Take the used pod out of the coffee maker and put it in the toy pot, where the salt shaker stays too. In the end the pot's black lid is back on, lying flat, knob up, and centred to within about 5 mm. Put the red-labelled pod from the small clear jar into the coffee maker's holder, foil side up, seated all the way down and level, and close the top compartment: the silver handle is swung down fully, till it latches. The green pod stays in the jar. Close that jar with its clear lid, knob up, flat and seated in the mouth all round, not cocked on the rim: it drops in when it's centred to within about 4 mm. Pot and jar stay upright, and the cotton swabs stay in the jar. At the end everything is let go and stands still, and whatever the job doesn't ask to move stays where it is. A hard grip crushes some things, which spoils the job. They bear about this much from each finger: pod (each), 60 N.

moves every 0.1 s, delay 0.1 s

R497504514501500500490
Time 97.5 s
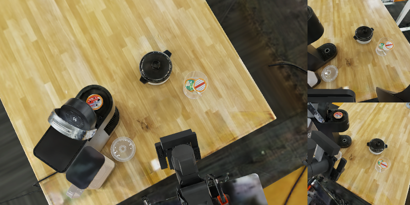C578 R511815278479568570596501528074

R495507529502500501490
R492511542503501501500
R494513537
R494512537502500501491
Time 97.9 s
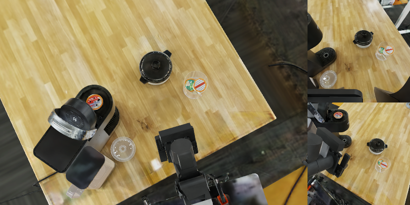C578 R510816285479566572596501527064

R494506541503500501494
R492503549504500501500
R492505539
R493505537502500501495
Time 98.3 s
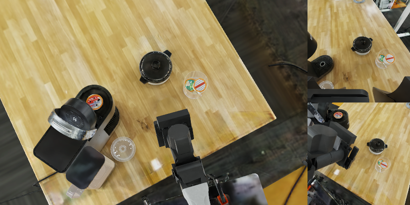C578 R508816297479563575597501526058

R494503538502500500500
R493500546502500501500
R495503536
R495504534500500500500
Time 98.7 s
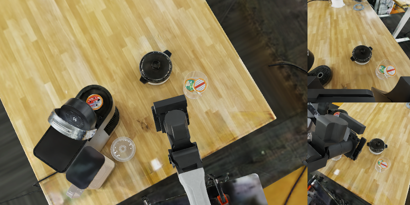C578 R505813309479559578597501526053

R494503534500500500500
R493501541
R496508530
R497516529496500499500
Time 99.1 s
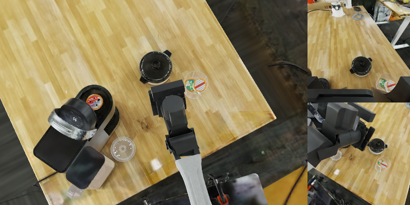C578 R503808320478554581597501525053

R498526529494500499500
R496529538495500499500
R498532528493500498500
R498541524493500498500
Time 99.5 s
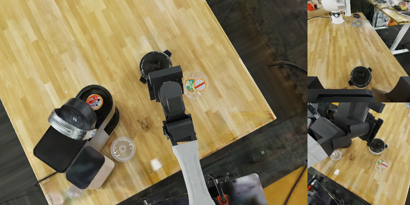C578 R500805333478549585597501524053

R498546524494500499500
R496551531496500499500
R497545527496500499500
R498548525497500500500
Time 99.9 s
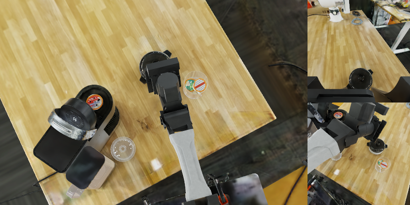C578 R499813340479551584597501524053

R499547523
R499548525501500501500
R499548520
R499554516497500500500
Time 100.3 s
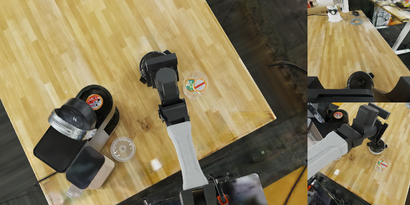C578 R498819347479548585597501524053

R499556512495500499500
R500556510495500499500
R501555508494500499500
R501553506494500499500
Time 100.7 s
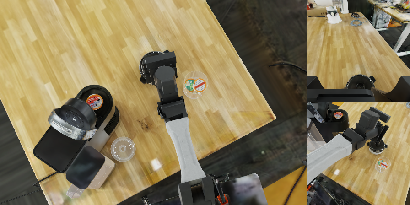C578 R497825351478545586597501524053

R502550505494500499500
R502548503494500499500
R502548502493500499500
R503549502493500499500
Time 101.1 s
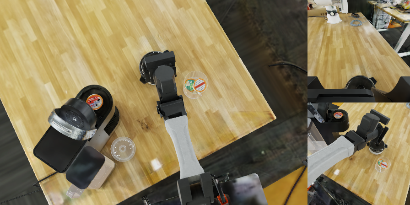C578 R497828353478544587597501524053

R503550502492500498500
R503548500492500498500
R503545499492500498500
R504540498493500499500
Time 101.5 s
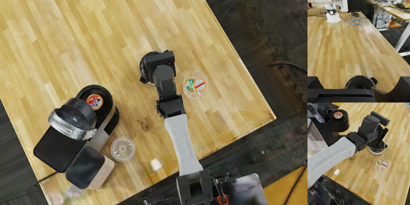C578 R496831354478544587597501524053

R504538498493500499500
R504538498493500499500
R504539497492500498500
R503537496492500498500
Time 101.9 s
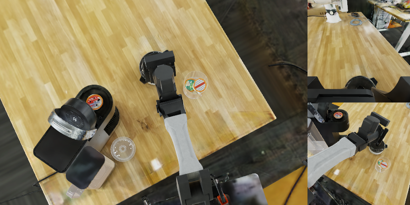C578 R496833355478544587597501524053

R502529496494499499500
R501514496496499499500
R500501498
R499493500
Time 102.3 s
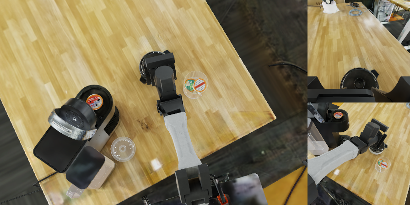C578 R497843354479551584597501523053

R499493500
R499493500
R499493500
R499493500
R499493500
R499493501
R499493501
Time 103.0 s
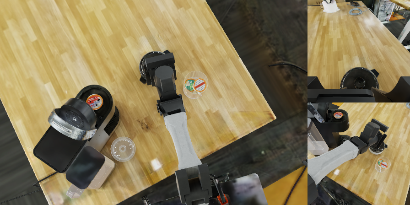C578 R497843354479551583597501524053

R499494501
R500497500
R500498499
hold
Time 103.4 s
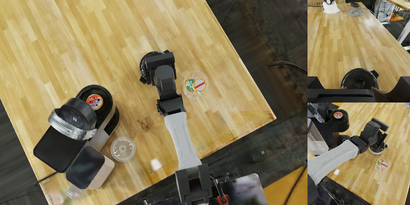C578 R497841354479551584597501524053

R500498500
R500498500
R500498500
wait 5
R498506507
R496513515
R496514515
R497528515
R498542510496500499500
R498544510496500499500
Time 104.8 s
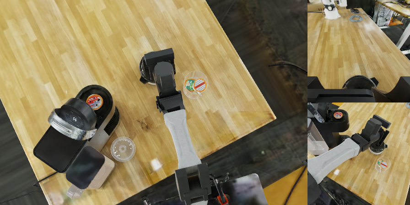C578 R496838358478547586597501524053

R498541507496500500500
R498532507
R498524507
R499519507
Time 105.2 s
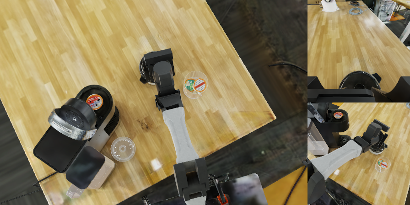C578 R496847359479551583597501524053

R499520508
R499524507
R499527507
R499529506
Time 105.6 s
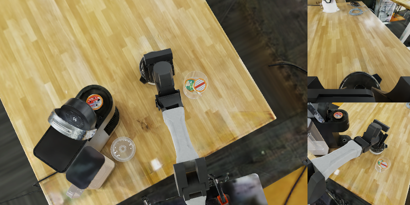C578 R496847359478550584597501524053

R500529505
R500529504
R500528503
R500528502
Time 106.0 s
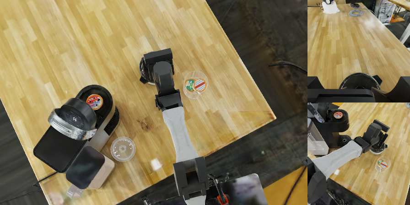C578 R496847360478549584597501524053

R501528502
R501528502
R501528500
R501521498
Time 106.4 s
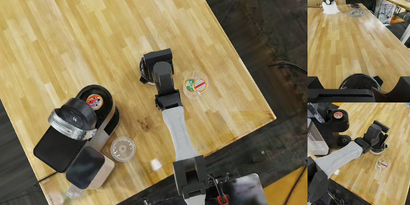C578 R495850361478548585597501524053

R501510499
R501497502
R500492503
R500493502
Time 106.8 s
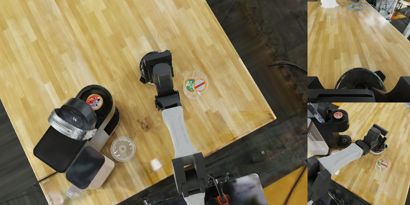C578 R496856360478551583597502524053

R500494501
R500494501
R501494501
R500495501
R500494501
R500495501
R500495501
R500495501501500500491
R500495501501500500491
R500495501501500500481
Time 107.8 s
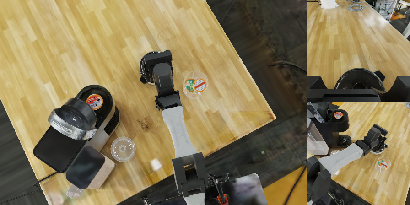C578 R496856360478551583597502524047

R500495501501500500481
R500495501501500500481
R500495501501500500486
R500495501501500500491
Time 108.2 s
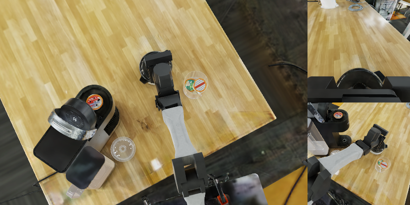C578 R496856360478551583597502524028

R499495501501500500491
R499474503505500501491
R499452505509500502490
R498440507511500502490
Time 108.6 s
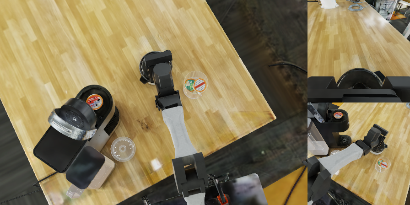C578 R496856360478551583597502524027

R498429507513500503490
R498430506513500503490
R499439502511500502490
R501441492507499501490
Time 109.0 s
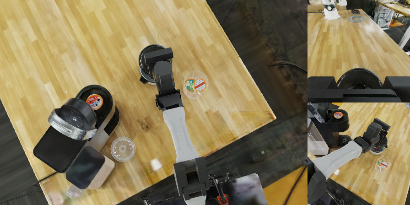C578 R495842362477543588597502524027

R503440481504499500490
R504434468501497500490
R505431457498496499490
R502451449495495498490
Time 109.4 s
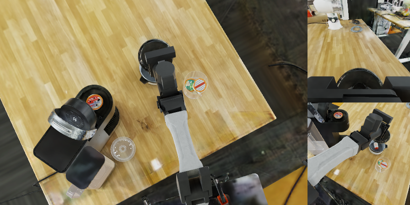C578 R496823359476536590597502525027

R499478445492495497490
R496504444488494496490
R492527445486494495490
R489535445486493494490
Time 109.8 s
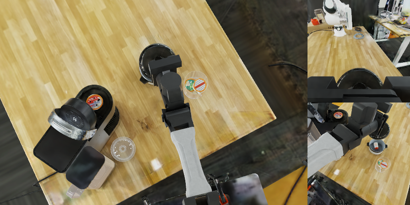C578 R498806346474534590596502527027

R484534444488492495490
R484522458492493496490
R485522465495494497490
R487527468497495497490
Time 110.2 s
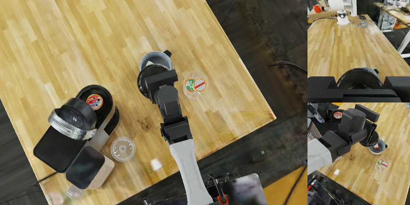C578 R496815334471544585595503531027

R487537465497495497490
R485541472498495497490
R485540481501496498490
R486537488503497499490
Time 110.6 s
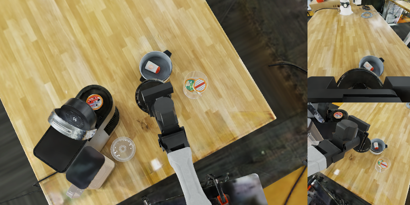C578 R493828323469550581594503534027

R490522493504498499490
R490523494504498499490
R489528494504498500490
R489543489502498499490
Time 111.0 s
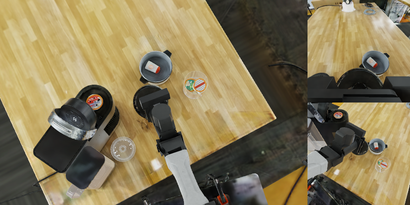C578 R491835321467549581593503536027

R490539489
R490543490
R490548492499499498490
R491558489498499497490
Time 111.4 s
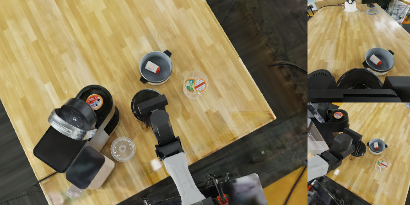C578 R489843319465547581592503538027

R493553489497500497490
R495549489497500497490
R496540492
R496537494
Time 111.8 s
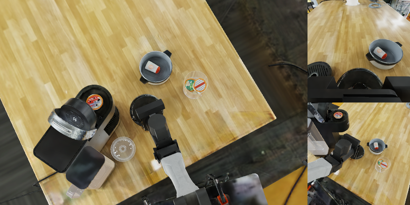C578 R487854317464548580592503540027

R497537492499501497490
R498536491498501497490
R499534491497501497490
R500531491497501497490
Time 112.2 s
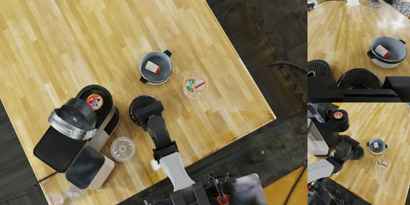C578 R486859318463547580591503540027

R501531490497501497490
R501532489497502497490
R501533489497501497490
R501533489496501497490
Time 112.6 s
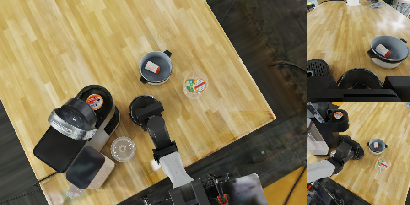C578 R486862318463546581591503540027

R501530489496501497490
R501526489496501497490
R501524489496501497490
R501524488496501497490
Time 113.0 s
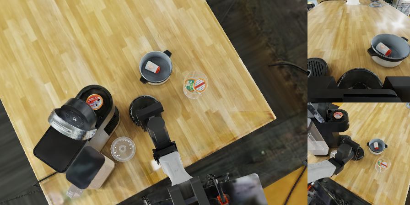C578 R486863318463546581592503540027

R501525488496501496490
R501525488496501496490
R502523489496501497490
R502514492497501498490
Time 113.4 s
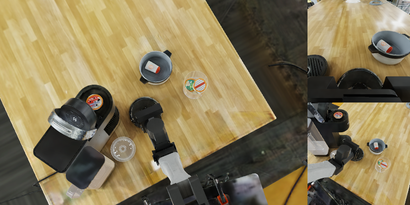C578 R486867316464548580592502540027

R502504498
R502504498
R502504498
R502504498
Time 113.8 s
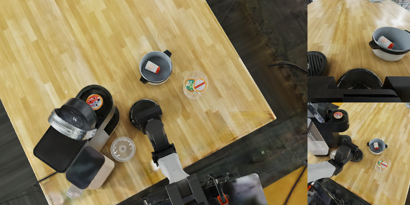C578 R486869316464548580592502540027

R502504498
R502504498
R502504498
R501504498
R501503498
R501503498
R501503498499500499527
R501503498499500499527
R501503498499500499521
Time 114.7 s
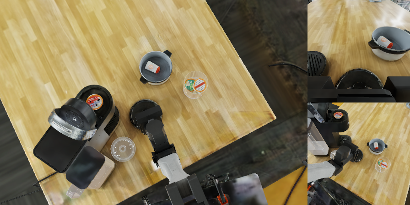C578 R486869316465549580592502539043

R499501499
hold
hold
hold
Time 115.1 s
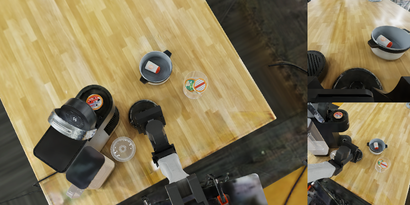C578 R486869316466549580592501538054

hold
R496479505504499502500
R494458512508499504500
R492445515511499505500
R491433518514499506500
R490426521516499507500
R489430522516499507500
R489432521516499507500
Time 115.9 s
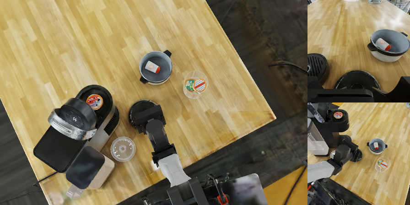C578 R486866316466548581592501538054

R489424517515496507500
R490431514513496507500
R489416514514494507500
R490425514513495507506
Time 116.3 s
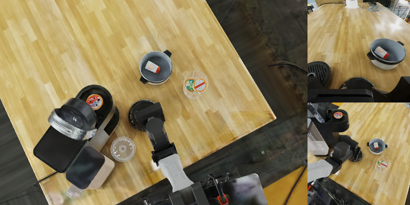C578 R485858318465544582592502539054

R490413511512492507506
R491427509511492506500
R490415506511489506500
R494427506510492505500
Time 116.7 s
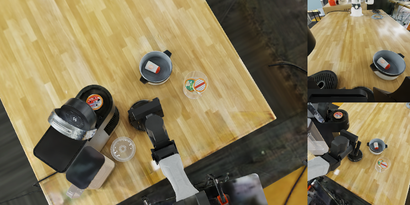C578 R482845319458540582590504544060

R495415505510490505500
R498427504510492505500
R497415503510490506500
R498428501510492505508
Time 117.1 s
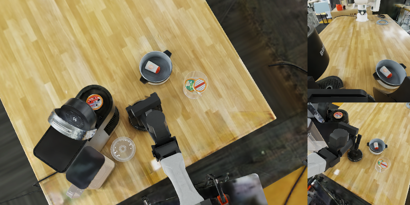C578 R480834320453538579587505549060

R496415500510490505508
R498427499510492505505
R497414498510490505500
R500427497510492505500
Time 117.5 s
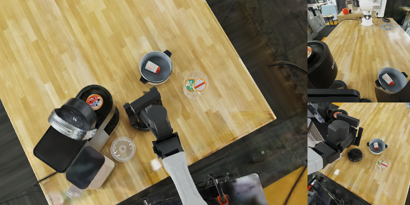C578 R478822320446537576583507556068

R498417496511488506500
R496410493511483507500
R497420493511485506500
R494425492512481507500
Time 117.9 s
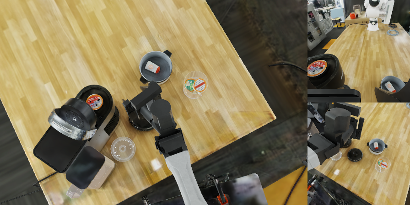C578 R477806321438532571577508563068

R491442488509478507500
R488447487507473507500
R487448490509472508500
R486456489508470507500
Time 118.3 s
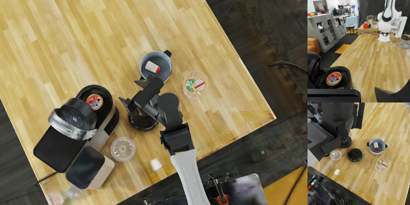C578 R474791320424524560563509577068

R486463486507470507500
R486469485508469507500
R488474483508469508500
R489486483509469508500
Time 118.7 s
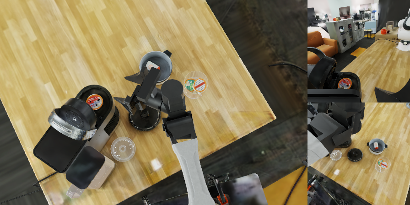C578 R468785319409517538540511591068

R490496484510469508500
R488508486510472508500
R488510490513476508500
R489507492515480508500
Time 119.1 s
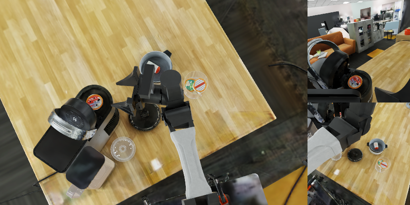C578 R464792315402512513515516598068

R492500494515485507500
R490495497514490506500
R486491498514493505500
R483490497513494505500
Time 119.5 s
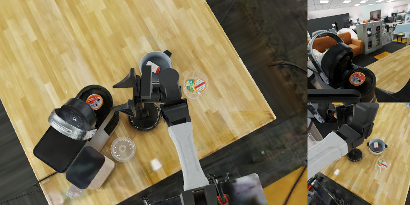C578 R462797314400507503504513599068

R483491497511495504500
R486493498509496503500
R489494500508497503500
R491494502507498503500
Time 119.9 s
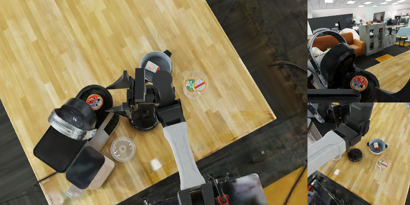C578 R457798313400506499500509600068

R491493502507498503500
R490493502507499503500
R492492502507499503500
R494490502508500503500
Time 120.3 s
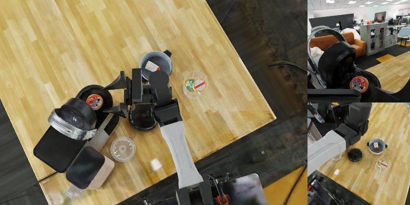C578 R455800313400506498498509600068

R497489503507500503500
R498490504507500503500
R499489503507500503500
R498489504507500502500
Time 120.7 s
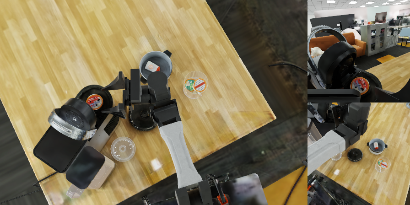C578 R454800313400505497498509600068

R499490503506500502500
R499492502505500502500
R499492502505500502500
R499494501503500501500
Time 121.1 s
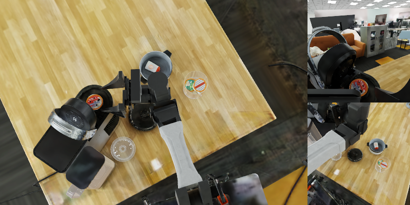C578 R454798313400504497498506600068

R500497500
R500498499
R500498499
hold
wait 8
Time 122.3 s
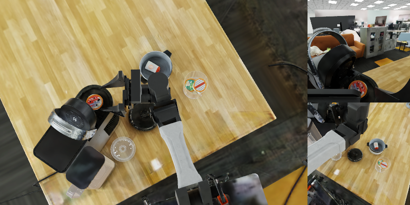C578 R453797314400503497498503600068

hold
hold
hold
hold
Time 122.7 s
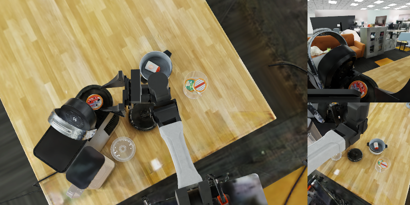C578 R453797314400503497498503600068

hold
hold
R491503498
R484506497
R484506497
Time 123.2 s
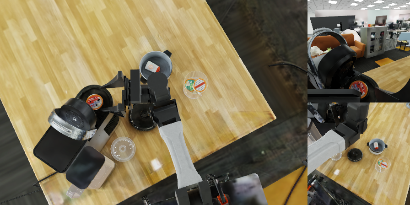C578 R453797313400504497497504600068

R485510500
R489513504
R492514507501503500500
R493518507
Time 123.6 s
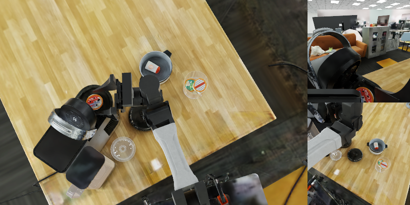C578 R448797311400504495495503600068

R495520507
R496522506
R498523506
R498524506
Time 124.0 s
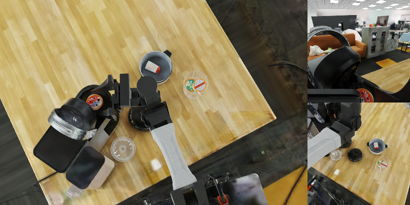C578 R446798311400504496496502600068

R498524506
R498521505
R499519505
R499516505
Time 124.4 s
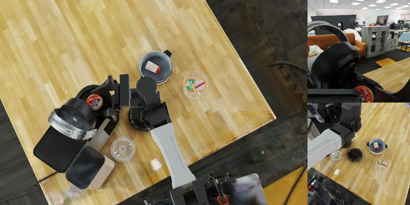C578 R446801311400504496496502600068

R499515505
R500516505
R500516505
R500514504
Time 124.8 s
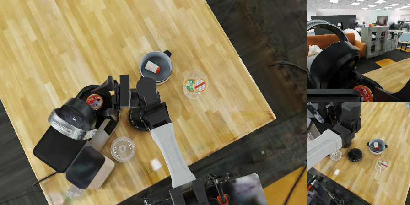C578 R446801311400504496496501600068

R500509503
R500502501
R500502501
R501502501
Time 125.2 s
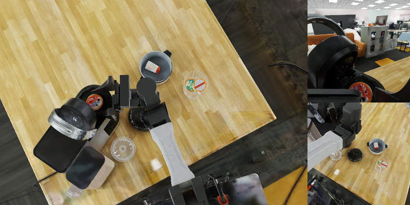C578 R445804312400504497497502600068

R500502500
R500502500
R500502500
R501502500
R500502500
R500502500
R500502500
R500502500499500500493
R500502500499500500493
R500502500499500500487
R501502499499500500487
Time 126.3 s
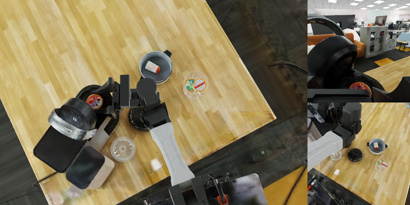C578 R445804313400503498498502600057

R501502498499499500493
R501502498499499500494
R501502498499499499494
R501502498499499499494
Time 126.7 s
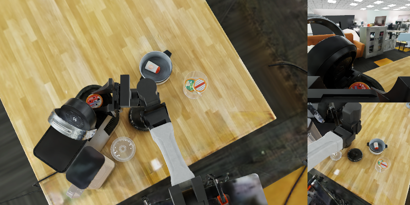C578 R445804313400503498498502600048

R501488499496499501505
R502474500494499503500
R502460502492499504500
R503447503492499506500
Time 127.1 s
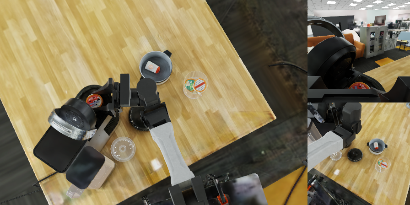C578 R445804313400503498499506600047

R504445501496499506500
R505448499499499506500
R507457499500499505500
R507462501501499505500
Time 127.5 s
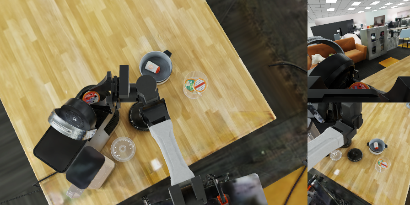C578 R444796313400500498498515599047

R509465502502499505500
R510464503504499505500
R512463502506499505500
R513460501509498505500
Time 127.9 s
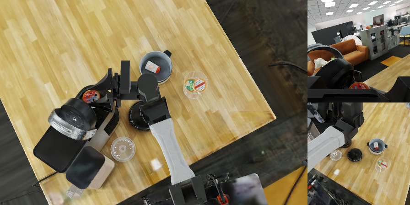C578 R445793314400498499499524597047

R516458500510498504500
R518458500511498504500
R525458499510498503500
R532459497508498503500
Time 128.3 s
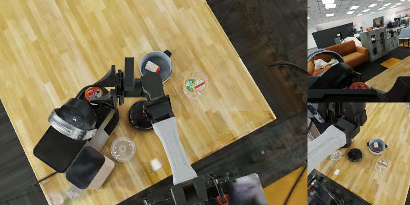C578 R448789315400497499498522598047

R541458498507503502500
R547455498508507501500
R537455493509506501500
R537451491511511500500
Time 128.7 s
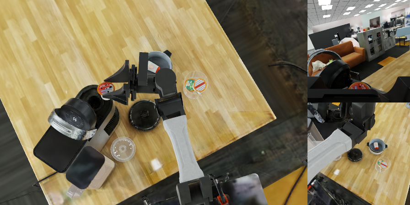C578 R458788320400497504504525597047

R539449491513516499500
R542457498513522498500
R543465508515526497500
R536481517514526497500
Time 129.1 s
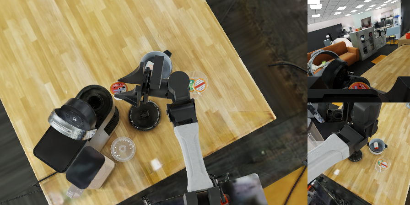C578 R468786319402501518517524595047

R527496521513524497500
R520504523512522497500
R517502524515521498500
R516492526518521498500
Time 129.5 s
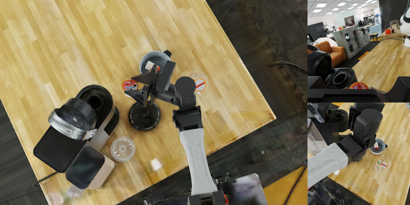C578 R475799325408508537538526589047

R515485527521520498500
R513471522521516499500
R513473524521515499500
R512480525520516499500
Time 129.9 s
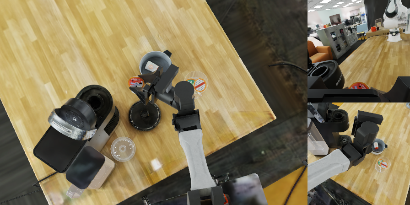C578 R479810331416512552554523581047

R512490528518517499500
R509488523516514499500
R508493525515514499500
R508499527515515498500
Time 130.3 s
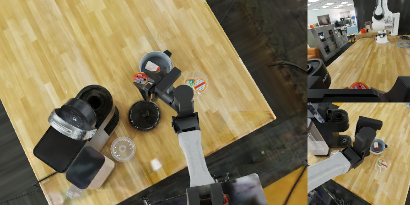C578 R482816336424511564565517574047

R510507529514517498500
R508501524512514498500
R510501525512514498500
R511497527514515498500
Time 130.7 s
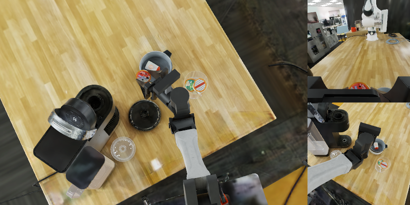C578 R484826341432513572573514566047

R513499528515517498500
R510497524513514499500
R510495521512513499500
R509488520513512499500
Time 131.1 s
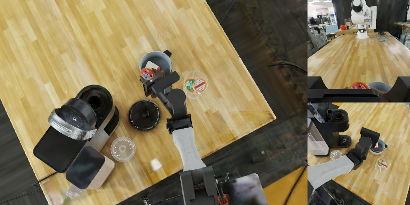C578 R487837346444515581583510555047

R509483520514511499500
R507482518514509500500
R506482516513508500500
R504480514512506500500
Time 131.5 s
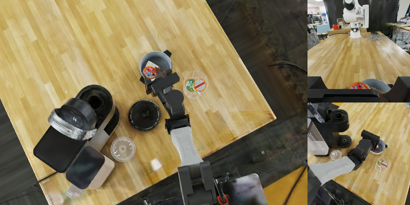C578 R490842349451514586587507549047

R503479513511506500500
R502477512511505500500
R502478512511505500500
R502479512511505500500
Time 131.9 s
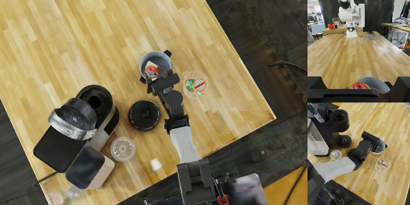C578 R492845351456514589590506544047

R501477512511504500500
R500474510511503500500
R499471509511502501500
R498469509511501501500
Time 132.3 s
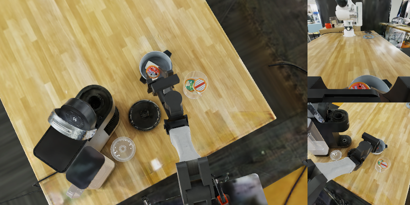C578 R493847352459514590591505541047

R498470509511501501500
R498470509510501501500
R498472508509500501500
R498476507508500501500
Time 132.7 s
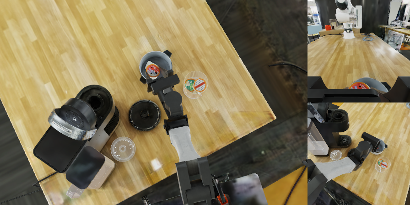C578 R493845353459511591591504541047

R498479506506500501500
R498483505505500501500
R499488503
R500494501
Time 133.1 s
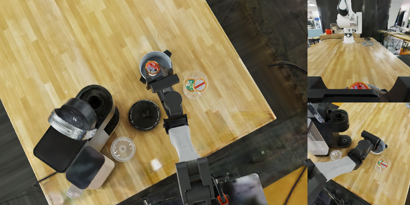C578 R492841354459505591591502541047

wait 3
R500512499
R500524499
R500534499
R501544499
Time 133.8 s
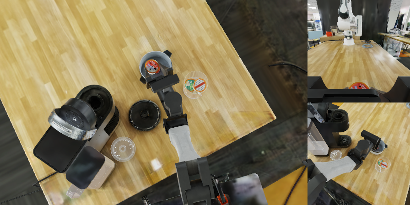C578 R492839355459502591591501541047

R501548497496500499500
R501538496496500499500
R501530496
R501526496
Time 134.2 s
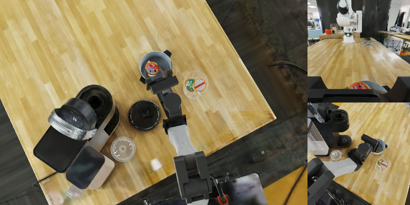C578 R492848355459503591591502541047

R501528495
R501532495497500499500
R501533494496500499500
R501530494496500499500
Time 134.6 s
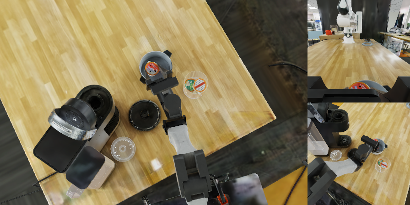C578 R492850356459502591591501541047

R503527497496500499500
R504526499496500499500
R504525499496500499500
R504522499497500499500
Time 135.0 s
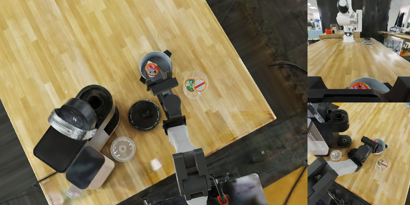C578 R492853356459503591591501541047

R504518500
R504514500
R504514500
R504514500
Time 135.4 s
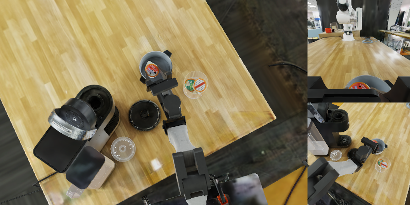C578 R492854356459503591591501541047

R503513499
R501509499
R500503499
hold
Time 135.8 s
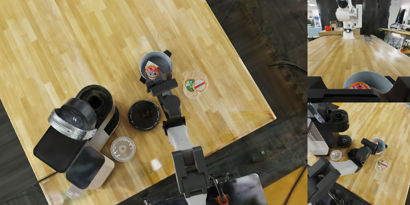C578 R492858355459505591591501541047

hold
R500500500500500500516
R500500500500500500516
R500500500500500500511
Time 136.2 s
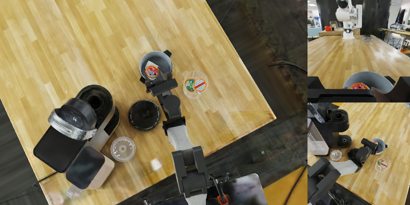C578 R492857355459505591591501541059

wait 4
R500480502503500501500
R499458505507500502500
R499446507510500502500
R498434508512500503500
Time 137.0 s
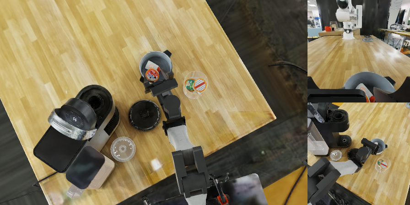C578 R492857355459505591591501541062

R498429507512500503500
R499428505512500503500
R498424493507500501500
R498423480501500499500
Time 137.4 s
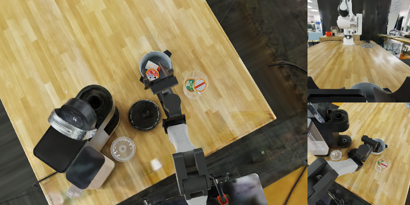C578 R491847357459498591591500541062

R497431467494500497493
R498447458489501496493
R496471455484501494500
R494507453479501493500
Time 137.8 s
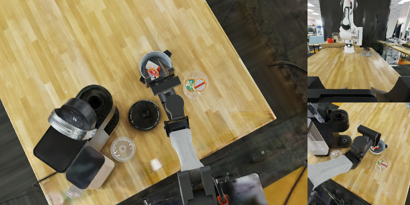C578 R492823351459495591591498541054

R496533451476501492500
R499546450475502492500
R501547451477503492500
R501538452480503492500
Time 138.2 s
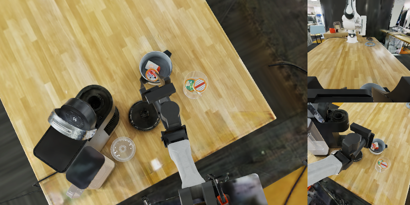C578 R489829339458514590591500542054

R500529453483503493500
R501526455485503493500
R502527456486503494500
R503529458486503494500
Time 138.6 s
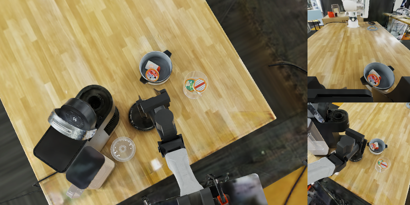C578 R488840327460530586591501542054

R504522466489503495500
R504518471490503496500
R504513474492503497500
R503511475493503498500
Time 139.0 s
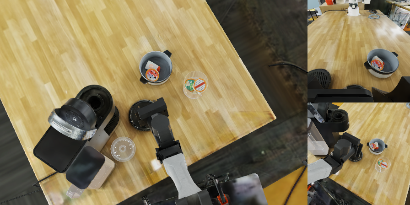C578 R488848320462541583591501541054

R503510475494502498500
R502507477494502498500
R503504479495503499500
R502501482496503499500
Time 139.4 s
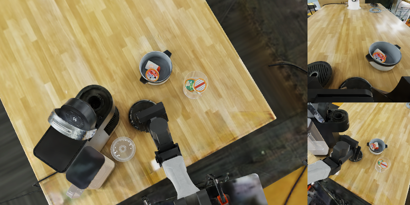C578 R488853316463545581591501541054

R503502481496503499500
R502502482495503499500
R503503481495503499500
R503500484496503500500
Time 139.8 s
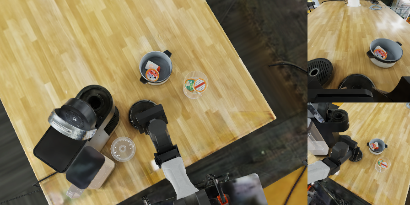C578 R487855314464547580591500541054

R503499485496502500500
R503498486497502500500
R503497486497502500500
R503497486497502500500
R503496487497502500500
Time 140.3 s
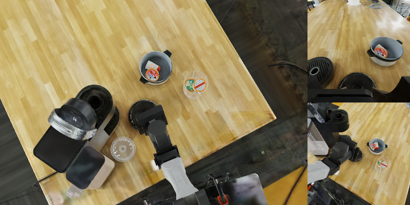C578 R487856313464548580591501541054

R502496490
R501498494
R502502496
R502504497
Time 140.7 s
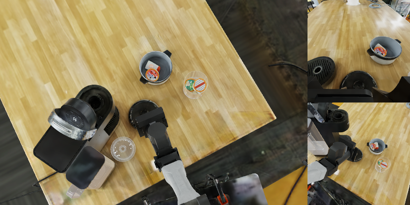C578 R488854311465549580592502540054

R501503498
hold
hold
hold
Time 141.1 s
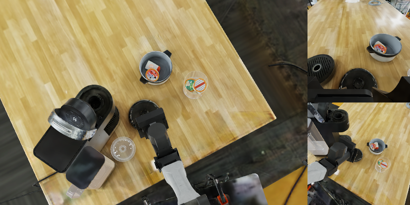C578 R488855310466550579592502539055

R495508509
R492515515
R489520519
R489523521
R490518520503500501500
R491511520505500502500
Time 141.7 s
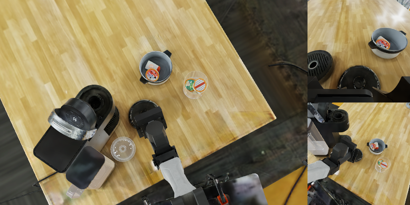C578 R487862310466554577592502539055

R491504521506500503500
R491503520506500503500
R492504518506500503500
R492506516505500502500
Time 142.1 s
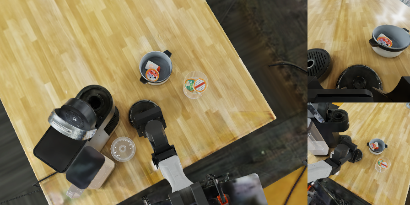C578 R487865312466554577592502539055

R493508515504500502500
R494510513504500502500
R494507513504500502500
R494505513504500502500
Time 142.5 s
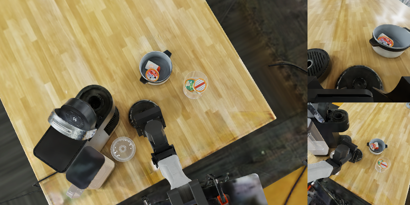C578 R486867313466553578592502539055

R495504512504500501500
R495504511503500501500
R495505510
R495505510
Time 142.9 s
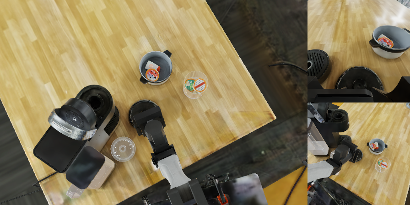C578 R486867313466552579592502539055

R496504509
R497498508
R498496506
R499497503
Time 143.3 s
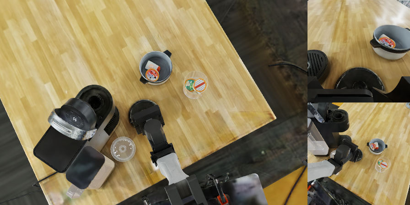C578 R485869315466551579592502539055

hold
hold
R501502499
R501502499
R501502499
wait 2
R501501499500500500491
R501501499500500500491
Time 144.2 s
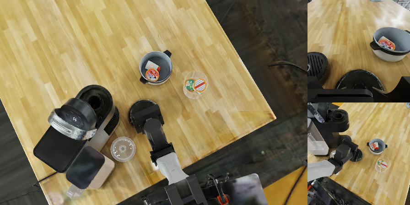C578 R485868316465549580592502539052

R501501499500500500481
R501501499500500500481
R501501499500500500481
R501501499499500500486
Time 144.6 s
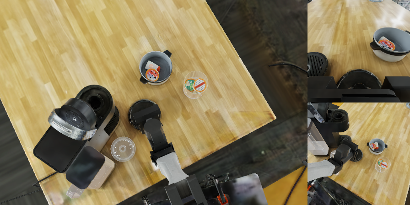C578 R485868316465549580592502539028

R501501499499500500491
R501501499499500500487
R501501499500500500491
R501501499499500500491
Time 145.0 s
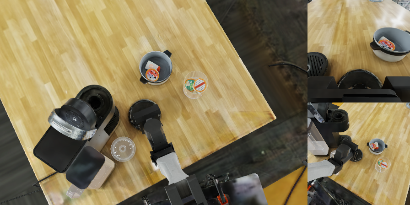C578 R485868316465549580592502539027

R501501499500500500491
hold
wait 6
R497480505504500502490
R495460511508500504490
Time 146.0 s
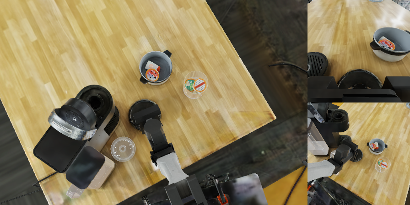C578 R485868316465549580592502539027

R493447514511500505490
R492434518514500506490
R492430518515500506490
R493432518514500506490
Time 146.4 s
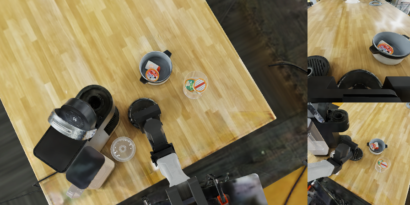C578 R484863317465546581592502539027

R495428519512501505490
R497423519509501504490
R501411520506502503490
R501426514505501502490
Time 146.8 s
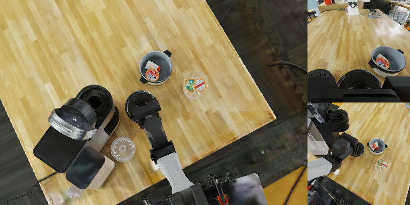C578 R482850321463538585592502539027

R506426511502502501490
R512432509497503499490
R516428511494504498490
R522440519494505498490
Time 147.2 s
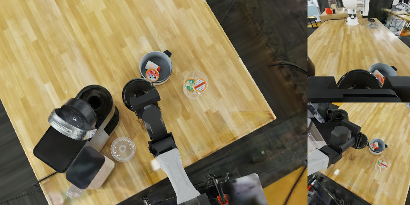C578 R482831328464535586592502538027

R527460524492507497490
R528488523489507496490
R525525521485506495490
R522550516482506495490
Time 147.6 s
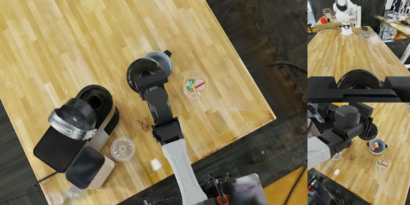C578 R488811339469532589595502532027

R519553514484505495490
R515535509489504497490
R512518508494504498490
R510505508498503500490
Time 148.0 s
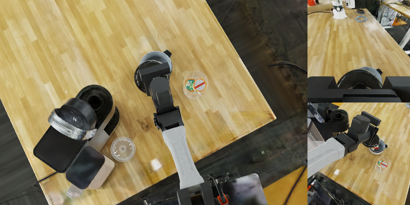C578 R492829342474547584596502528027

R508502510
R508505509
R508505510500503500490
R506503509
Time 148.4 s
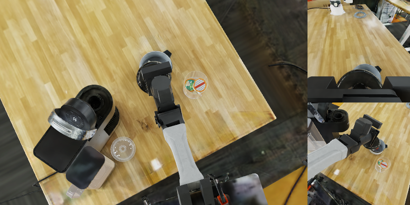C578 R494834343476550583596502527027

R505501510502502500490
R505499510503503501490
R505499511503503501490
R506500510502503501490
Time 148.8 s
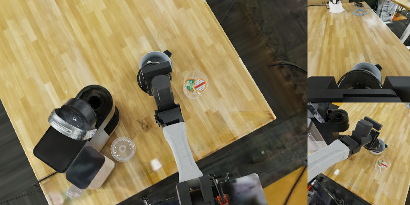C578 R494837344476552582596502527027

R507500509502503500490
R507498507502503500490
R506495507502503501490
R506494507502502501490
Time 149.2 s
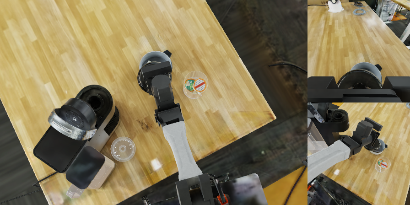C578 R495838345477551583596501526027

R506494506
R505495506
R504495506
R501494505
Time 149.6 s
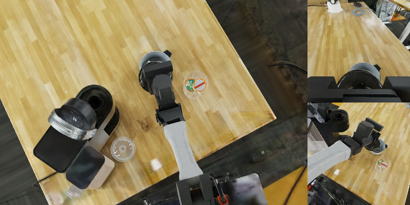C578 R496838345477551583597501525027

R500493504
R499493503
R500495501
R500497500
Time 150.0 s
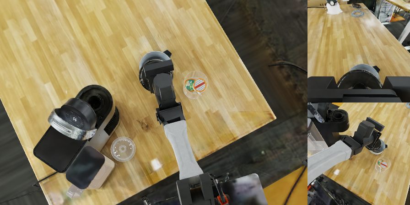C578 R496838346478550584597502525027

hold
hold
R499506509
R498514519499500499490
R498521525
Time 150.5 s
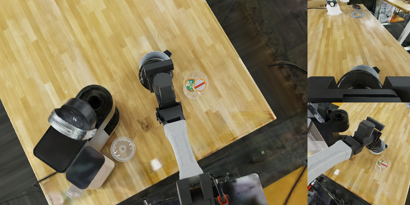C578 R496837348478549584597502525027

R500527522496500499490
R502528513494500498490
R502525508494500498490
R501522503494499498490
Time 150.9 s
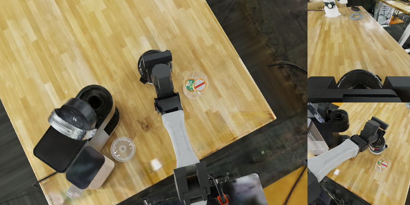C578 R495842357478547585597502524027

R501521501494499498490
R502522499494499498490
R503523497494499498490
R503524495494499498490
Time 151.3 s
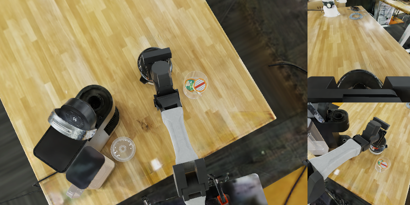C578 R494844360478547585597502524027

R502523495494499498490
R502523496495499498490
R502520496495499498490
R501516496496499499490
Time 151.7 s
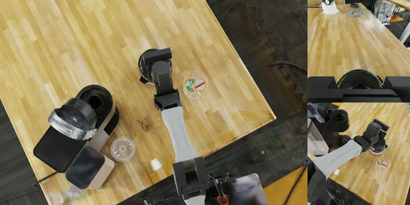C578 R495847360479549585597502523027

R501512496496499499490
R501511496497499499490
R501510496497499499490
R501510496497499499490
R501510496497499499490
R501510496497499499490
R500510496497499499490
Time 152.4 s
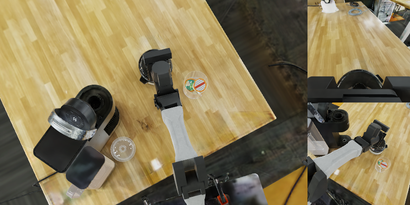C578 R495848360479550584597502523027

R500508496497499499490
R500507496497499499490
R500505496
R500503498
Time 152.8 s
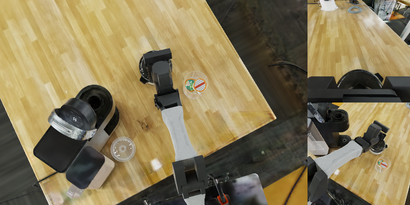C578 R495850360479551583597502523027

hold
hold
hold
hold
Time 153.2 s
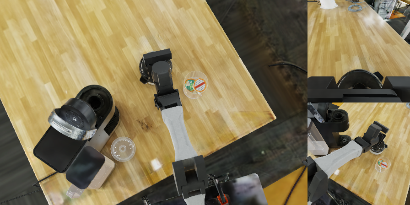C578 R496851359480552583597501523027

hold
R501501500
R502503501
R503505501
R503507501
R501509500
R499511500
R498510501
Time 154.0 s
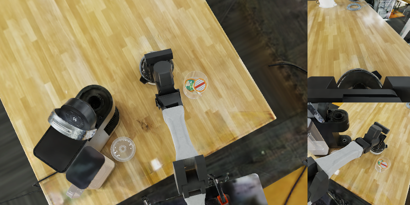C578 R497852359480553582597501523027

R497507503
R497504504502499501490
R497504505
R497504505
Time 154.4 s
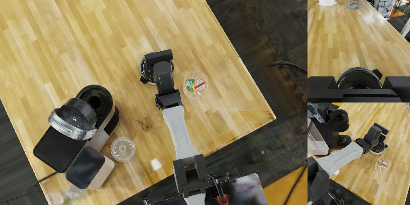C578 R497854359480554582597501523027

R497503504
R497503504
R497503503
R497503503
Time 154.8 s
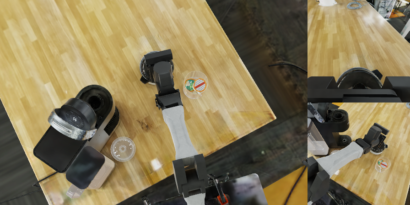C578 R497854359480553582597500523027

R497503502
R498503501
R498503500
R499502499
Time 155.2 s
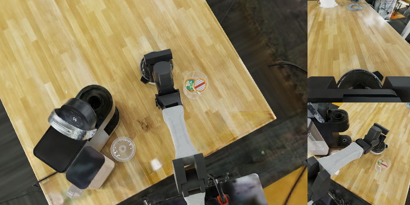C578 R497854360479552583597500524027

R499502499
R499502499
R499502499
R499502499
R499502499
hold
R499502499
R499502499
hold
R499502499500500501522
R500502499500500501522
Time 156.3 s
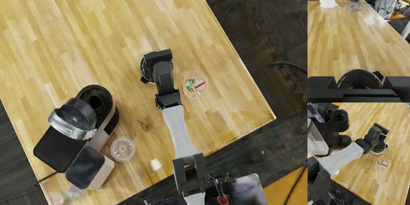C578 R497854360479552583597501524029

R500501500500500500517
R502497500
R502497500
R501497500
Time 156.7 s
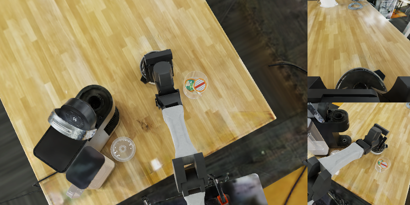C578 R496855360478552582597502524048

R502497500
R501497500
R501476502505500500500
R500455504509500501500
R500442506511500502500
R499430506513500502500
R499423506514500503500
R500425506514500503500
R500425506514500503500
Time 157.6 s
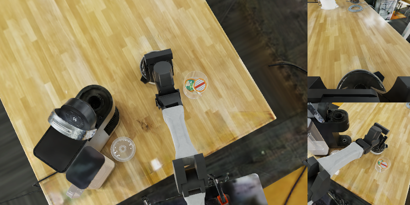C578 R496852361478551583597502524048

R506418498514498503505
R506426497513498503505
R511416490514496504500
R510427494513496503506
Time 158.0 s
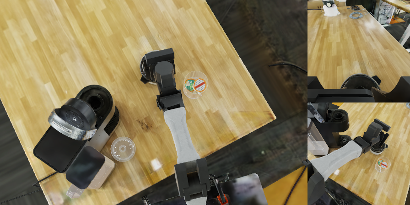C578 R496845360477547585597503524053

R516421487514494504506
R520414481515491504500
R516425483513492503500
R524419483517490504500
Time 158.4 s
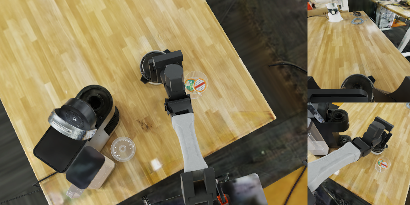C578 R502832355473543586596505528060

R530420479519487505500
R536433475518485505505
R541438480519485505505
R538442484520485505500
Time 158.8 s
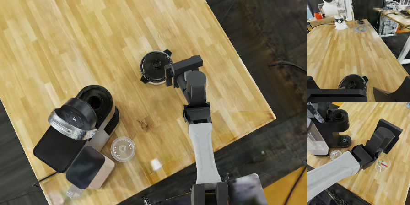C578 R514822349464535586593508536063

R531451483520483504500
R528458481520482504500
R527461480521482503500
R524468479521484502500
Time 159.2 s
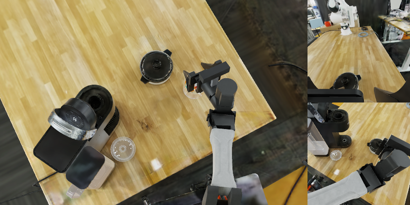C578 R529821345453526585588512545065

R520474479521485501500
R516479478521485501500
R510484480520487500500
R508490482520489499500
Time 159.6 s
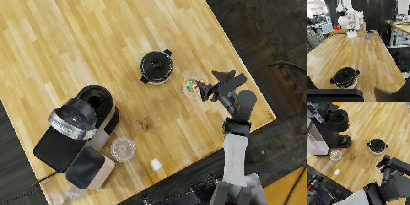C578 R538826339444517581583513555065

R505497485517490499500
R502494490514492499500
R502496493512494499500
R503500493510495499500
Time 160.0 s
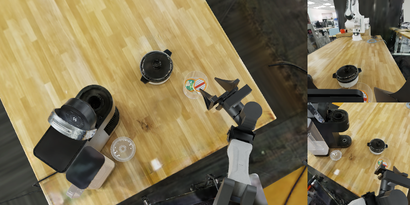C578 R540830334438508578579508561065

R504504493509495500500
R505505494507496500500
R504502495507497500500
R502497496506497499500
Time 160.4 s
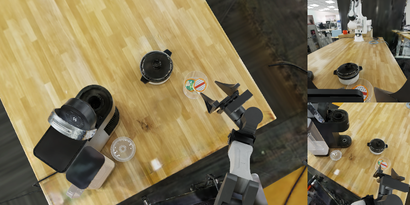C578 R542835332436505577577507564065

R502495497507497499500
R503496497506497499500
R504499496505498499500
R504500496504498500500
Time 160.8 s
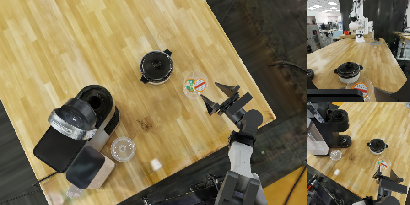C578 R542837331435503576576505565065

R502497497504498499500
R501494499504498499500
R501492499504499499500
R501492499504499499500
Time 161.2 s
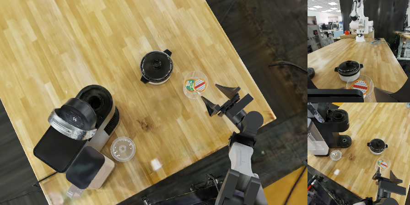C578 R542839331434503575575506566065

R501492499504499499500
R501492500504499499500
R502493500503499499500
R502494500
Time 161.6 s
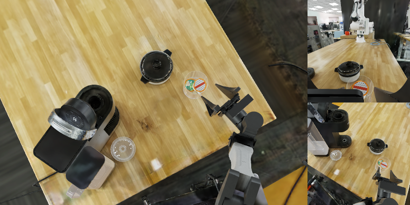C578 R542838331434502575575504566065

R501496500
R500496500
R500496501
R500497501
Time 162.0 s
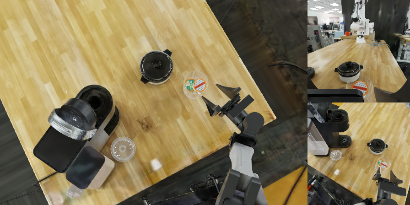C578 R543837330433501575575503567065

R500497501
R500497501
R500497501
R500497501
R500497501
R500497501
R500497501
R492501510501498501500
R485505519502496501500
R479510527502494501500
R474518526501493502500
R476518518499494502500
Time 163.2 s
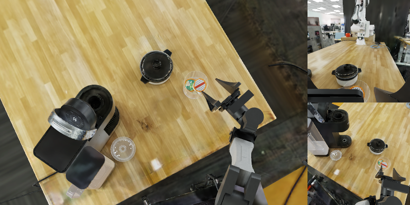C578 R541837336432499573573501568065

R482520511499496502500
R489519507
R492517506
R492518504
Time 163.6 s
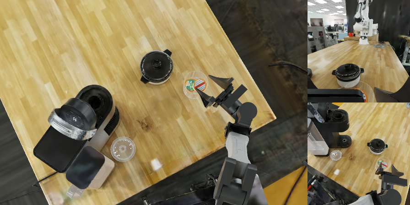C578 R537842339429498571571503571065

R493516504
R493515504
R493515503
R493512503
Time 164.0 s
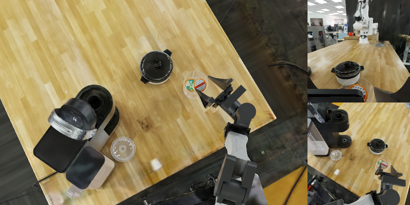C578 R537845339429498571571503571065

R493513503
R493514502
R493514502
R493512502
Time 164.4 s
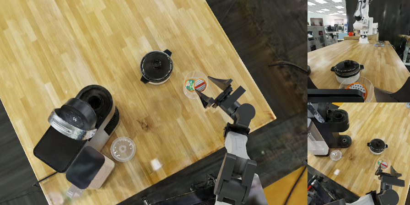C578 R537847340429498571571502571065

R493509502
R493508502
R493508502
R493508502
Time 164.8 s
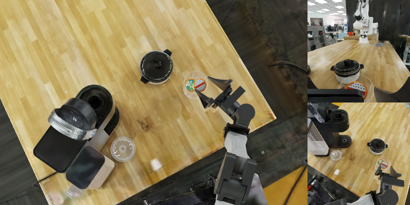C578 R537848340429498571571502571065

R493507502
R495504501
R498502501
hold
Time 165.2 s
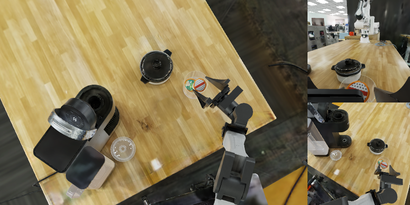C578 R535849340428498570570502572065

hold
hold
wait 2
R500501500499499500495
R500501500499499500495
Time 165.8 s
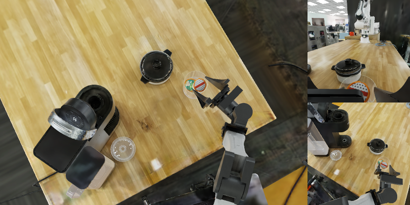C578 R535849340428498569569502572063

R500502499499500500492
R501502499499500500492
R501502499499500500495
R500502499499500500492
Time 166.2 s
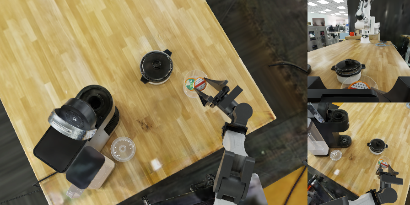C578 R535849340428497569569502572049

R501502499499500500495
R501502499499500500492
R501502499499500500492
R501502499499500500495
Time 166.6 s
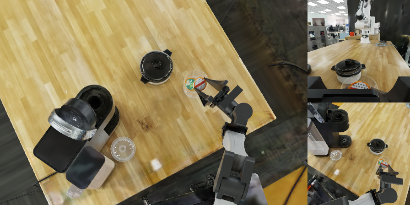C578 R535849340428497569569502572048

R501502499499500500506
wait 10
R500479502504500499500
R501457504509500497500
R501439506513500496500
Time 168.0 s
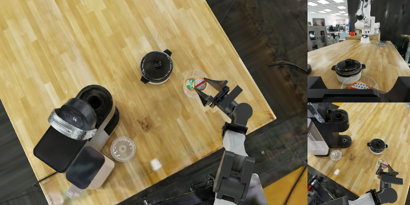C578 R535849340428498569569502572047

R502422508518500495500
R502423508519500495500
R502424507520500495500
R501431504519500495500
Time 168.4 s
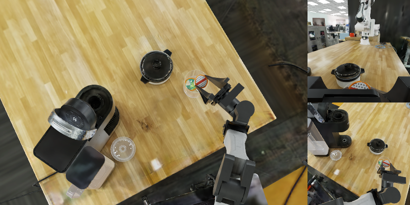C578 R536842341428497569569499572047

R499435503518500496500
R498433502518499496500
R480425500515494497500
R480429499514494497500
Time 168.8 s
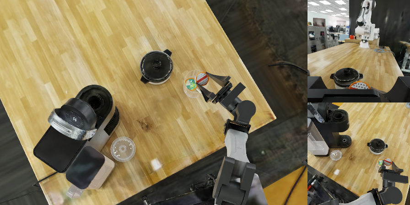C578 R536837342428495569569496572047

R463424495511489498500
R468435495510490498500
R457434491506487499500
R449431488504484499500
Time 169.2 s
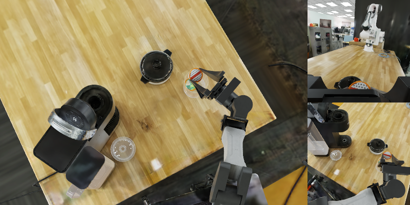C578 R528826342423494563563494577047

R459437488505487499500
R455430484505485500500
R453427479504485500500
R465436483504488500500
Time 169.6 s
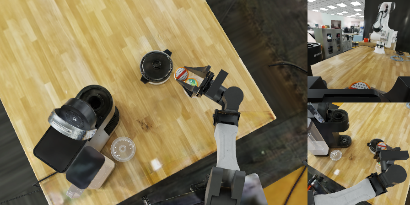C578 R515818340415497552552498585047

R458431478504487501500
R454427474503485501500
R465436478504488501500
R459430474504487501500
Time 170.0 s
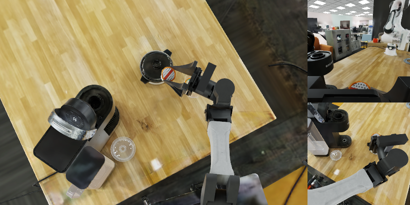C578 R503808337409499541541503591047

R456427471502486502500
R466435476503489502500
R460432472503487502500
R456433470501486502500
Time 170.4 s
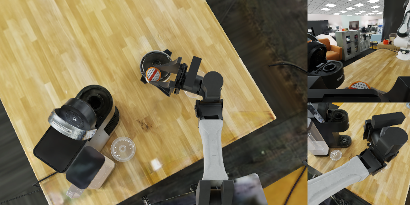C578 R491797333405499530530506595047

R467442475502489502500
R467452473501487502500
R469471473496486501500
R469475473494486501500
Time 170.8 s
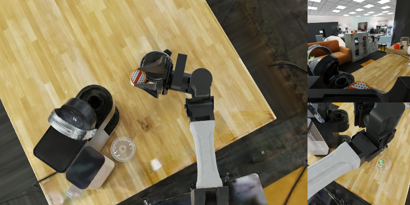C578 R480782326402498519519506598047

R463483472494484501500
R459493469494483502500
R467499475495486501500
R467506485498490501500
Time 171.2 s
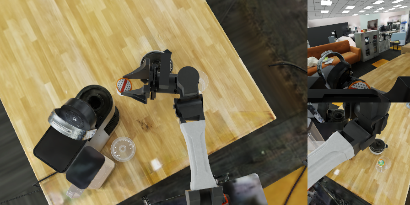C578 R470779318400499505504515599047

R467510494501494502500
R465514498502497502500
R465513500504498502500
R471509503505500502500
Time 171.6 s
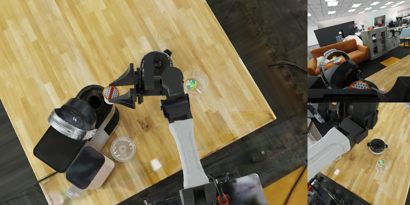C578 R460784314400499496496521598047

R478506506507502502500
R484504508509504502500
R487503508510504502500
R488502507509504502500
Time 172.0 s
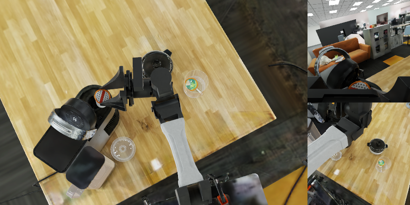C578 R454788313400500494494522597047

R489501505509503502500
R489501504509503502500
R489500504509503502500
R489498503509503503500
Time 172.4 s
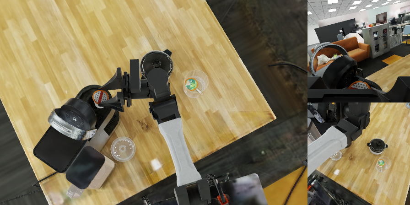C578 R452792313400501495495521598047

R489495503510502503500
R491492503510502503500
R493488503510502503500
R493488503509503503500
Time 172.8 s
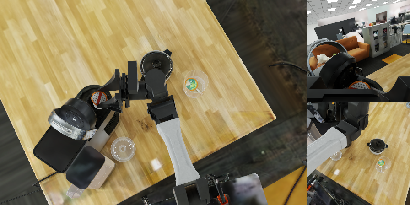C578 R451794313400502495495521598047

R494488503509503503500
R494488503509503503500
R494488503509503503500
R495488503508502503500
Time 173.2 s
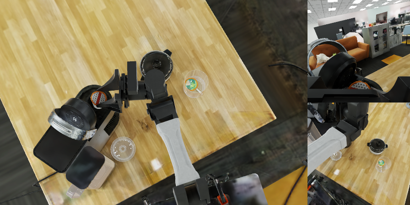C578 R451794313400502495495520598047

R497489502506502502500
R499489501505501502500
R501489500504500502500
R501489499504500502500
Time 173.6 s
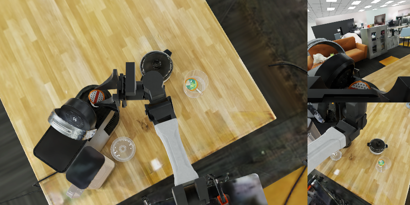C578 R449794314400501497498517599047

R502490498503499501500
R502492497
R502493497
R502493497
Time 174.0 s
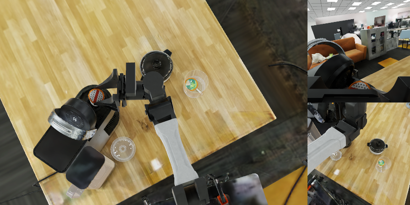C578 R449794315400500498498514599047

R502493497
R502493497
R502494497
R501496498
R501497499
hold
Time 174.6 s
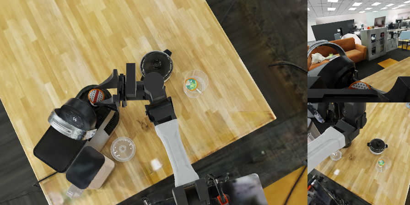C578 R449792314400500498498512599047

hold
R500502500
R500503499
R500503500
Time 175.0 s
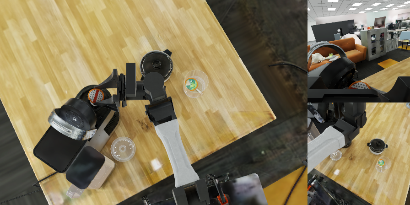C578 R449791314400500498498512599047

R500503500
R500503500
R499503500
R500503501
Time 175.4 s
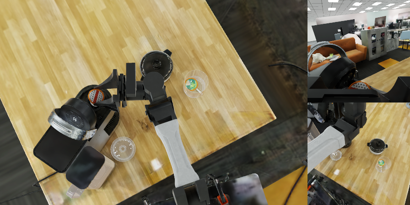C578 R449791314400500497497513599047

R497503500
R495503499
R495509499
R495514500
R495520499
R495524499
R494524498503501499500
R493522498505501498500
R493523498504501498500
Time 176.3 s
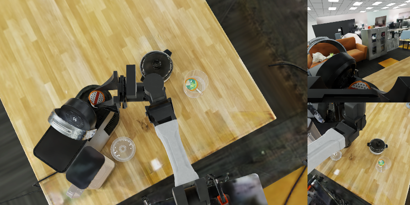C578 R449795313400500497497511599047

R492527499503501496500
R492530499503501495500
R492533499502501494500
R493531500502502494500
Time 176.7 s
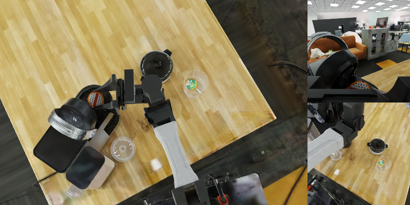C578 R448796312400502495495504600047

R495529501500503495500
R496529502499503496500
R497527502498503497500
R497523502497503497500
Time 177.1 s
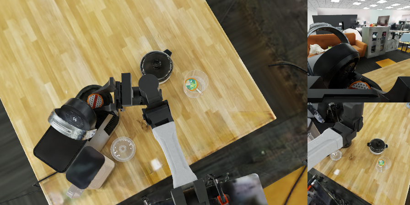C578 R447800312400504495495500600047

R498519502497503497500
R498517502497503498500
R498517502497503498500
R498517502497503498500
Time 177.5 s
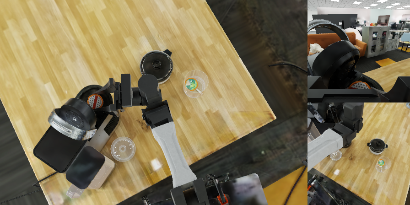C578 R447802312400505495495501600047

R498513502498503498500
R499508502
R500505501
R500505501
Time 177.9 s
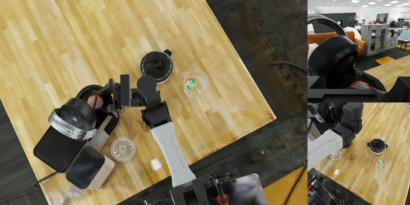C578 R447804312400506497497502600047

R500505501
R500505501
R500505501
R500505501
R500505501
R500505501
R500505501
R500505501
R500504501498500500516
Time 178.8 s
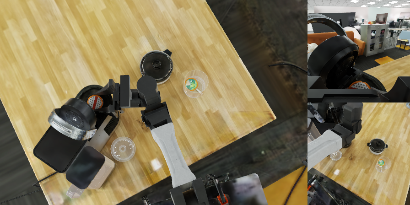C578 R447804312400506497497502600047

R500504501498500500516
R500503501498500500511
R500503500
R500502500
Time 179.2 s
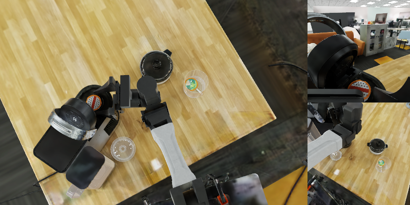C578 R447805312400506498498502600064

R500502500
R500502500
R500502500
R501490499502499501500
R502478497505499502500
R514471498504499502500
R526464499503499501500
R536458497502499500500
R547452497501499500500
R546443482504504501495
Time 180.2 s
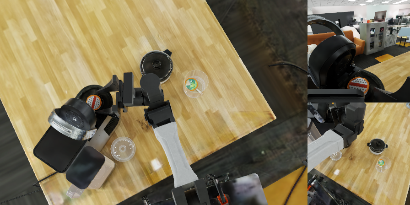C578 R451804313400508499500507600063

R539435464506508502495
R523438461509505503492
R512437461512508503492
R508444465512511502492
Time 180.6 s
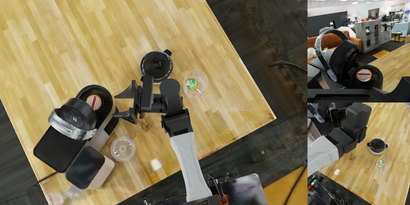C578 R464796307401510507508512599050

R507454461509515501492
R503456472511511502492
R504446466512515502492
R507439458512520502495
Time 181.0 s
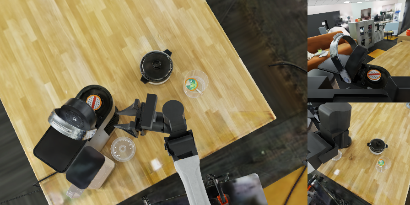C578 R466791296402512517518513597037

R510433447511525502492
R508439459511519503492
R511440461510521502492
R514449464505524501494
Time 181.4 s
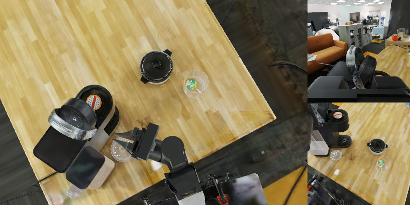C578 R467775281407510536537505593017

R514451456501528500492
R514443450502529500494
R518432452505531501496
R509440464506534502495
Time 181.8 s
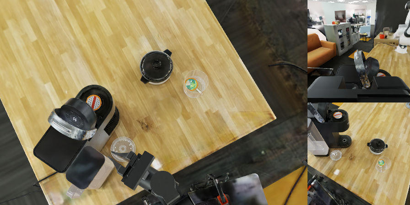C578 R465768269416514552553505585013

R501456477504536502500
R495484499502531501500
R491502520501526501495
R488511530501521501495
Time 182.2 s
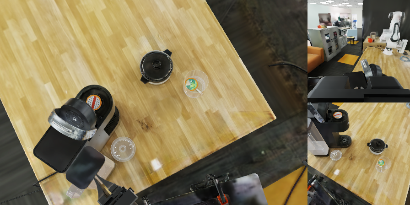C578 R457756255431512571572500570003

R491500521503514504500
R484493516505508507500
R478488514506505510500
R471490517507504511506
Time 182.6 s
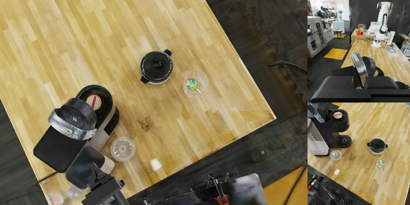C578 R454767263444519580581496558000

R475490513506502510500
R472492514505502509500
R470488515506502510500
R466487517506501511500
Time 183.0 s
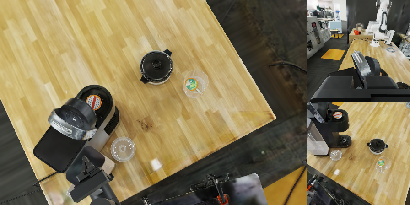C578 R446774268447519582583495555000

R462486519506501511500
R463481519506500512500
R466472518507500513500
R476463513508500514500
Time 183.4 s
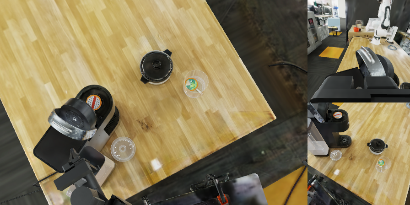C578 R435784274449522583584494554000

R481457511508500514500
R483457511508500514500
R482459512507500513500
R484465511507500511500
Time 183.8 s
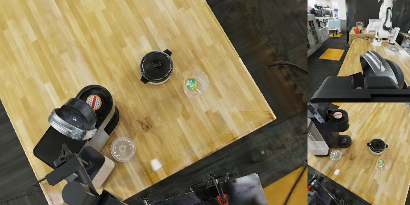C578 R429784278448519583584495554000

R486467510506500510500
R488467508506500510500
R489465508506500511500
R490465508506499511500
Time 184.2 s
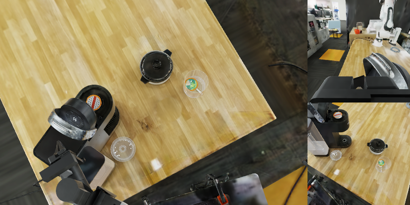C578 R426785280448519583584495554000

R490465508506499511500
R490464506506499511500
R492463505506499511500
R494463504506499511500
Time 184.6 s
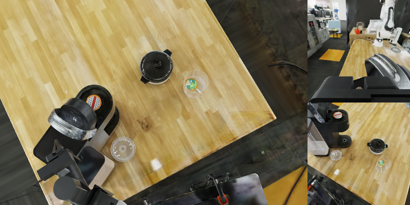C578 R424786281448519583584495554000

R495463503506499511500
R495463503506499511500
R495463503506499510500
R496467503506499509500
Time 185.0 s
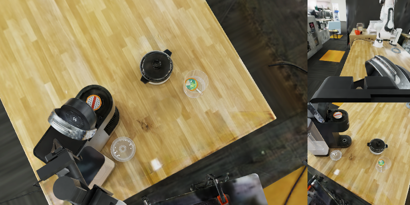C578 R423783281448517583584496554000

R497477502504499507500
R499491501502499503500
hold
hold
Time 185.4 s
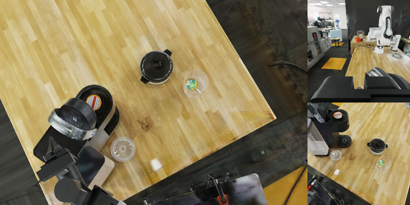C578 R422776282447509584584501554000

hold
hold
hold
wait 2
R508496511500498499500
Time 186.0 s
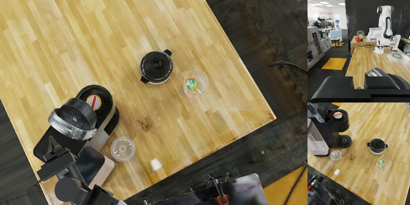C578 R422776282446509584584501554000

R516490522500497499500
R522486530500497499500
R525484532501491499500
R522487530501484499500
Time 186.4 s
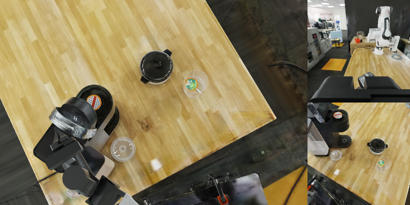C578 R427773290445508583583502555000

R518492523500483498500
R517494519501479498500
R515496515501474499500
R514500514502470499500
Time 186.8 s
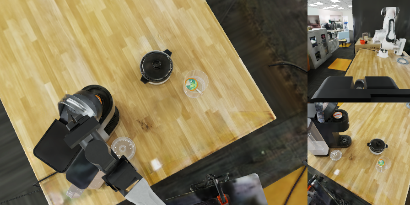C578 R435772301433507574575503567000

R515502516502469500500
R512506514502468501500
R507512512502467501500
R505519510501466501500
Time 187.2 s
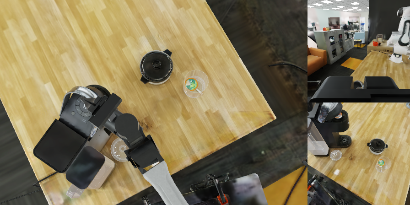C578 R444771309417505555555503583000

R506521509501466501500
R508523508501466501500
R511524506502467502500
R511525504502470502500
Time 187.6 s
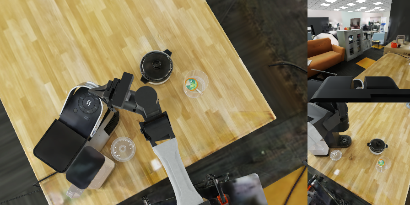C578 R449777316404503528529504596000

R509525502502474502500
R506522500501478501500
R501516497501484501500
R500514496500488501500
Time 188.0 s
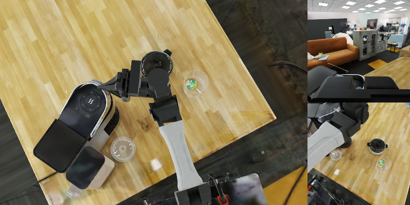C578 R453784319400501507507503600000

R500513497500490501500
R500514501500492500500
R501517504498494500500
R501517505498496500500
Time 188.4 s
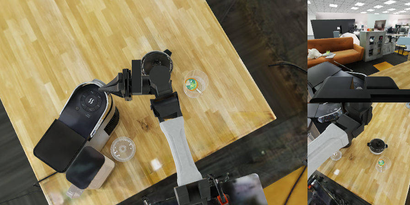C578 R453786318400500497497501600000

R501517505497496500500
R501517505497496500500
R501518505497497499500
R500515504497498499500
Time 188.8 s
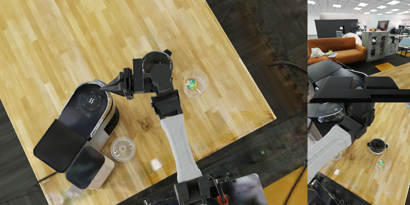C578 R454788319400499493493500600000

R499510503497499500500
R499508502
R499508503
R499509503497500499500
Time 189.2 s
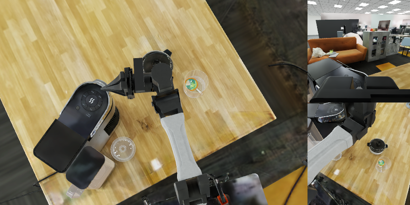C578 R455789319400499492492500600000

R499510503497500499500
R499509503497500499500
R499505501
R499505501
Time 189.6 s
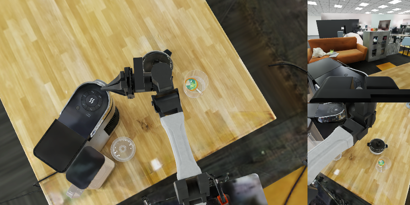C578 R454790319400499492492501600000

R499504501
R499504501
R499504501
R499504501
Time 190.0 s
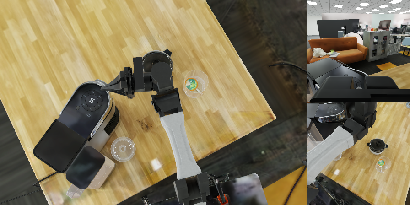C578 R454790319400499491491501600000

R499504501
R500504500
R500504500
R499504500
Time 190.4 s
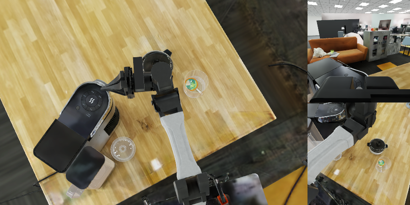C578 R454790319400499491491501600000

R502519501
R503534502
R505548502
R505550502495500499500
R506560503491499498500
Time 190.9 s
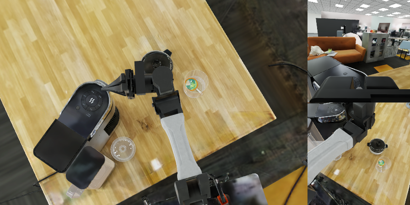C578 R455791320400498492493492599000

R507569504487499497500
R508576504484499496500
R508574504481499495500
R507571504479499494500
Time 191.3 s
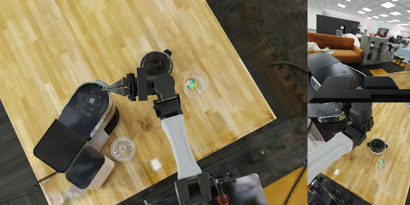C578 R455792320400495492493482598000

R507574503478499493500
R507572501479498494500
R507572501480498494500
R507572501480498494500
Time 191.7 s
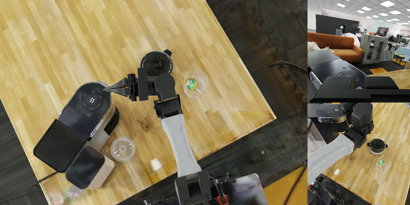C578 R455796320400496493494483598000

R507570501479498494500
R507570501478499494500
R507570501477499494500
R508573502477499493500
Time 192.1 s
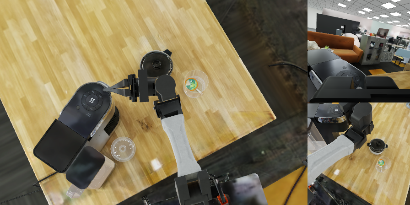C578 R455796320400495492493480598000

R508573502476499493500
R507573502476499493500
R507574502475499493500
R507574502475499493500
R508574502475499493500
R507574502475499493500
R507574502475499493500
R507573502475499493500
R507574502475499493500
R507574502475499493500
R508574502475499493500
R508574502475499493500
R507574502475499493500
R500500500500500500500
hold
R501505500
R501505500
R502484494503500501500
R504463488507500502500
R505455485509500502500
R505446482511500503500
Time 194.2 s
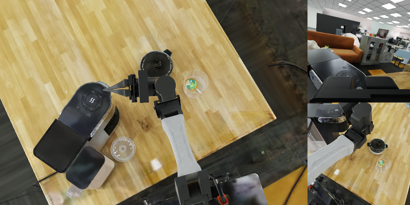C578 R455796320400495492493479598000

R505436474512500503514
R505425466514500503509
R504427467516500503526
R504434472516500503517
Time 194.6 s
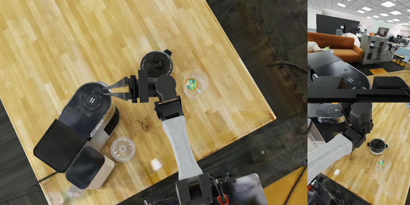C578 R456791318400496493493481598015

R503434463513501501515
R499431451509501499500
R498434454509501500520
R498438462512501502521
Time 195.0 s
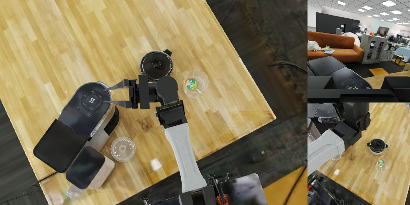C578 R457783311400498493493481598035

R504447461511502500511
R511457457507503496500
R513460451505504494500
R519471454506503494500
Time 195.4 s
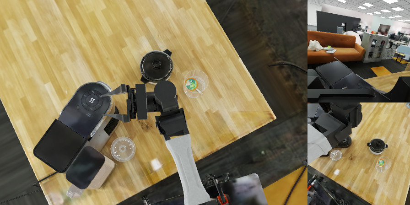C578 R458778303400503494493484598051

R523484460507503493500
R526499468506503493500
R521504477505503494500
R523512483503504494500
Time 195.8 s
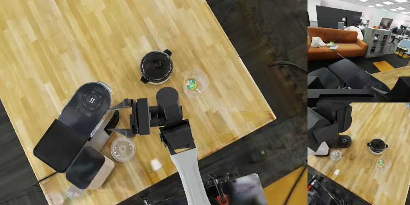C578 R462778293401510494492486599051

R525514486504504493500
R528516483505504493500
R523504484508503495500
R521505484508503495500
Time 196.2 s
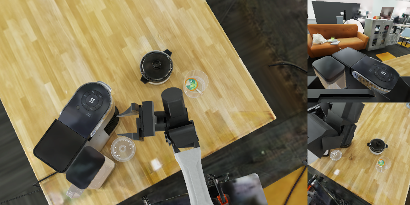C578 R469790291402518495494495600051

R518507486509503494500
R520514486508503493500
R516506490509503495500
R514509492509503495500
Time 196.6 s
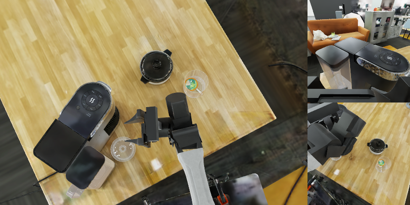C578 R473801287403525495495500600051

R511512493510503495500
R511517493510503494500
R509507498512502495500
R505507503514502496500
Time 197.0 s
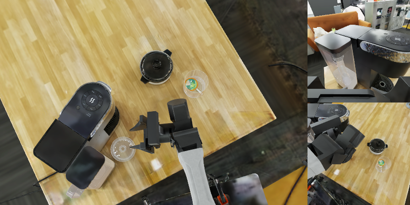C578 R476813284405531494497508600051

R501510505514502496500
R499521503512503495500
R499510507514502497500
R495508510516502498500
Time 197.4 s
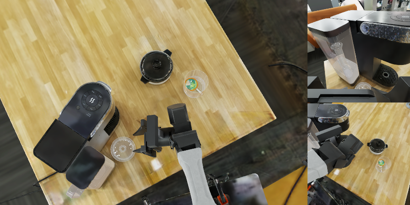C578 R478825282407537495499512599051

R490509512516501498500
R487519510514502497500
R489510511513502498500
R489513514512502498500
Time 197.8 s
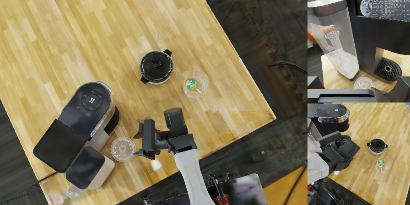C578 R477834280409541495499511599051

R489517517512503498500
R487526515510503498500
R488524512509502498500
R489518514509502498500
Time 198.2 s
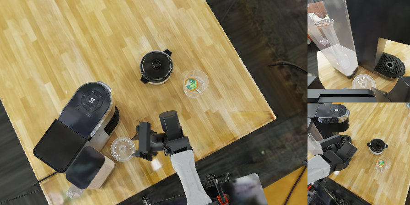C578 R475844280411545496501511599051

R490511516511502499500
R490508516511502500500
R490508514510502500500
R491506513509502500500
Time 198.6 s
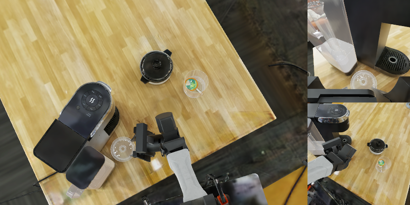C578 R474851280412548496502512599051

R491502513509502501500
R491500513510501501500
R491499513510501501500
R491499512509501501500
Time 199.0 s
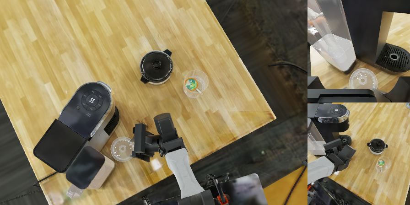C578 R474856281413549496503512599051

R491500511509501501500
R492497511509501501500
R493494511509501502500
R493492511509501502500
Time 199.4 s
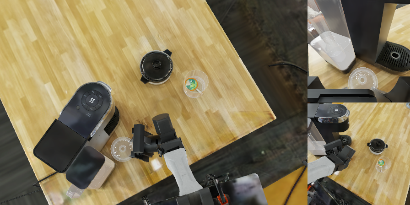C578 R473858281414550496503512599051

R493491511509501502500
R493491511509501502500
R493491510508501502500
R494490510508501502500
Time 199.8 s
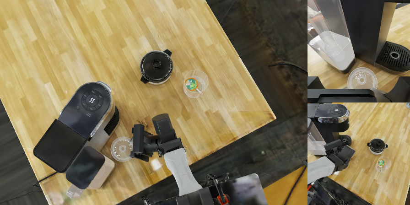C578 R473858281414550497503511599051

R495489510508500502500
R497489509507500502500
R498490507505500502500
R498491504504500501500
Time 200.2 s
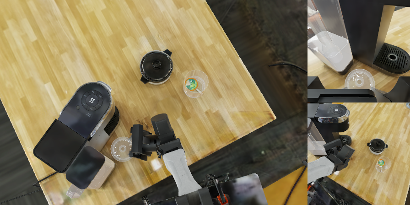C578 R472858283413550500504507600051

R499492502
R500493501
R500495500
R500498499
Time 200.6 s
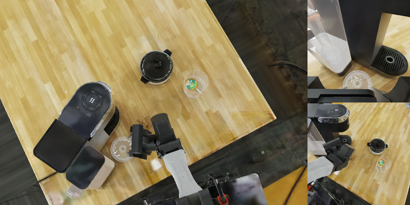C578 R471856284413549501504504600051

hold
hold
R490508497
R483513495
R479516494
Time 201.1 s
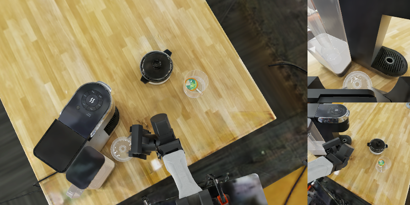C578 R470856283413549501503504600051

R483521497
R490523502
R495526503498502499500
R498528502497502499500
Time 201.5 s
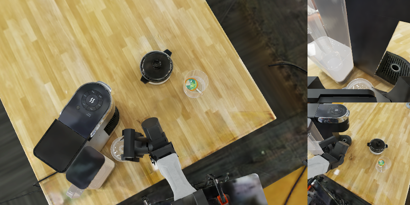C578 R464857282412548501502501600051

R499529499496501498500
R500529499495501498500
R501528499496501498500
R501529498496501498500
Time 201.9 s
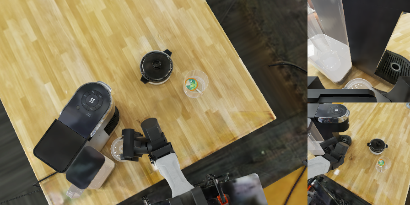C578 R464860282412548502503501600051

R502529497496501498500
R501526498495500498500
R501523497495500499500
R501520498496500499500
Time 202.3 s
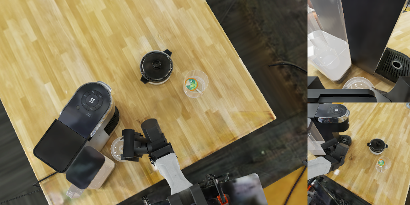C578 R464863282412548503504501600051

R501518498496500499500
R501518497496500499500
R501518497496500499500
R502516497496500499500
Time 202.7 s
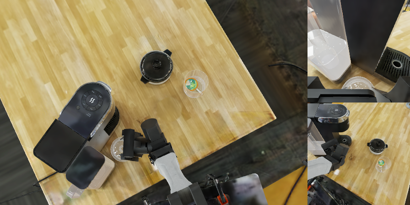C578 R464864283412548503504501600051

R501510497497500499500
R501503498
R500500500
hold
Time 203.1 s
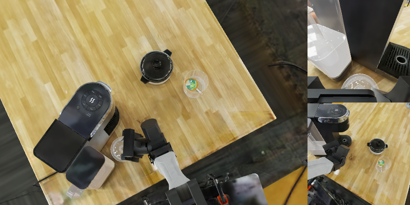C578 R464868282413549501504504600051

R500500500500500500491
R500500500500500500491
R500500500500500500481
R500500500500500500481
R500500500500500500481
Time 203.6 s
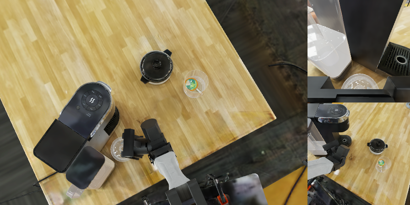C578 R464868282413549501504504600030

R500500500500500500489
R500500500500500500491
R500500500500500500491
hold
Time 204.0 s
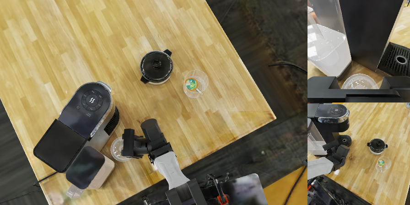C578 R464868282413549501504504600024

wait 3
R497478507505500503490
R493456515511500505490
R492444518514500507490
R490432522518500508490
R491430522518500508490
R492435520517500508490
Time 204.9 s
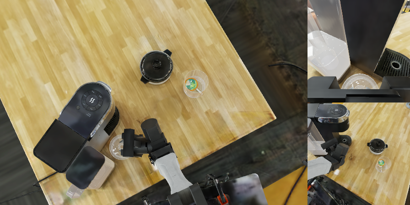C578 R463861284412547504504498600024

R508447510513505506490
R523456500509509505490
R534463493507512504490
R542470493505515503490
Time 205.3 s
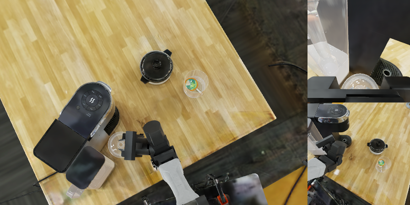C578 R465851283410542510507492599024

R543474495505516502490
R543476494505516502490
R532477498506513502490
R534475502505514502490
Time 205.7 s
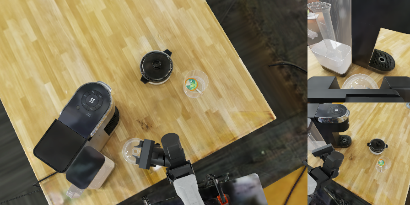C578 R477848278412542520519493598024

R537473504505516501490
R543472503504519501490
R545467511502523501490
R545466518499525501490
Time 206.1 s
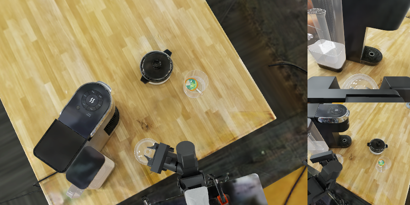C578 R489843278416540536536491593024

R539463533497527500490
R534456546496529500490
R527445560498529500490
R526445566498530501490
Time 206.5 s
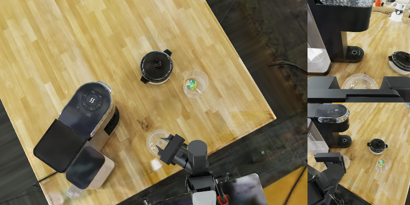C578 R499833287427540555557494582024

R528455565494531501490
R529462561492532501490
R530470553492530501490
R530476545493528500490
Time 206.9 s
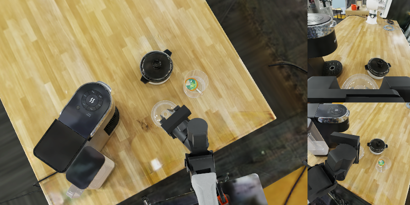C578 R503819307440539570574495567024

R528482536493525500490
R532492534493526500490
R536499533493527501490
R533501525495523500490
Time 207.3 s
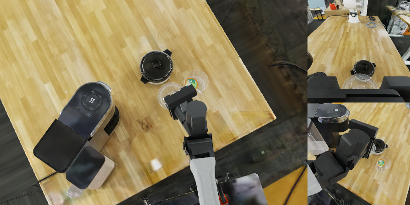C578 R509814322459543581589499545024

R536509520496522500490
R538514517497522500490
R538516518498522500490
R531509515500517500490
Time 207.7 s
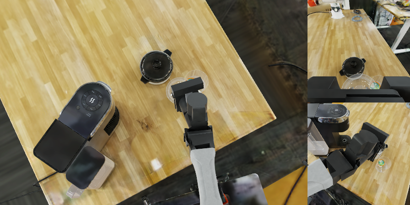C578 R517821328475549584596502527024

R527507513502514500490
R524504511504512500490
R523505511504511500490
R522509509502511499490
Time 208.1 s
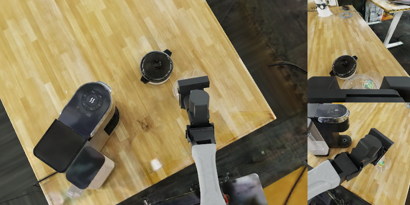C578 R522826330485550585599503516024

R521509508502510499490
R519507507502508499490
R518504506502507500490
R517502507503507500490
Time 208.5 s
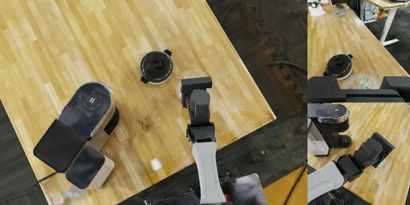C578 R525830331490551585599503510024

R516502506503507499490
R515503506502507499490
R514502505502506499490
R513500504502505499490
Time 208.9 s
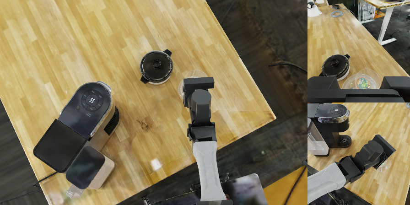C578 R527832332493551586600503507024

R512497504502504499490
R511496504502504499490
R511496504502504499490
R511495504503504499490
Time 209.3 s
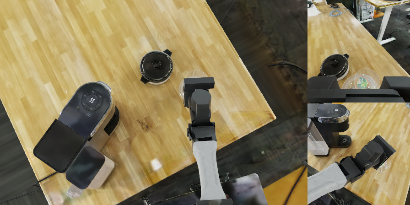C578 R528833332494551586600503505024

R509496504502503499490
R506497503
R502498501
hold
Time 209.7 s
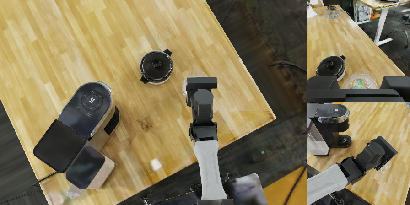C578 R531832333497550586600502502024

R499498501
R499498501
R499498500
R499498500
R499498500
R499498500
R499498501
hold
R500505510502499500490
R501510518
R502512521
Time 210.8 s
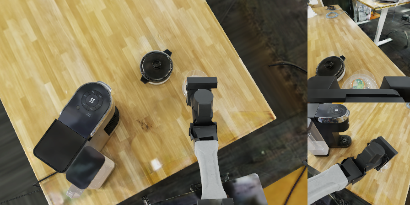C578 R531833334497550587600502502024

R503510520503499500490
R503503517504499501490
R502497517506499501490
R501495516506499501490
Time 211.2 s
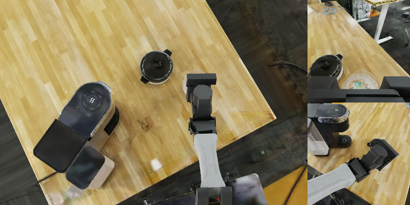C578 R532840338498551586600502501024

R500493513505499500490
R500495511504499500490
R501497509503499500490
R500500508503498501490
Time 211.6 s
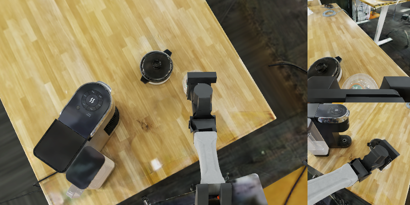C578 R532841341498549587600502501024

R501502507
R501501506
R501499505
R499498504
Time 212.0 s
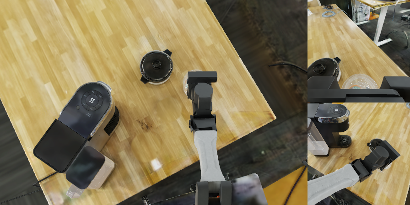C578 R533842342499548587600502501024

R498498503
R498498503
R498499503
R498499502
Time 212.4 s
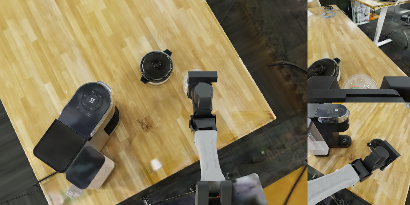C578 R533842342498548588600502501024

R499499502
R499497502
R499497501
R499497501
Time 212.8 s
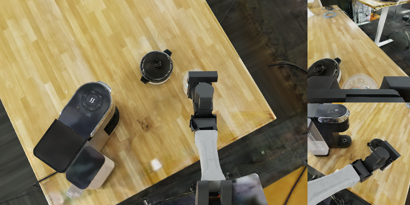C578 R532843342497548588600503502024

hold
hold
hold
hold
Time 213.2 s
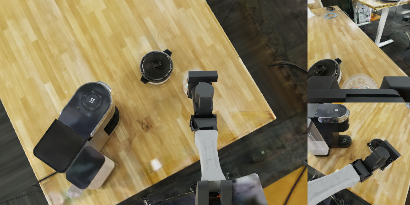C578 R532842343496547588600503502024

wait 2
R502502500
R503505500499501499490
R503508500
R504511500498501500490
R503510500
R503510500498501500490
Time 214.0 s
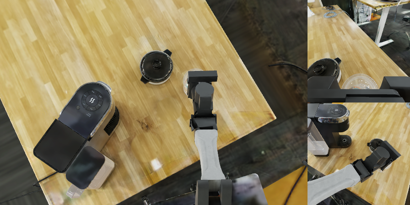C578 R532843343497548588600502503024

R502510500498500500490
R502508500
R502506500
R502504500
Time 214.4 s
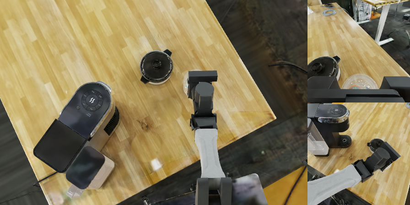C578 R533846343497549587600502502024

R501502500
R500502500
R500502500
R500502499
R500502499
R500502499
R500502499
R500502499
R500502499
R500502499
R500502499
R500502499499501500525
R500502499499501500525
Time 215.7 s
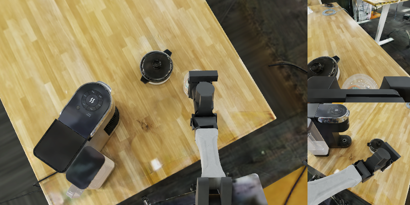C578 R533846343497549587600502502027

R500502499499501500520
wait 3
R500482501504500500500
R500462503508500500500
R499449504510500500500
R500436506513500500500
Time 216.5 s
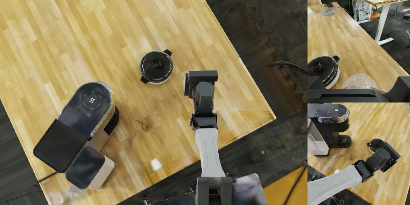C578 R533846343497549587600502502049

R500432505514500500500
R500434502513500500500
R500443487508500500500
R500453476503500500500
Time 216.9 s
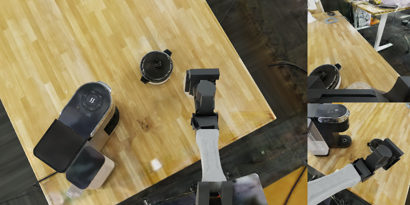C578 R533836345497543590600502503049

R500463474
R500477469497500500500
R500494466493500500500
R500505464490500500500
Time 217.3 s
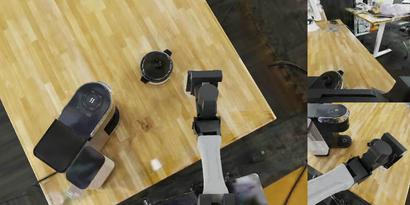C578 R533825342497538593600502503049

R500506466490500500500
R500500469492500500500
R500495472494500500500
R500493474495500500500
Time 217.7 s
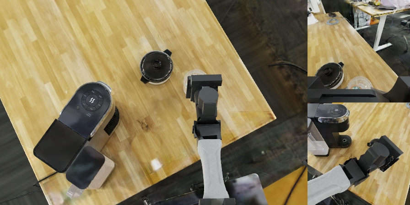C578 R533828337497545589600502503049

R500493474495500500500
R500495474495500500500
R500496475495500500500
R500496478496500500500
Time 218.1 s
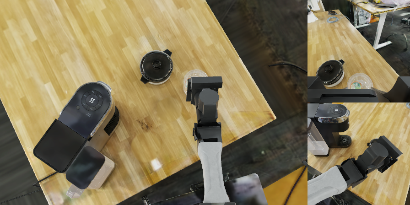C578 R533827334497547588600502503049

R501495481
R500495483
R500494483
R500494484
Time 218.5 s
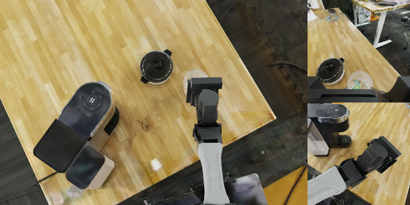C578 R533828333497548587600502503049

R500494484
R500493487
R500494492
R500498496
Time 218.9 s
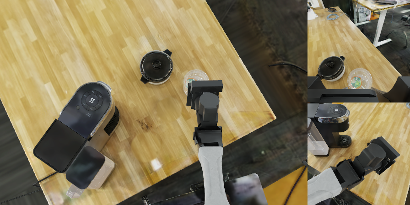C578 R533826329497549587600502502049

R500503498
R500505499
R500504500
hold
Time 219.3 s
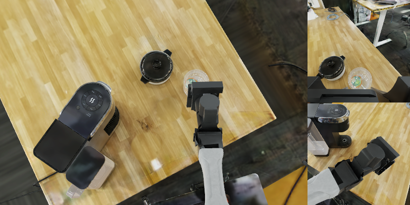C578 R533826328497550587600502502049

hold
hold
hold
hold
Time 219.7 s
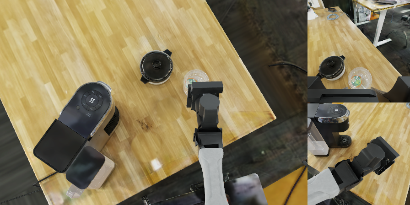C578 R533826328497550587600502502049

hold
hold
hold
hold
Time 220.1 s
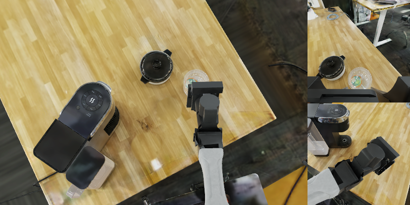C578 R533826328497550587600502502049

hold
hold
hold
hold
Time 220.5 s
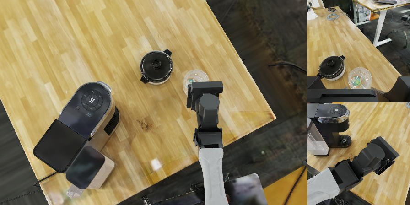C578 R533826328497550587600502502049

done
